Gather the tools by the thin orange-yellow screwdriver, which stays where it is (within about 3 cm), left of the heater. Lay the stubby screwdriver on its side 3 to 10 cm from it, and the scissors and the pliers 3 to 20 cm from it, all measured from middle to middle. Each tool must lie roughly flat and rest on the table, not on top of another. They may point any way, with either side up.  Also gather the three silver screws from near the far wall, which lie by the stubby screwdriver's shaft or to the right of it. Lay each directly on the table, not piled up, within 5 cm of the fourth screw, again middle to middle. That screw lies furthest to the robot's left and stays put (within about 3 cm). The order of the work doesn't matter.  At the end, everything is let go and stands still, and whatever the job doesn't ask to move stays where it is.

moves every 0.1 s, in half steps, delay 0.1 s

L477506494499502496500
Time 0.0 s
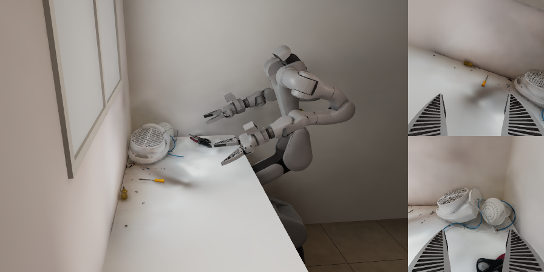C519 R502656767408536489489503599119e666613763 L514657639407537492479469593119e673618669

L455512487498504494500
L416510479497506492495e396642428
L390516473497506488495e343666406
L376510473492510488493
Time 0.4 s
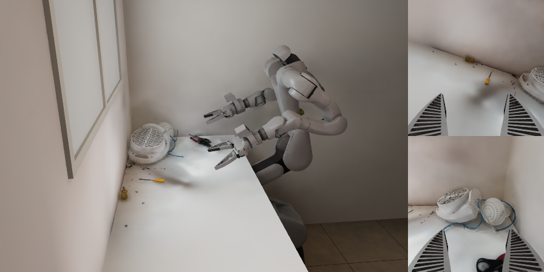C519 R502656767408536489489503599119e666613763 L504663636411544493478471593115e661633662

L373506469492510488495
L381506469495508489494
L386506470496508491500
L387516458493506486494
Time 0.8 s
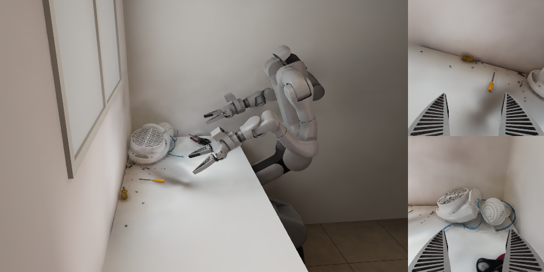C519 R502656767408536489489503599119e666613763 L479667631415553499483475595105e621652640

L378522447491506482495e358464360
L373520448489508483493
L375514447491506487495
L377514453493508486493
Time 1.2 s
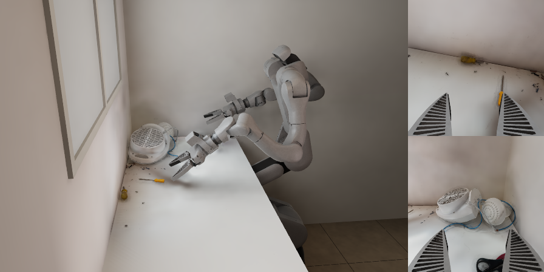C519 R502656767408536489489503599119e666613763 L458674624422563500485481597097e598646620

L376514455494508484495e372408424
L384508453494506487494e383396434
L390502444493502490500
L403500452494502492495
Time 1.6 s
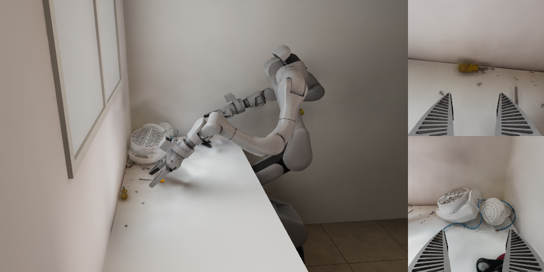C519 R502656767408536489489503599119e666613763 L433682618431573502490487599087e571628607

L411496461497502492500e407398483
L427492467498502494500e424408491
L438484462498500497500
L464486478
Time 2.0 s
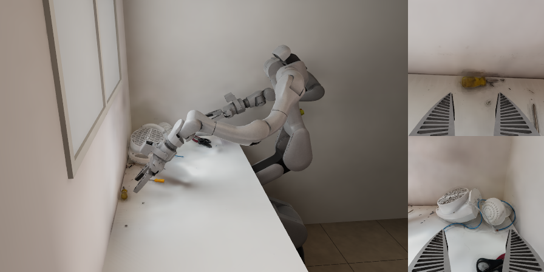C519 R502656767408536489489503599119e666613763 L421684613436577503492489599084e557613605

L483484492
L496494501
hold
hold
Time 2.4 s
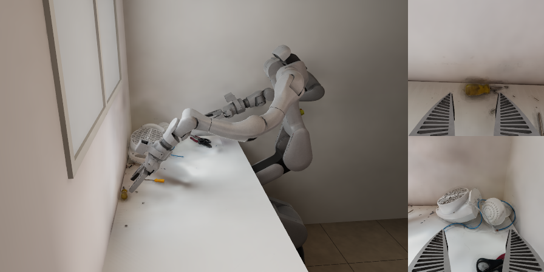C519 R502656767408536489489503599119e666613763 L418682611436577502492490599084e553609606

hold
L486516504
L476534507500498500500
L467542508
L462544508500496500500
L475524505
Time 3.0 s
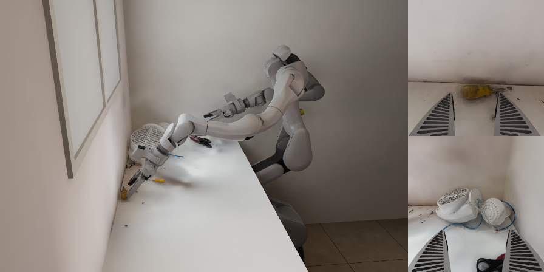C519 R502656767408536489489503599119e666613763 L413690612436577501490490599084e549608609

L481512508
L482514502
L488508501501500502495
L493498500501500502495
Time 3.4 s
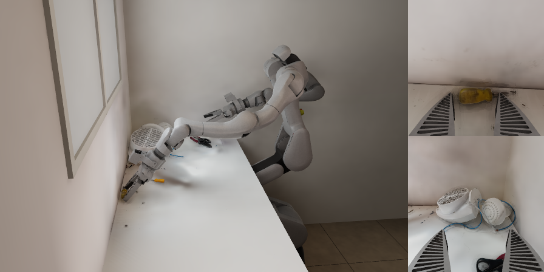C519 R502656767408536489489503599119e666613763 L409694613436577501490490599081e545606613

L497498499500500500492
L499500498498500501492
L500500500500500500492
L501502497500500500492
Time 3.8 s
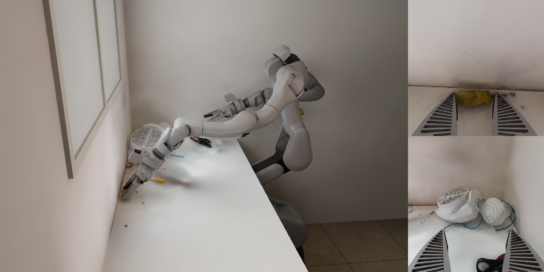C519 R502656767408536489489503599119e666613763 L409694613436577501490490599070e544606613

L501500497500500500492
L500498500500500500492
L500500500500500500492
L502500499500500500495
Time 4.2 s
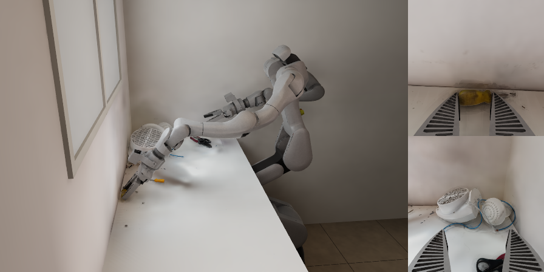C519 R502656767408536489489503599119e666613763 L409694613436577501490490599061e544606613

L502500499500500500495
L502502499500500500506
hold
L510482501
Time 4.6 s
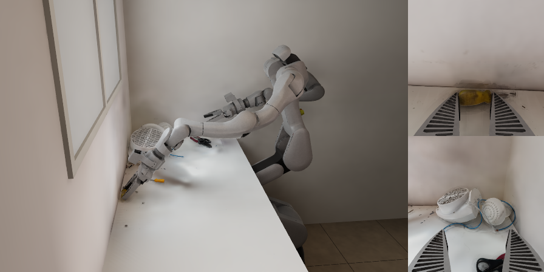C519 R502656767408536489489503599119e666613763 L409694613436577501490490599061e545606612

L521462503
L527460501
L528466503
L517482500
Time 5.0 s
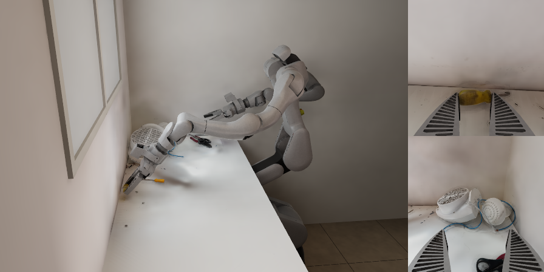C519 R502656767408536489489503599119e666613763 L413686613435576501490490599061e549608609

L508498502
L503502501
hold
hold
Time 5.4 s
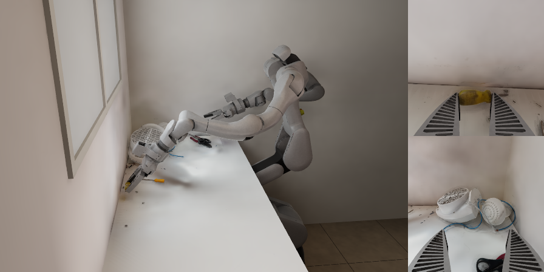C519 R502656767408536489489503599119e666613763 L414685613435576501490490599061e551611609

L521500513500496500500
L540502524500492500500
L558514540501492497500
L567516546501490497500
L572514553501490497500
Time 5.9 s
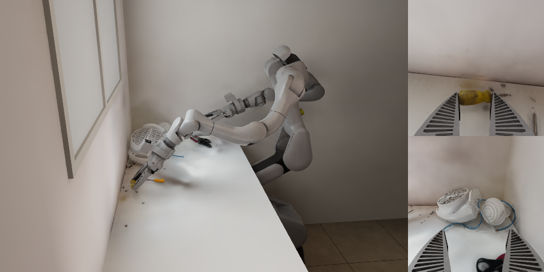C519 R502656767408536489489503599119e666613763 L422683616435576496483490598061e557619610

L575516558501490497500e552566523
L570532557502490499500e554556516
L563544537500488500500
L539548526502494499500
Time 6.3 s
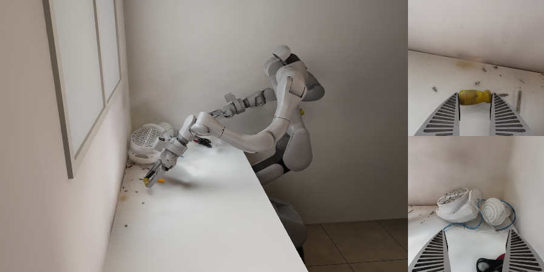C519 R502656767408536489489503599119e666613763 L437688626436577490474491596061e566632614

L516546516
L502526503500500500514
L502512499500498500514
L500502500500498500510
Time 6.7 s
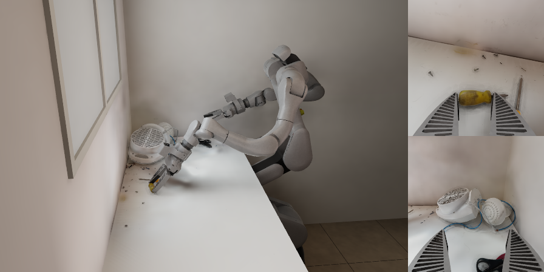C519 R502656767408536489489503599119e666613763 L439693627437577490473490596069e570636616

hold
hold
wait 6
L500476500
L500450500
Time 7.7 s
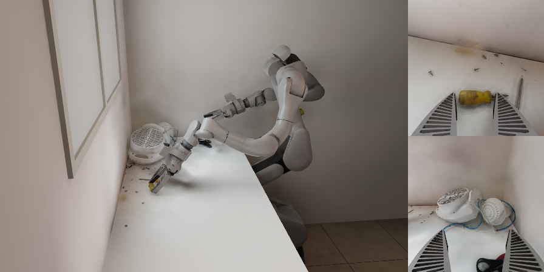C519 R502656767408536489489503599119e666613763 L439693627437577489472491596074e571636615

L479442497496510515487
L461450495491520526487
L457476483487524531475
L454492478486524536482
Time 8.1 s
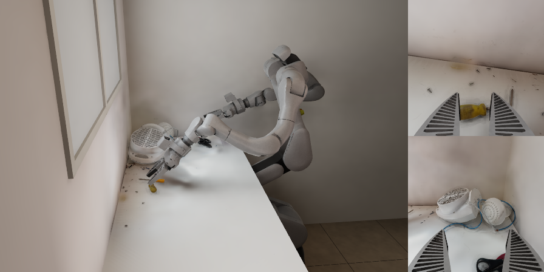C519 R502656767408536489489503599119e666613763 L432682628425566494485492599049e574633611

L453510476484524537475
L451520477484526537483
L467536479492514520492
L483548482496504505500
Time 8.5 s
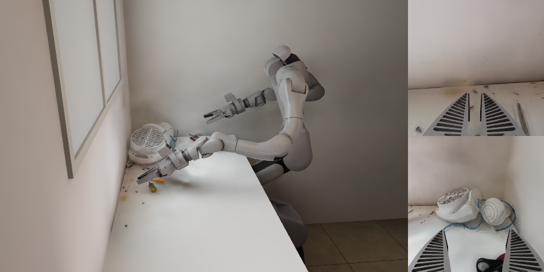C519 R502656767408536489489503599119e666613763 L422686624412547501501500600022e580630604

L489526495
L494504499
L498496501
hold
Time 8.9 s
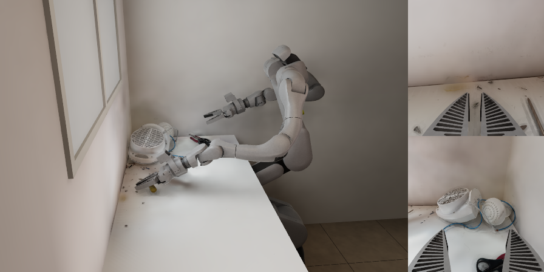C519 R502656767408536489489503599119e666613763 L421690623411547501502500600022e579630605

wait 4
L493516500
L488534501
L492528503
L496506501
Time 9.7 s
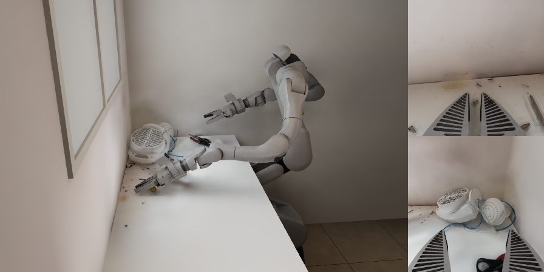C519 R502656767408536489489503599119e666613763 L420694623411546502502500600022e578631606

hold
hold
hold
L498504501
L499506503
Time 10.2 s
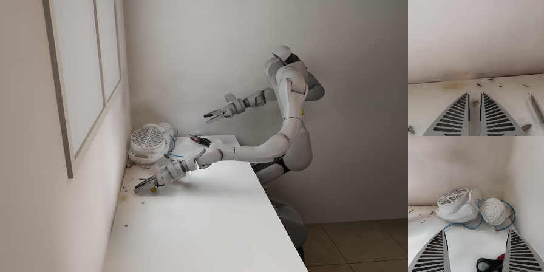C519 R502656767408536489489503599119e666613763 L420694623411546502502500600022e578631606

hold
hold
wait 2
L500500500500500500495
L500500500502500499495
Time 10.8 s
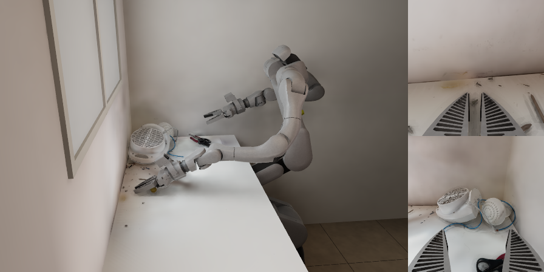C519 R502656767408536489489503599119e666613763 L420694624411546502502500600020e577631606

L502502499502500499495
L502502499500500500495
L501502497500498500495
L501502497500498500495
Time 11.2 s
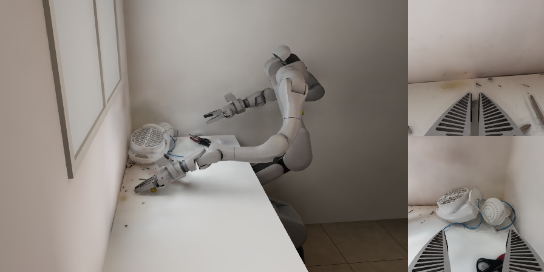C519 R502656767408536489489503599119e666613763 L420694624411546502502500600012e577631606

L502500499500500500495
L501500497500500500495
L501500497500500500495
hold
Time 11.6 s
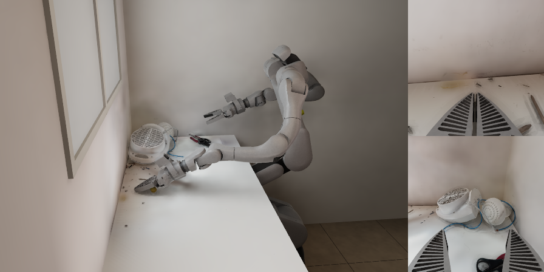C519 R502656767408536489489503599119e666613763 L420694624411546502502500600004e578631606

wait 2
L504482495500500500509
L505464489
L506468487
L506486487
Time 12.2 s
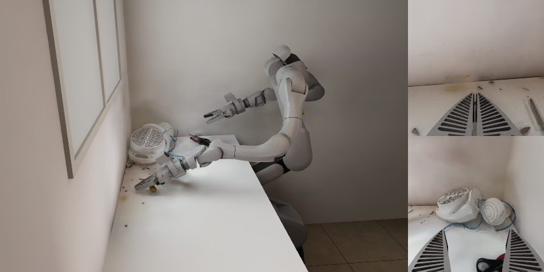C519 R502656767408536489489503599119e666613763 L420690622411546502502500600004e579630605

L505496489
L504494492
L506494494
L506494494
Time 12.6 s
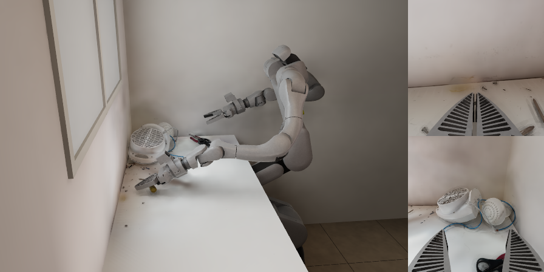C519 R502656767408536489489503599119e666613763 L422689619411546501502500600004e580629603

L504494495
L501496497
hold
hold
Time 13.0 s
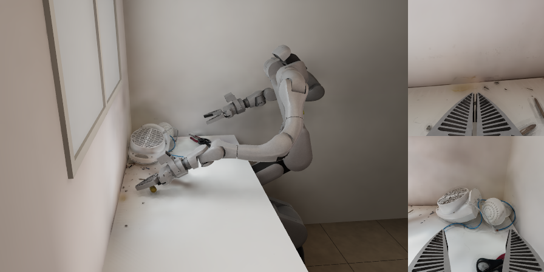C519 R502656767408536489489503599119e666613763 L422689618411546502502500600004e581629603

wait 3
L510498486
L520498469
L533506452
L539510443
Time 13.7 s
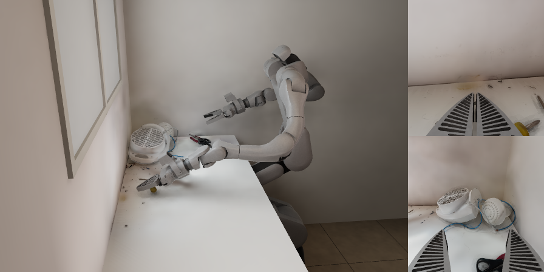C519 R502656767408536489489503599119e666613763 L425689614411546502502500600004e583628601

L531522457
L521534474
L509526489
L505518497
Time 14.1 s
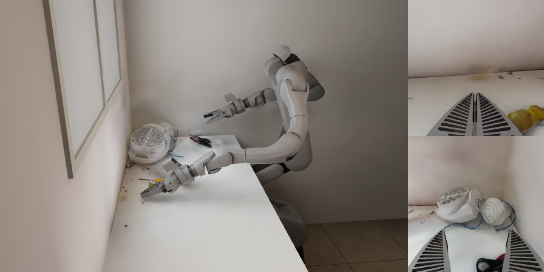C519 R502656767408536489489503599119e666613763 L430693606411546502502500600004e588626599

L502508503500500500517
L501506504500500500517
L499504503500500500510
L499502503
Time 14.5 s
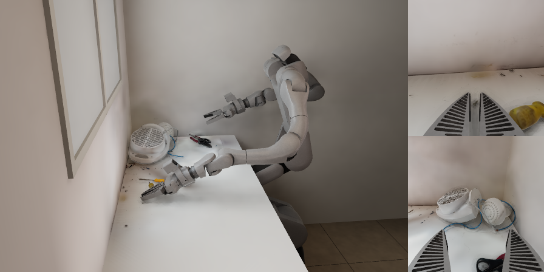C519 R502656767408536489489503599119e666613763 L430694606411546502501499600019e588627599

hold
L499500503
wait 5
L495476503500496500500
L491454508500492500500
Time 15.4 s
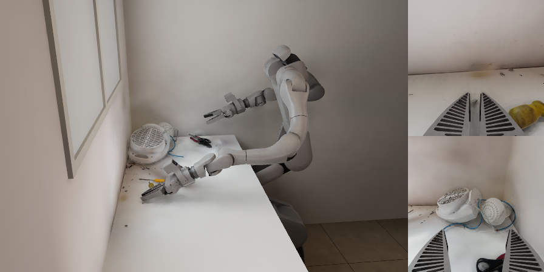C519 R502656767408536489489503599119e666613763 L430693607411546500500500600019e587628600

L473464525501476502500
L457490541500460500500
L451502560504458499500
L447494557504460502500
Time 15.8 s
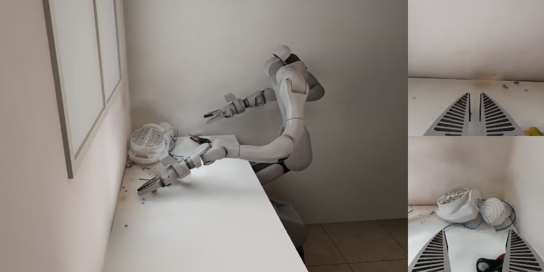C519 R502656767408536489489503599119e666613763 L423689611414546478476501597019e579634610

L452500551503462501500
L453498548504466502500
L457496543504468502500
L462498537503470501500e425492601
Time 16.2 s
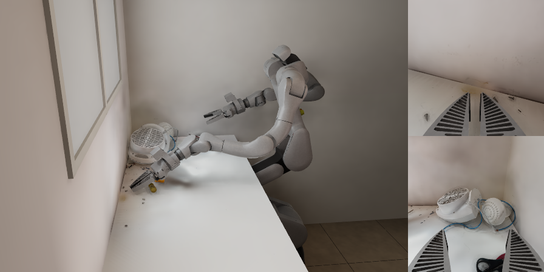C519 R502656767408536489489503599119e666613763 L416690618421546459454501589019e565639627

L466498535503476501500e433484593
L472502541504478499500
L477502530503480501500
L477498523503484501500
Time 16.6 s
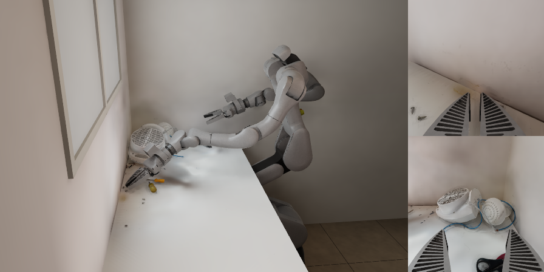C519 R502656767408536489489503599119e666613763 L410690623431546444437500578019e551635644

L486496514503492501500
L492494506
hold
L502504496
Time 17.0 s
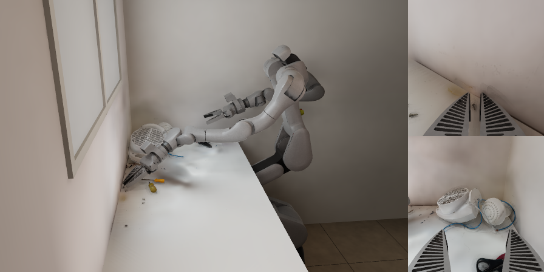C519 R502656767408536489489503599119e666613763 L408689626433546442435499576019e545630648

L502502496
L502502496
L502504499
L502504499
hold
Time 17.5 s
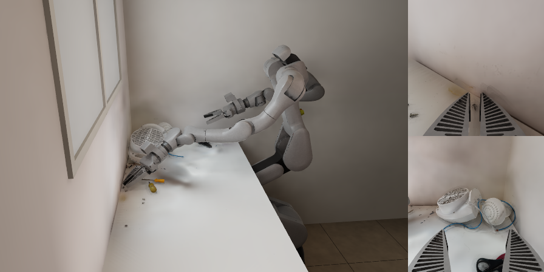C519 R502656767408536489489503599119e666613763 L408689625433546442434499575019e545630648

hold
hold
L497518495
L492538491
L492526496
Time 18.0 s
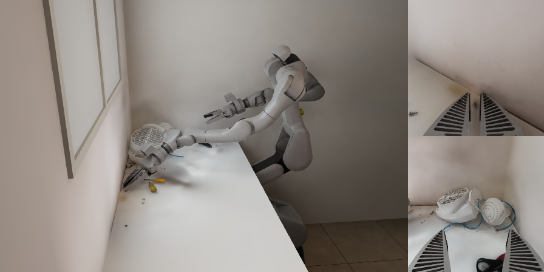C519 R502656767408536489489503599119e666613763 L408694624433547442434499575019e544629649

L494502499
L497496502
L497498502
hold
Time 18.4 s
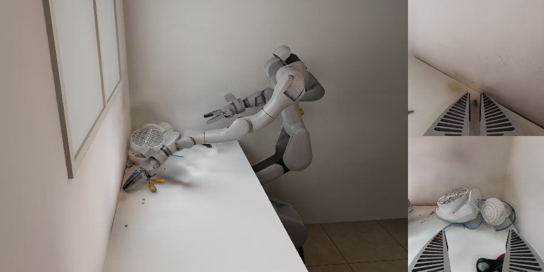C519 R502656767408536489489503599119e666613763 L408694624433546442434499575019e543627649

hold
hold
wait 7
L500502500
hold
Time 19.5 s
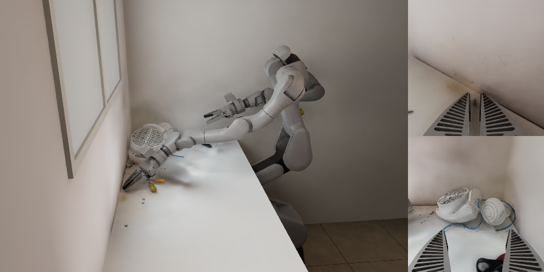C519 R502656767408536489489503599119e666613763 L407694624433546442434499575019e543627649

hold
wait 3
L500500500500500500495
L500500500500500500495
L500500500500500500495
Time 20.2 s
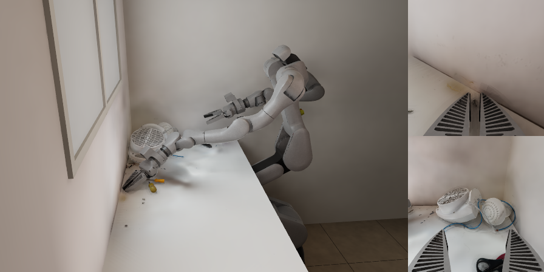C519 R502656767408536489489503599119e666613763 L407694624433546442434499575014e542627649

L500500500500500500495
L500500500500500500495
L500500500500500500495
L500500500500500500495
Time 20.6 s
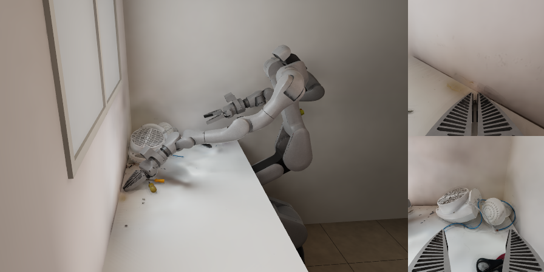C519 R502656767408536489489503599119e666613763 L407694624433546442434499575005e543627649

hold
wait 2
L506480494500500500509
L509460489
L518478481
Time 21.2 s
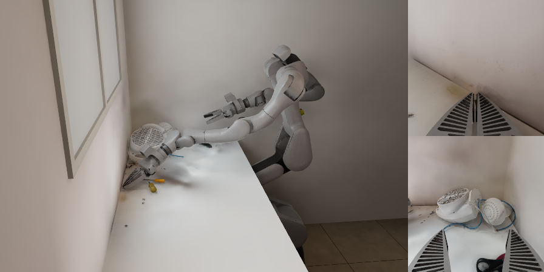C519 R502656767408536489489503599119e666613763 L407690624432546442435499576005e544629649

L520498479
L519508482e522522504
L515506487e518520509
L512510504
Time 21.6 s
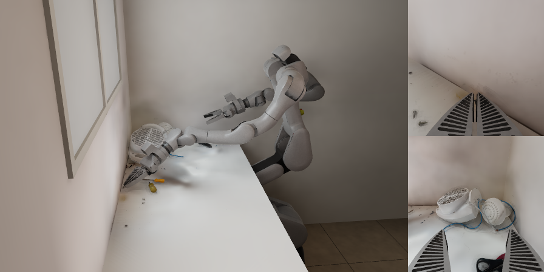C519 R502656767408536489489503599119e666613763 L410688620433546442434499575005e549633646

L511506498
L511504491
L511504488
L509506492e509510511
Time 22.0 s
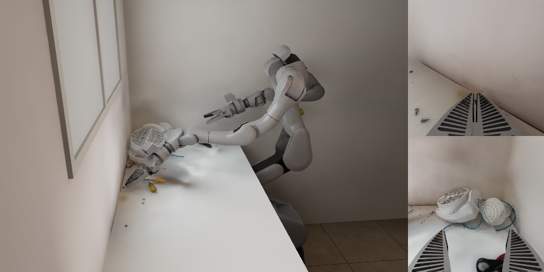C519 R502656767408536489489503599119e666613763 L411687619432546442434499576005e551635647

L507508496e506508513
L502510511
L502506503
L503506501
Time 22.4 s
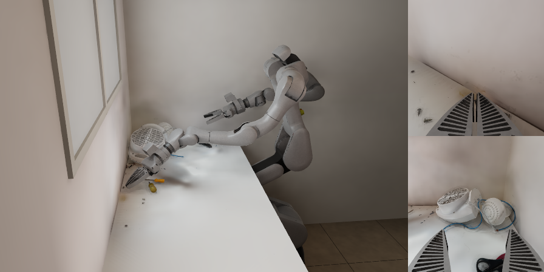C519 R502656767408536489489503599119e666613763 L412688619433546442434499575005e552636648

L503504501
hold
hold
hold
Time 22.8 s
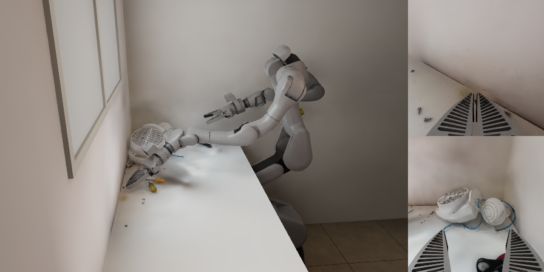C519 R502656767408536489489503599119e666613763 L412688619433546442434499575005e554638646

hold
L509500484500508500500
L517500472500516500500
L530506451497522499500
L535508445497526499500
L542508433499530498500
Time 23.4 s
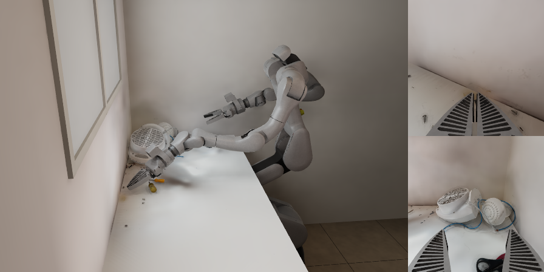C519 R502656767408536489489503599119e666613763 L415688613424546454447498585005e564642637

L544506429499534498500e588510412
L539520436496524498500e569502434
L533536452496514498500
L518530473497508499500
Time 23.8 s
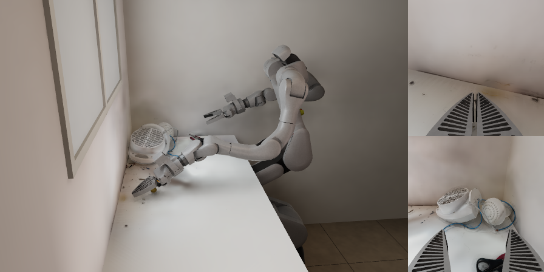C519 R502656767408536489489503599119e666613763 L422690603418546467462499593005e576644625

L508520483
L499508496500500500516
L498502501500500500516
L498498501500500500509
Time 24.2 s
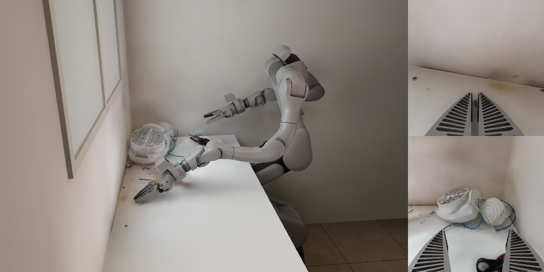C519 R502656767408536489489503599119e666613763 L423694600417547468464500593015e579644622

hold
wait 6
L497480507
L496460508
L476464543499498503500
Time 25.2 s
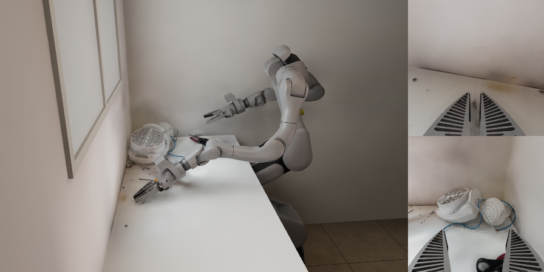C519 R502656767408536489489503599119e666613763 L423692601418547468464500593019e578644623

L457482572
L444494600
L442492597501496502500
L444494596
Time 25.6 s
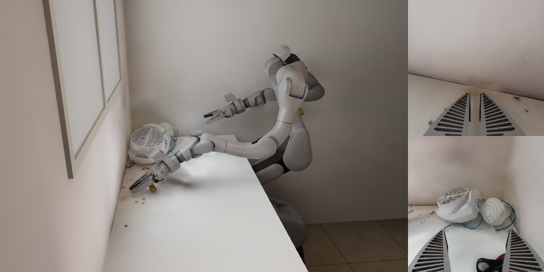C519 R502656767408536489489503599119e666613763 L414690618418547466462501593019e568643631

L445494594502496503500
L458494567
L470494549
L485494520
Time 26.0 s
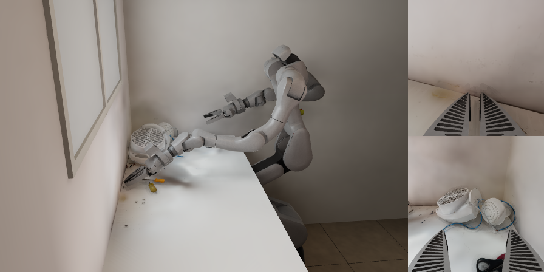C519 R502656767408536489489503599119e666613763 L406690633418547466461500592019e559641640

L493494507
L498496497
L499498496
L499498496
hold
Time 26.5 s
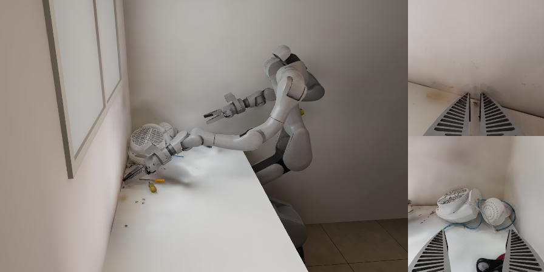C519 R502656767408536489489503599119e666613763 L405689634418546466461499592019e557640642

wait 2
L495520496
L489540495
L491526501
L495504503
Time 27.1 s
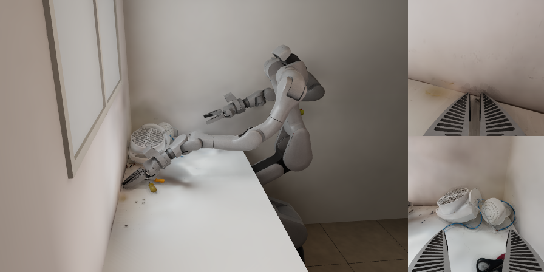C519 R502656767408536489489503599119e666613763 L405694632418546465460500592019e556639642

L496498505
L496498505
L499498506
L499498506
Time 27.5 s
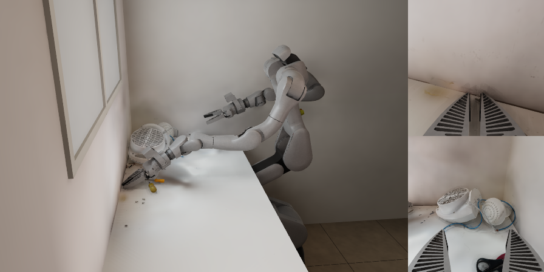C519 R502656767408536489489503599119e666613763 L404694632418546465460500592019e556639642

L498498504
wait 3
L502502496
L502502492
L507502486
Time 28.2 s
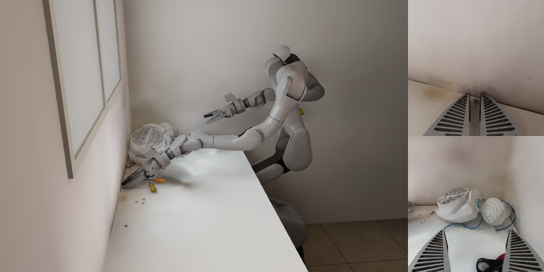C519 R502656767408536489489503599119e666613763 L404694633418546466461499592019e556639642

L509502482
L511504481
L512504482
L514506481
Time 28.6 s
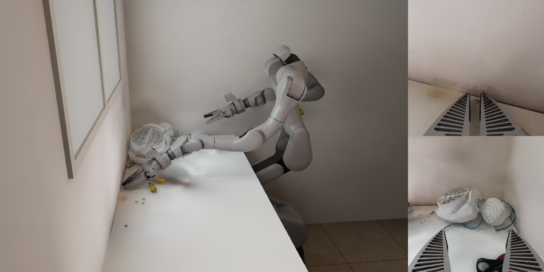C519 R502656767408536489489503599119e666613763 L405693630418545466461500592019e558640640

L512506482
L508504487
L504504492
L503504493
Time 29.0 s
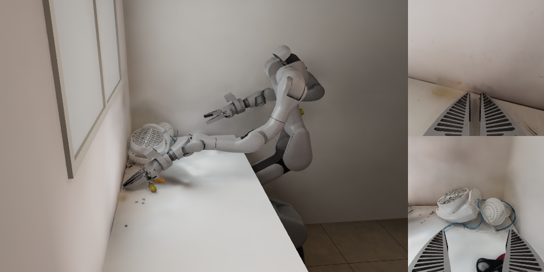C519 R502656767408536489489503599119e666613763 L406694629418545466461500592019e559641639

L503504493
L503504493
L503504493
L502504496
hold
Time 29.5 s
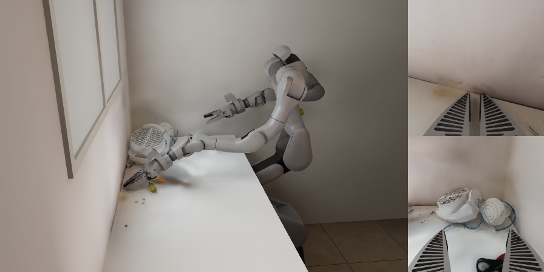C519 R502656767408536489489503599119e666613763 L407694628418546465461499592019e559641639

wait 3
L501484504
L501470512
L495472521
L490486531
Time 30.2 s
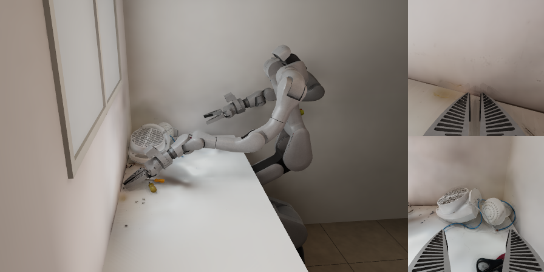C519 R502656767408536489489503599119e666613763 L407691630418546465461499592019e559641640

L491492526
L495492511
L497492502
L496492501
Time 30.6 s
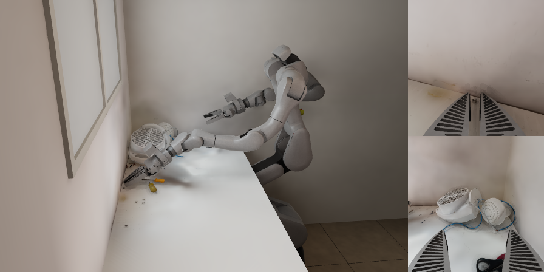C519 R502656767408536489489503599119e666613763 L406691633419547466461499592019e558640641

L497492499
L497490502
L497492502
L498494501
hold
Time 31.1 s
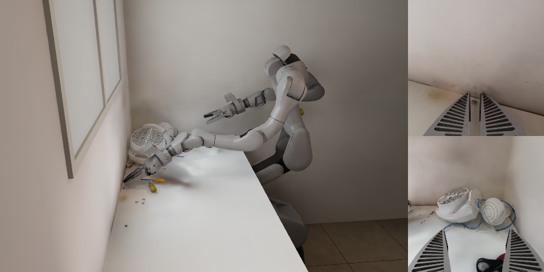C519 R502656767408536489489503599119e666613763 L406690633418546466461499592019e558640641

hold
hold
hold
L499504498498492501500
L499508496498484501500
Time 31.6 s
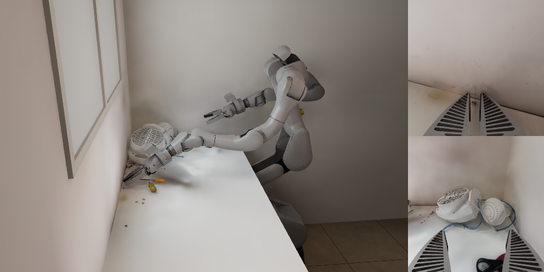C519 R502656767408536489489503599119e666613763 L406690632419545463458500591019e557639643

L496510501499480503500
L493508500499478506500
L492510503501488504500
L493510504
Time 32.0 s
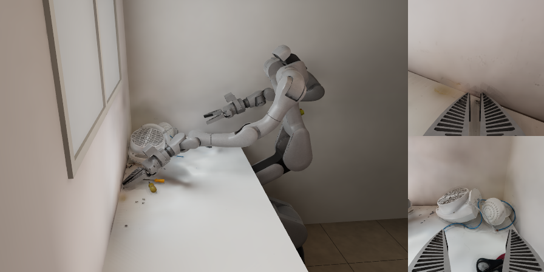C519 R502656767408536489489503599119e666613763 L405693631423543452447500585019e552637648

L494510499
L494510499
L496506501
hold
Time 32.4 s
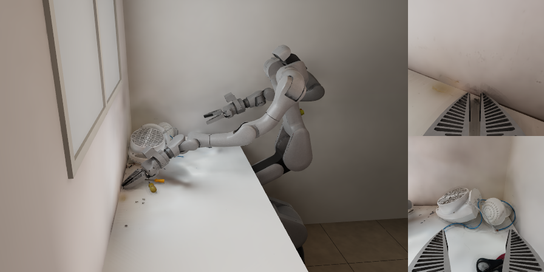C519 R502656767408536489489503599119e666613763 L405694631423543452447500585019e551636649

hold
hold
L498498494
L497498485
L500502486
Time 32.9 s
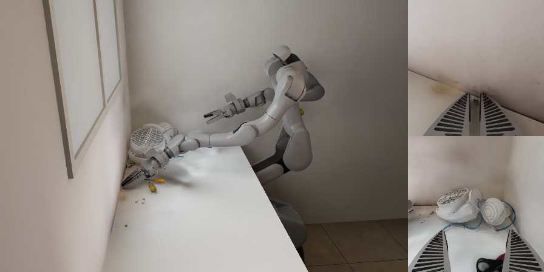C519 R502656767408536489489503599119e666613763 L404693631423543453447499585019e550635649

L500500500
L500500500
hold
hold
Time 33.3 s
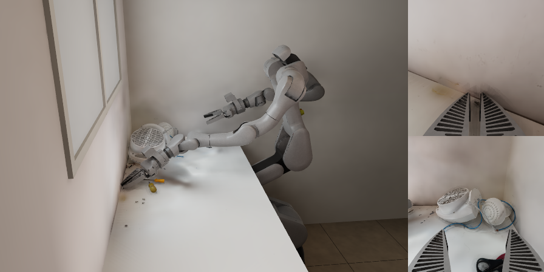C519 R502656767408536489489503599119e666613763 L404693630423543453447499585019e550635649

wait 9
L500504500
L502508499
L502508499
L500506500
L500506500
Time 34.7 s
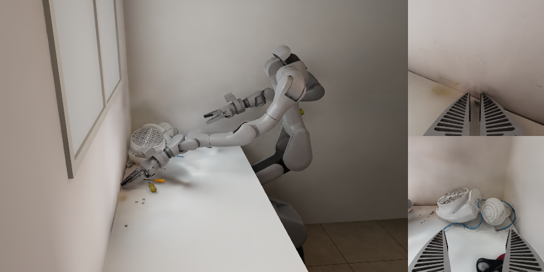C519 R502656767408536489489503599119e666613763 L404693630423543452447499585019e550635649

L502508499
L502508499
L502506499
L500506500
L500506500
L502508499
L502508499
L500506500
L502506499
L502508499
L503506501
L504506502
L504506502
L503506501
L503506501
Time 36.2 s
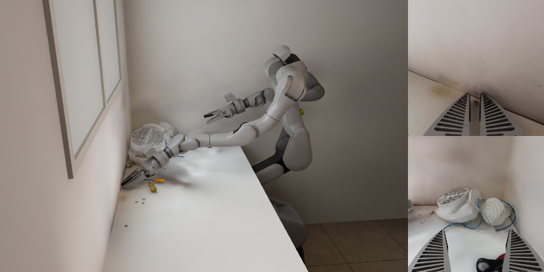C519 R502656767408536489489503599119e666613763 L404693631423543452447499585019e551636649

L503506501
L503506501
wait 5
L500500493
L500502486
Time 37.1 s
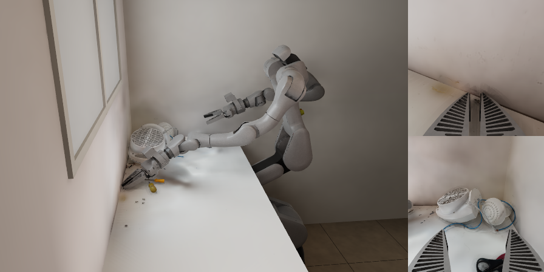C519 R502656767408536489489503599119e666613763 L405694630423543453447499585019e551636649

L501502487
L503500493
hold
hold
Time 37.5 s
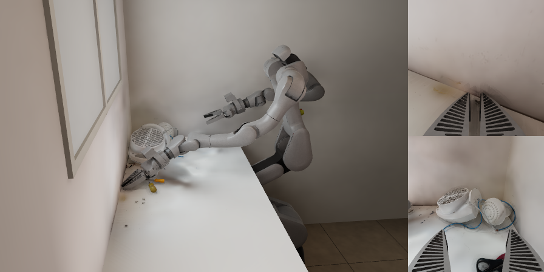C519 R502656767408536489489503599119e666613763 L405694629423543453448499585019e551636648

L502502496
L502502496
L501500497
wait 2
L499500498499500503495
L499500498499500503495
L500500500500500500495
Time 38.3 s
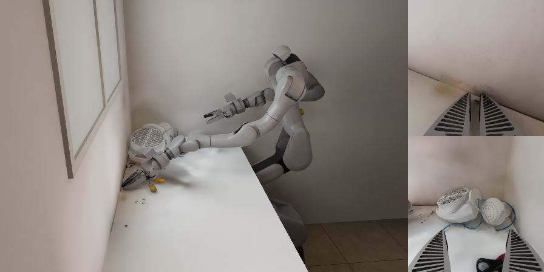C519 R502656767408536489489503599119e666613763 L405694629423543453447499585014e551636648

L498498501500500500495
L498498501500500500495
L500498500500500500495
L500498500500500500495
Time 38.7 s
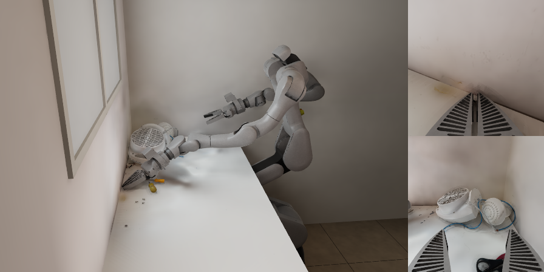C519 R502656767408536489489503599119e666613763 L405694629423543453447499585005e551636648

hold
hold
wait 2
L508482494500500500509
L517462489
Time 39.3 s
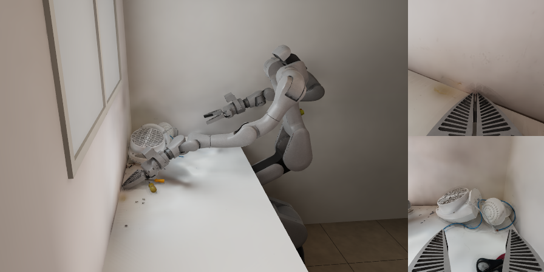C519 R502656767408536489489503599119e666613763 L405693629423543453447499585002e552636648

L518472483
L515492483
L512500485
L508498487
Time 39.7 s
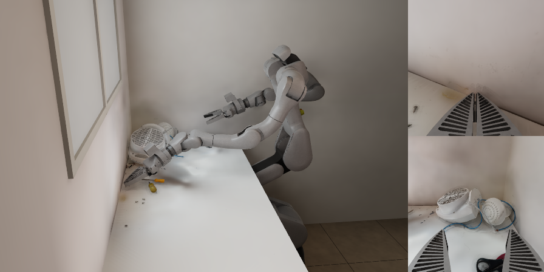C519 R502656767408536489489503599119e666613763 L408689626423542453447499585002e556640646

L508498490
L508500490
L506500491
L506498491
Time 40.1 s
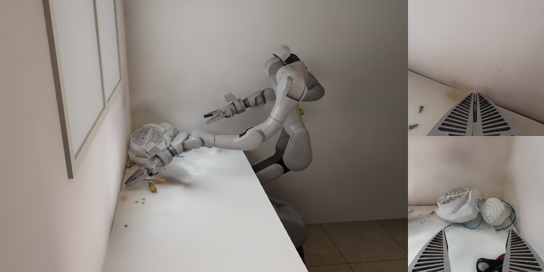C519 R502656767408536489489503599119e666613763 L409688624423542452447499585002e558641645

L502498496
hold
hold
hold
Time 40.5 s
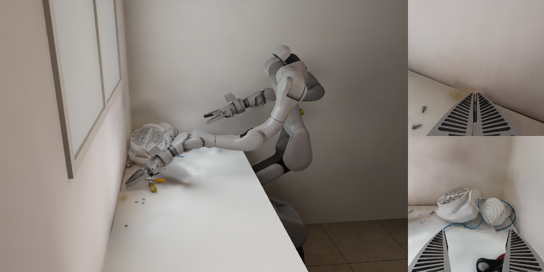C519 R502656767408536489489503599119e666613763 L410688623423543452447499585002e560642643

L520502487500504500500
L540502470500508500500
L566506451500512500500
L579508445500514500500
L592510436497516499500
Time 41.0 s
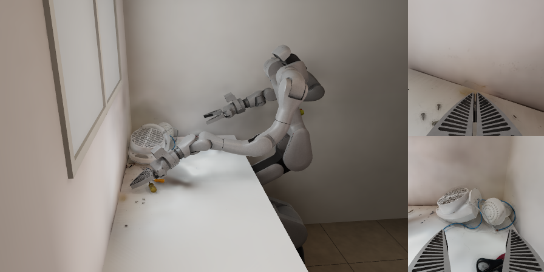C519 R502656767408536489489503599119e666613763 L418687617420542458453498588002e571646636

L596512435496518498500
L582524447498514497500
L562534463499508498500
L534532482
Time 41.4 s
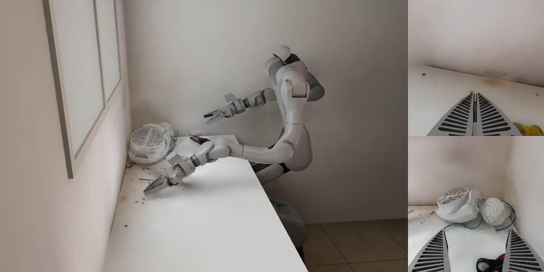C519 R502656767408536489489503599119e666613763 L436691605416543467463499593002e591649625

L513522494
L502510499500500500518
L500502500498500501518
L498500501498502501510
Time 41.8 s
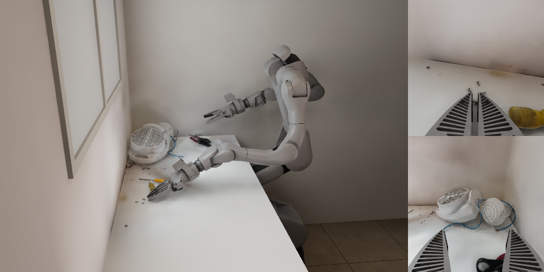C519 R502656767408536489489503599119e666613763 L438694604416543467463499593014e594649623

hold
hold
hold
hold
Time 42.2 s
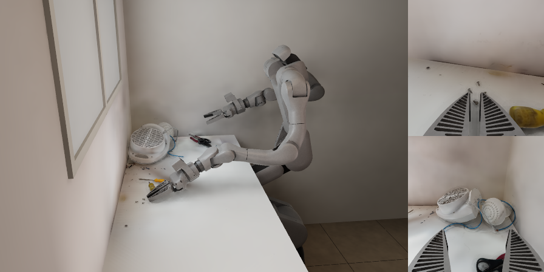C519 R502656767408536489489503599119e666613763 L438694604416542467463499593019e595648623

hold
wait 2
R497480499499500506500 L511476505
R493460500498500511500 L520454508
R489430498499500520500 L535442537501506497506
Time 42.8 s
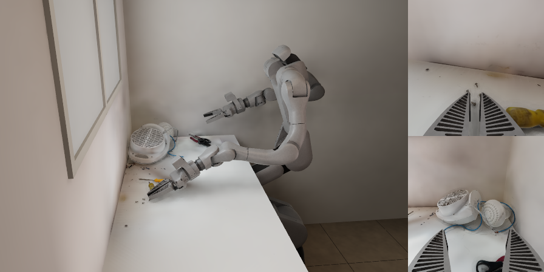C519 R502653767407534489489503599119e666613763 L438691605415542467464499593019e596649623

R484406498498500526500 L547442570499512496506
R484394498496500529500 L550464596498520494510
R483388500497500531500e503496512 L549486612498524494508
R484394498498500530500e501504519 L546498623498526494511
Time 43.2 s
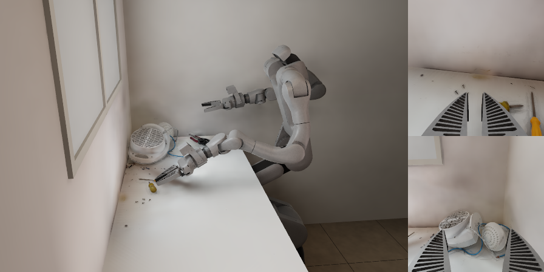C519 R498634766402516488489503599119e667611762 L447681620413544476474500596028e603649622

R484402498497500528500 L548496625500526493509
R487424499497500521500 L546496623499526491511e520504508
R491446501498500516500 L546494623498526494508
R494470502498500508500 L546496623498526494511
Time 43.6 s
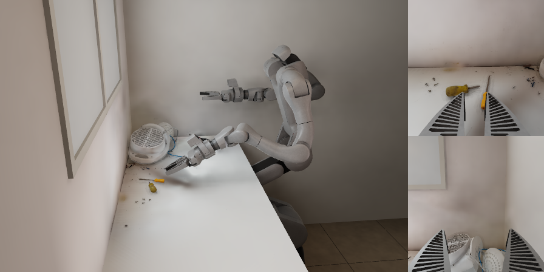C519 R496617766401499488488503599119e667612764 L456680646412548492492502600041e607649623

R498488501 L549498619498526494509
Re502500513 L548498617498526494511
Re503500515 L549500619498526494508
L548500617498526494511
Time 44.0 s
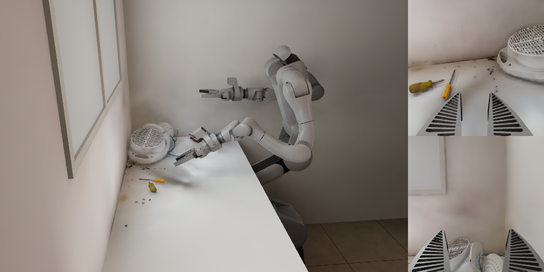C519 R495614766401497488488503599119e666613765 L467680675415552510514503599055e607649624

L546498616498524494509
L546498616497524495511
L545498617499524496508
L544498612499524496511
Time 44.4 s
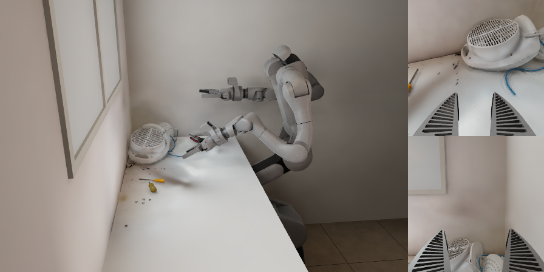C519 R495614766401497488488503599119e666613765 L476681698420555523530503595067e604650626

L544498612498524497508
L544498612498524497511
L542500609497522495508
Re500500514 L541502612497522495511
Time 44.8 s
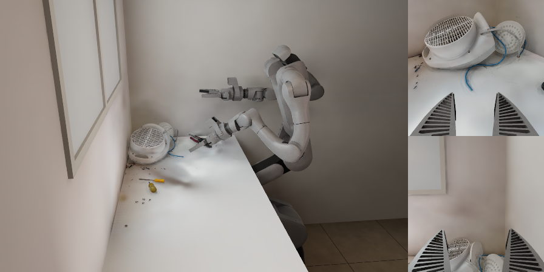C519 R495614766401497488488503599119e666613766 L487682723428558537547502588080e597652632

Re501500516 L541498615498524497508e442502536
L540498613498524497511e440498536
L538500610498524497508
L538500610498522497510
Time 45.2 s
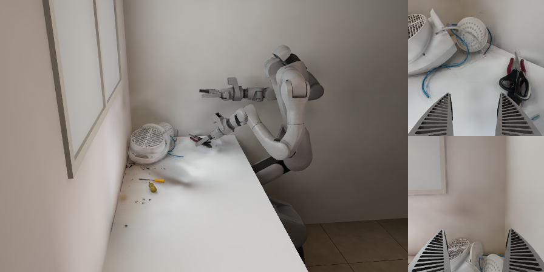C519 R495614766401497488488503599119e667613767 L497683747437561548562501579093e588653640

L540500610499522496508
L530496584501518497507
L519496557499512498500e457488522
L509498528499506498500e470490508
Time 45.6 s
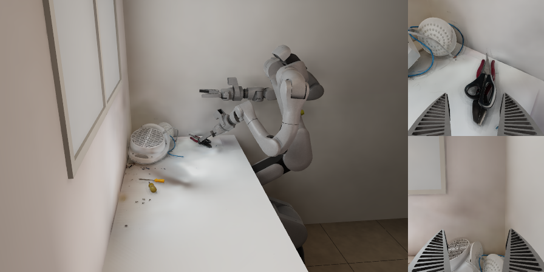C519 R495614766401497488488503599119e667613768 L507684768448564557573499568102e579652649

Re501500512 L492492506
Re501500512 L493494500
L496496501
L494496499
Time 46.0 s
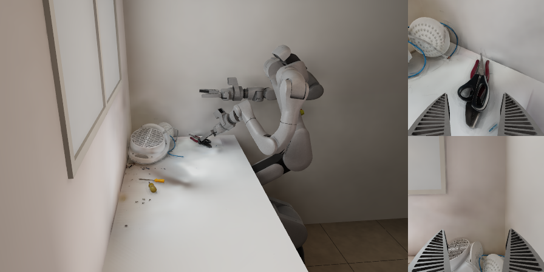C519 R495614766401497488488503599119e667613769 L506684769448564557573500568103e577651650

L494496499
L497498499
hold
hold
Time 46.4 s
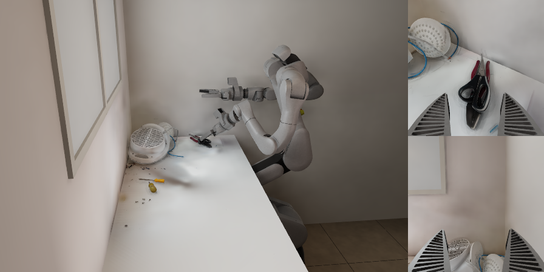C519 R495614766401497488488503599119e667613769 L506684769448564557573499568103e576651650

hold
L486516512
L472530523
L467538530
L467540530
L477532523e466484499
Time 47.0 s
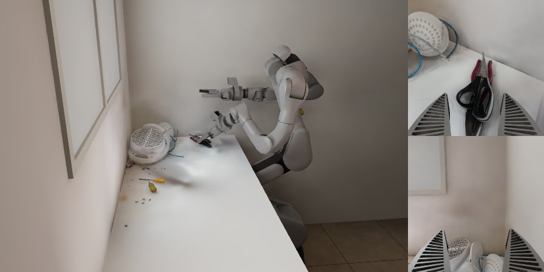C519 R495614766401497488488503599119e667613769 L501690774448564557573499568103e572650651

L487520513e472486495
L488512501498500501494
L496508498498500501494
L503506501500500500486
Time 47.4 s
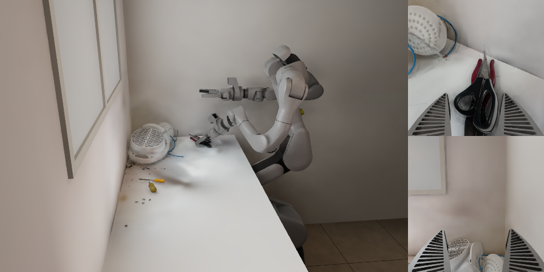C519 R495614766401497488488503599119e667613769 L498694776448564557573499568097e568647651

L503504501500500500486
L502504499500500500486
L502504499500500500486
L502504499500500500493
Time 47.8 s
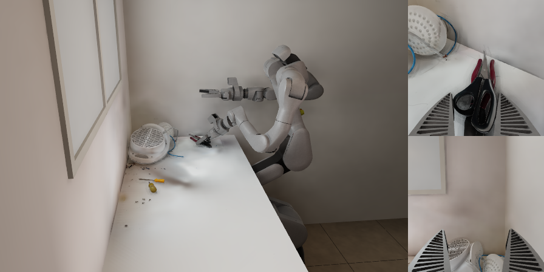C519 R495614766401497488488503599119e667613769 L498694776447563557573499569085e568647651

L503504501498500501493
L503502501498502501493
L503502501
L503488498
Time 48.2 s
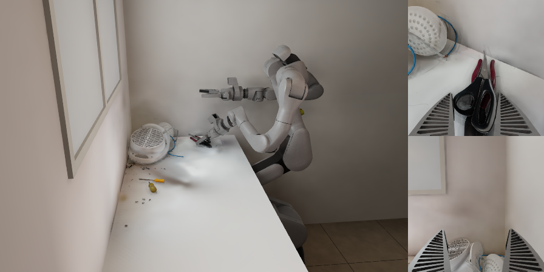C519 R495614766401497488488503599119e667613769 L498694776447563557573500568085e568648651

L504472495
L499454481
L500444471
L501454473e489492481
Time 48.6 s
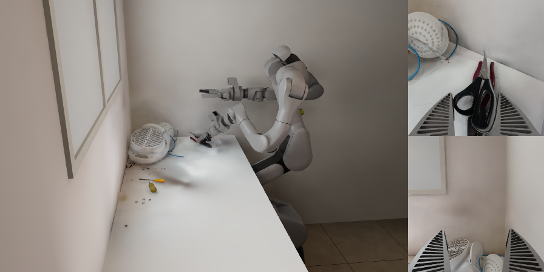C519 R495614766401497488488503599119e667613769 L499688774448564557573500568085e568647650

L500468478e484490480
L489480483
L490488492
L493494497
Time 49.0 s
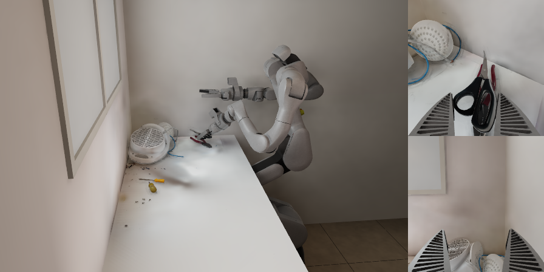C519 R495614766401497488488503599119e667613769 L499684770448564557574500568085e566647647

L493494497
L493494497
L494492499
L494494499
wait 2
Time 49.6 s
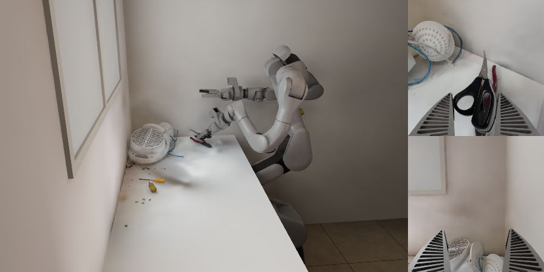C519 R495614766401497488488503599119e667613769 L499683770447564556573500568085e569647647

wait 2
L509498474502492499490
L518498447502484499490
L535506409499474498490
L546506385499468498490
L550508373499464496490
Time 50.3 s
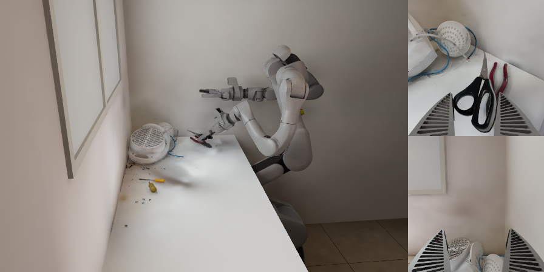C519 R495614766401497488488503599119e667613769 L502680753437562547560500580085e582651643

L543510367499462496490
L532510368501464497490
L515508365501462497490e631500487
L495510364501462497490e621498508
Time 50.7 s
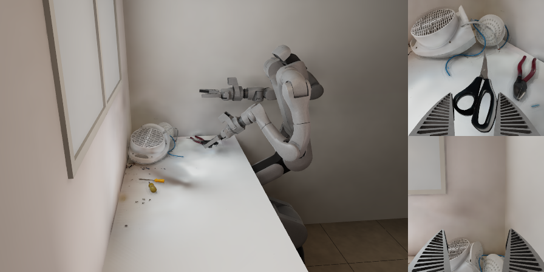C519 R495614766401497488488503599119e667613769 L504680723426562527535501594085e604654637

L495514381504466495490
L468510384501468497490
L446508387502468499490e527504533
L432508391502470499490e508510548
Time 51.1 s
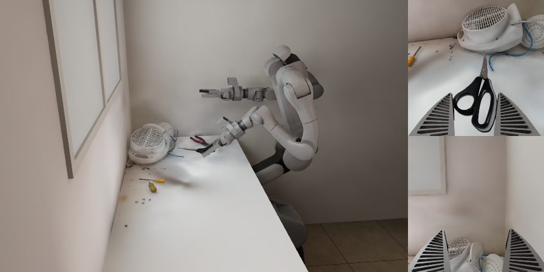C519 R495614766401497488488503599119e667613769 L498681700423563511514500599084e616654638

L430512400501472497490
L434520412502476499490
L441528419500480500490
L462538444500488500490
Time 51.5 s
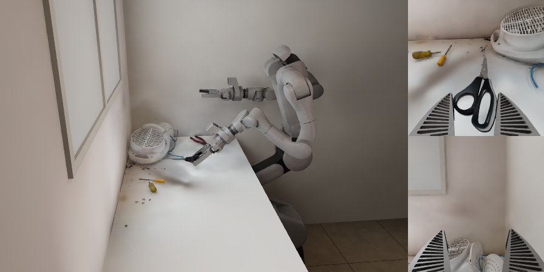C519 R495614766401497488488503599119e667613769 L485685679423564496495500600084e616655643

L478544467e511496488
L491544480e518496488
L501540487
L502524492500500500515
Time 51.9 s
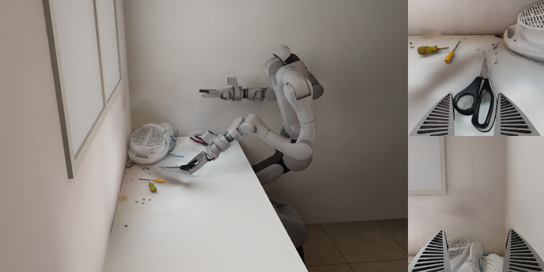C519 R495614766401497488488503599119e667613769 L480693672423564494492499600084e616655641

L501510494500498500515
L501504497500498500511
hold
hold
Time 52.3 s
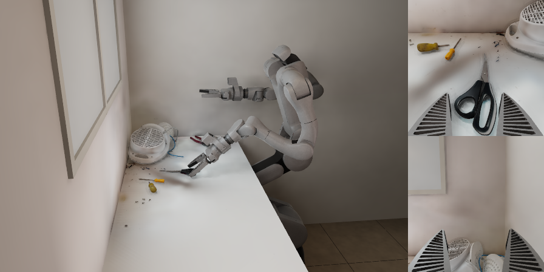C519 R495614766401497488488503599119e667613769 L480694672423564494491499600097e617654640

hold
hold
hold
hold
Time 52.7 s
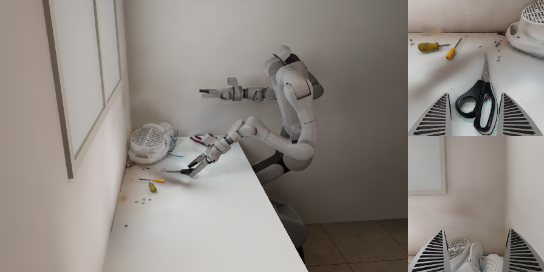C519 R495614766401497488488503599119e667613769 L480694671423564493491499600097e617654641

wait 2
L511476502
L521452503
L526440543500512500500
L527438576500522500500
L516454610500532500500
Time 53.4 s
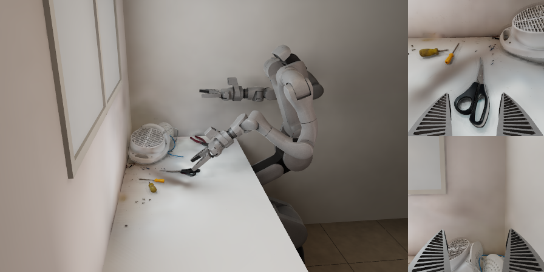C519 R495614766401497488488503599119e667613769 L485686677423564497496500600097e616655643

L505474622500536500500
L505484629501538502495
L505490629500538500495
L508494627498538501494
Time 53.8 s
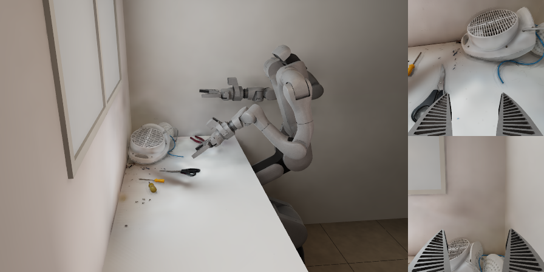C519 R495614766401497488488503599119e667613769 L488681708426564521525497597092e606656644

L503494616497536502500
L509498624498536501500
L508498623498536501500
L511502625498536501500
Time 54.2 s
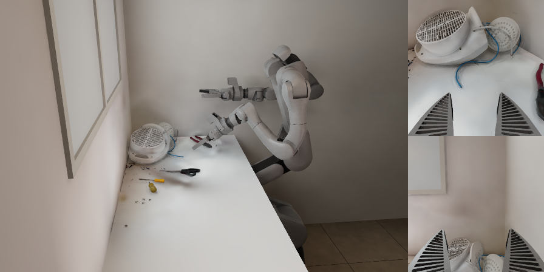C519 R495614766401497488488503599119e667613769 L491681734433564538549499587090e590654643

L513502624498536501500
L511500625501536502494
L509498624501536502494e394458504
L507500618499534503495e390450509
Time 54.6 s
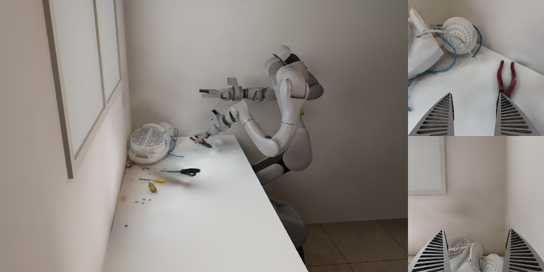C519 R495614766401497488488503599119e667613769 L497683761447564555570498571083e573649645

L500498611498532504500
L499494585499524503500
L495490561502516503500
L497494531501508502500e465474502
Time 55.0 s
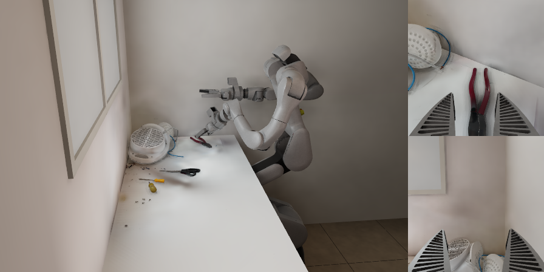C519 R495614766401497488488503599119e667613769 L498684778456564563581499558081e559642648

L495494511e479484497
L492496498
hold
hold
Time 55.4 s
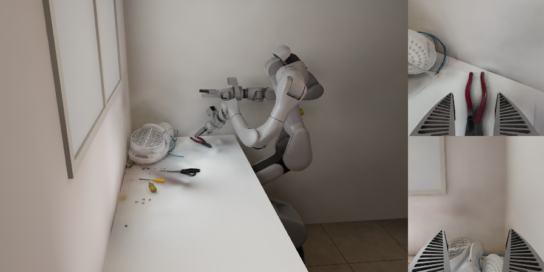C519 R495614766401497488488503599119e667613769 L498683781457564564582500557081e554639649

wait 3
L492516513500502500500
L483534528
L472540531500502500500
L473538535e475480519
L478528524
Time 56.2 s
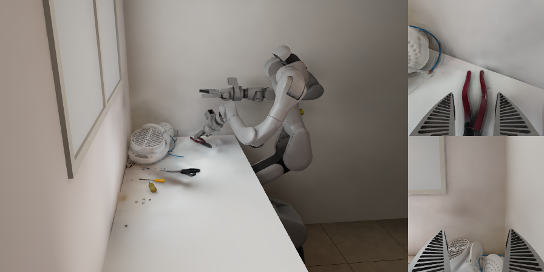C519 R495614766401497488488503599119e667613769 L495690786458564564583499555081e552637651

L486516514
L493508507501502502492
L498504504500502500492
L497500499500500500460
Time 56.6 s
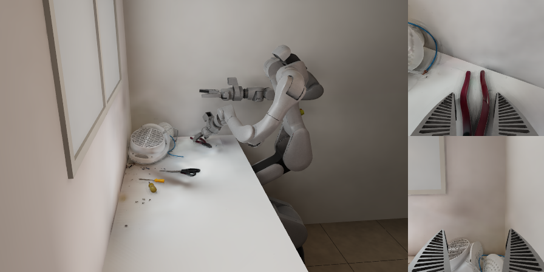C519 R495614766401497488488503599119e667613769 L493694788458564565584499555073e550635653

L500500500500500500460
L500500500500500500460
L498498501500500500460
L500498500500500500460
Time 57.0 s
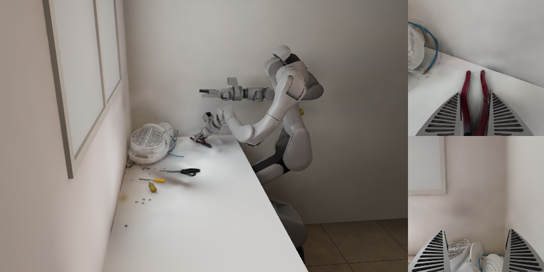C519 R495614766401497488488503599119e667613769 L493694788458564565584499555055e550635653

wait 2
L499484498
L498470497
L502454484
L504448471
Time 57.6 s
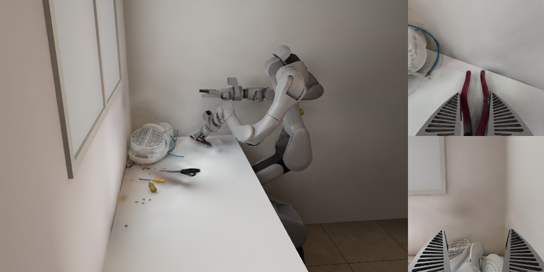C519 R495614766401497488488503599119e667613769 L493690787459564565584499555055e550635652

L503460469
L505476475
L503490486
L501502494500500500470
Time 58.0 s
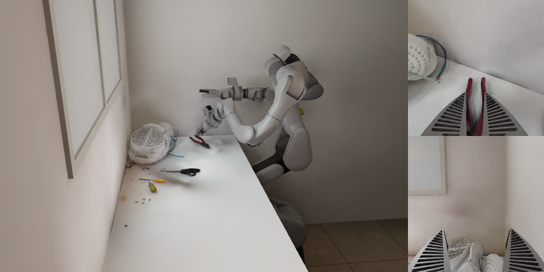C519 R495614766401497488488503599119e667613769 L493682783458563565584499555008e550635649

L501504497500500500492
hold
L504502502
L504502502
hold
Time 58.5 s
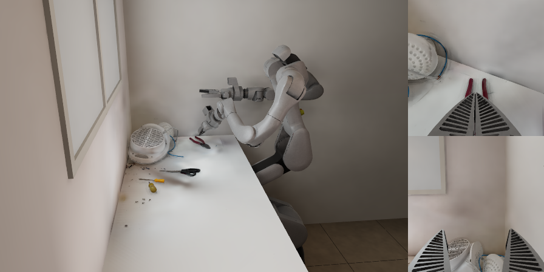C519 R495614766401497488488503599119e667613769 L493682782458563565584499555000e550635648

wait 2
L500500500500500500540
L500500500500500500540
L500500500500500500540
L500500500500500500540
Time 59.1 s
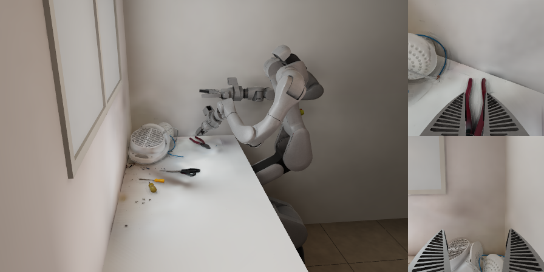C519 R495614766401497488488503599119e667613769 L493683782458563565584499555045e550635648

L500500500500500500535
L500500500500500500518
L500500500500500500505
hold
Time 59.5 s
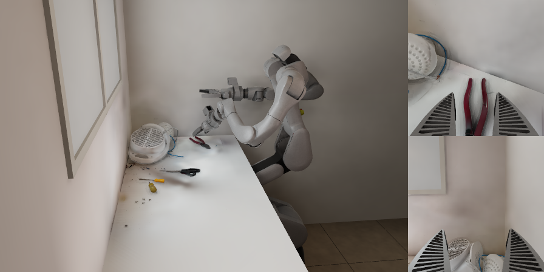C519 R495614766401497488488503599119e667613769 L493683782458563565584499555078e550635648

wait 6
L500520500500504500500
L502542499500508500500
L490550499
L483546507498502501500
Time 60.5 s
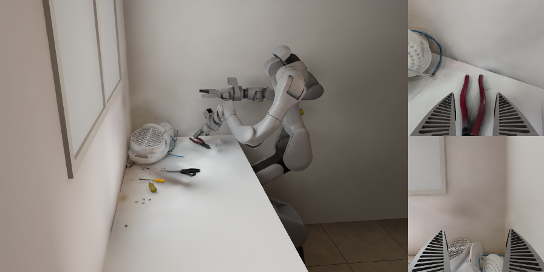C519 R495614766401497488488503599119e667613769 L494688783461563567586499551078e549634647

L488530511
L489516509
L494506506500500500495
L497504502500500500495
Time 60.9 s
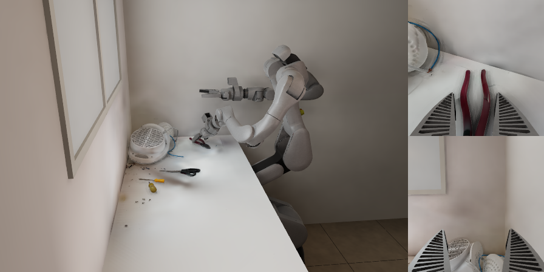C519 R495614766401497488488503599119e667613769 L492694784461564566586500551077e549633648

L498500501500500500460
L498500501500500500460
L498500501500500500460
L500500500500500500460
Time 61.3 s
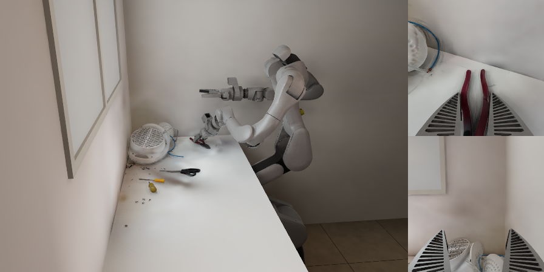C519 R495614766401497488488503599119e667613769 L492694785461564566586500551054e548633648

L500500500500500500460
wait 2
L499484498
L501470497
L499452484
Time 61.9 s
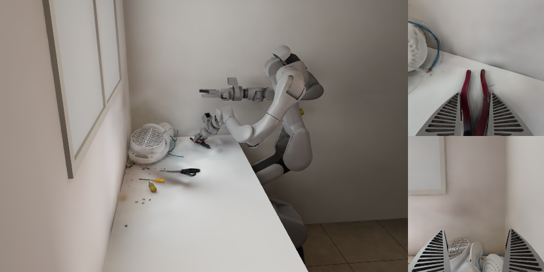C519 R495614766401497488488503599119e667613769 L492692784461564566586500551054e548633647

L502446470
L499458467
L501472473
L502488484
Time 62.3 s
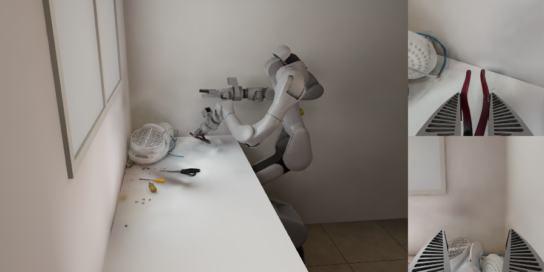C519 R495614766401497488488503599119e667613769 L493684780461563567586500551054e548633644

L500496493
hold
hold
hold
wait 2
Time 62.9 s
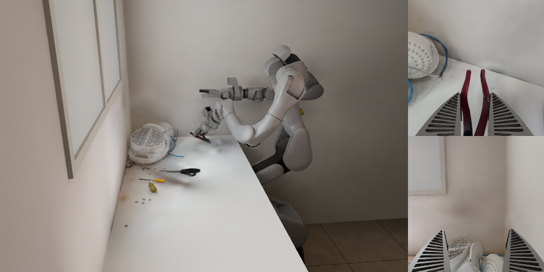C519 R495614766401497488488503599119e667613769 L493683779461564567586500551054e548632643

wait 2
L496500476
L494498451
L491500415
L490502389
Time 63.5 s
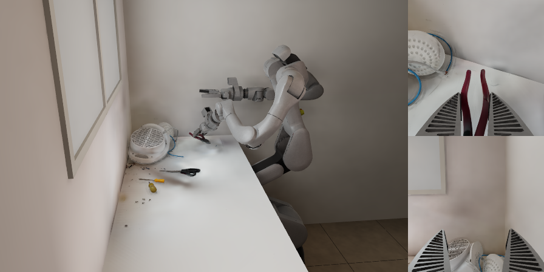C519 R495614766401497488488503599119e667613769 L492682772461563567586500551054e550631636

L485502373
L485500370
L485500370
L484502369
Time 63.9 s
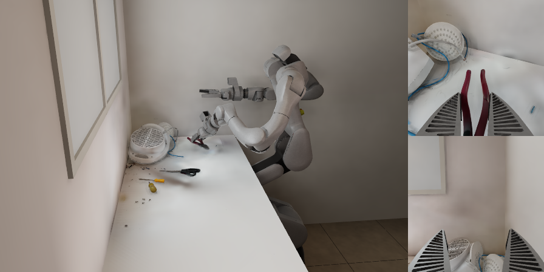C519 R495614766401497488488503599119e667613769 L489681747461563567586500551054e557625615

L484502369
L481502368
L477504366
L476504367
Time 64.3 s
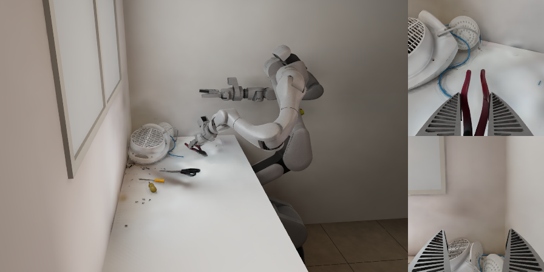C519 R495614766401497488488503599119e667613769 L486681722461563567586499550054e568612598

L473506366
L471506368e553452467
L469506367e547462476
L477516373
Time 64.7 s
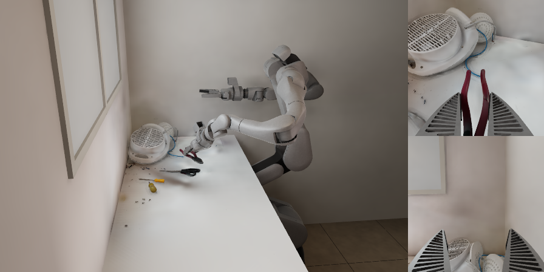C519 R495614766401497488488503599119e667613769 L480680693461563567586500551054e579599588

L474512371
L465506369498500501490
L464504370e511500498
L462502371e506512501
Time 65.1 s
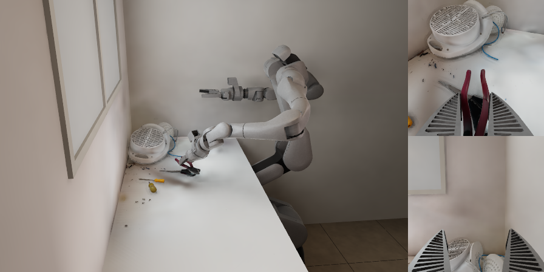C519 R495614766401497488488503599119e667613769 L474681670461564567586500550054e583594586

L479530401
L481540419
L485540450
L488540472
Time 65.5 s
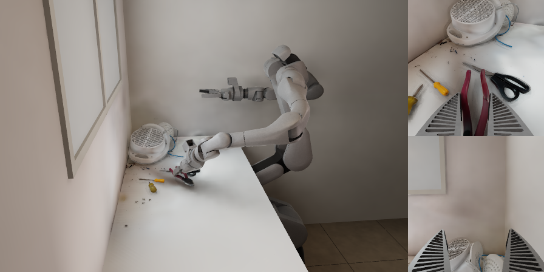C519 R495614766401497488488503599119e667613769 L470687650461564566586500551054e583598587

L495536489
L497532492e492532510
L499516498502502499514e496524508
L503508505502502499514
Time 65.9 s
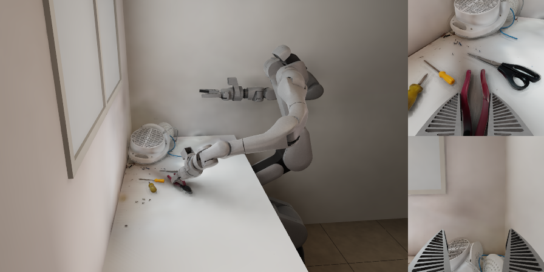C519 R495614766401497488488503599119e667613769 L468693646461564566586500551054e581602588

L502502503500502500513
hold
hold
hold
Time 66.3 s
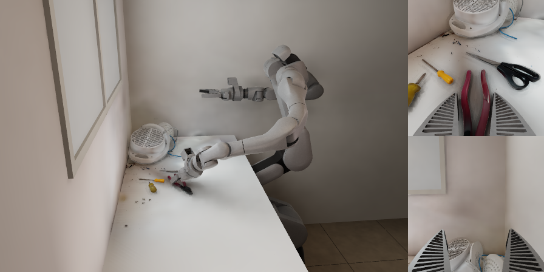C519 R495614766401497488488503599119e667613769 L468694647462564567586500550066e581603589

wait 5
L507480493
L512458485
L521438452495500496500
L531432428491500494500
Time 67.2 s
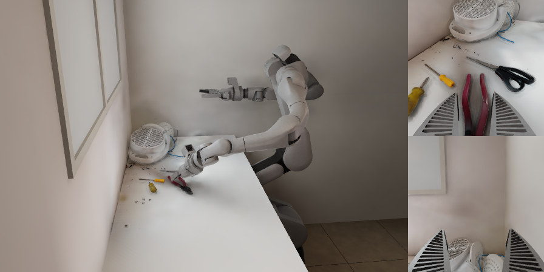C519 R495614766401497488488503599119e667613769 L470688645462564567587500550066e583599587

L534440400483498490500
L541458386477498487500e527448489
L535460383478498488500e523460494
L543478396480498485500
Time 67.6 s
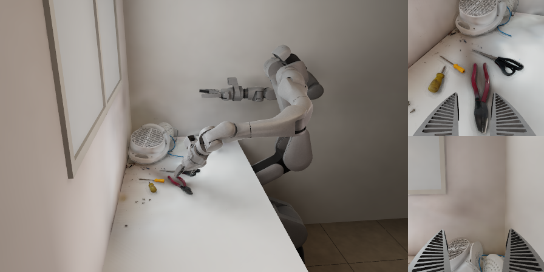C519 R495614766401497488488503599119e667613769 L478676623468575558587500549066e588587585

L528478416483498490500
L515476439489498495500
L508490468495498496500
L501498487
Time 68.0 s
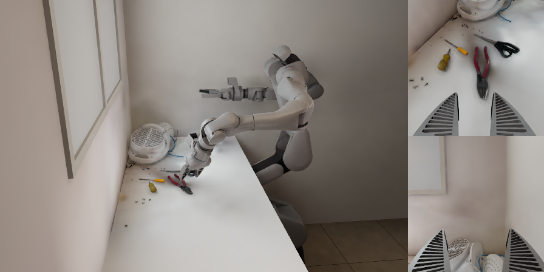C519 R495614766401497488488503599119e667613769 L482672610471581551587500550066e589582584

hold
hold
hold
hold
hold
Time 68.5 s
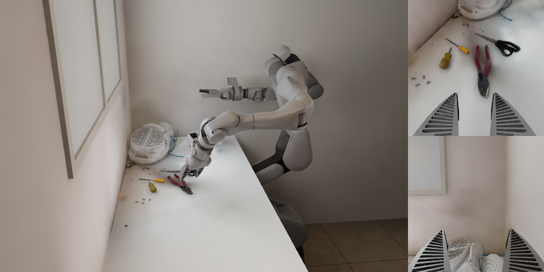C519 R495614766401497488488503599119e667613769 L482672610471581551587499550066e589582584

hold
hold
hold
hold
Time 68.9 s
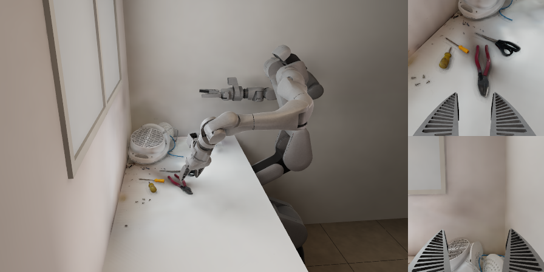C519 R495614766401497488488503599119e667613769 L482672610471581551587499550066e589582584

hold
hold
hold
hold
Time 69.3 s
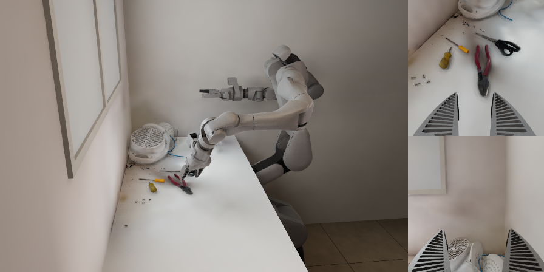C519 R495614766401497488488503599119e667613769 L482672610471581551587499550066e589582584

hold
hold
hold
hold
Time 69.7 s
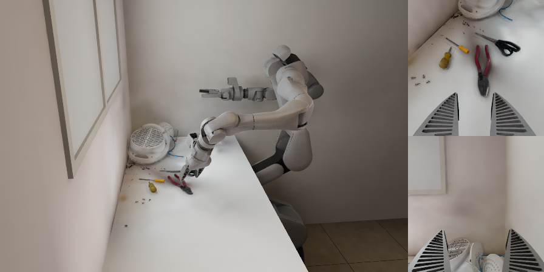C519 R495614766401497488488503599119e667613769 L482672610471581551587499550066e589582584

done
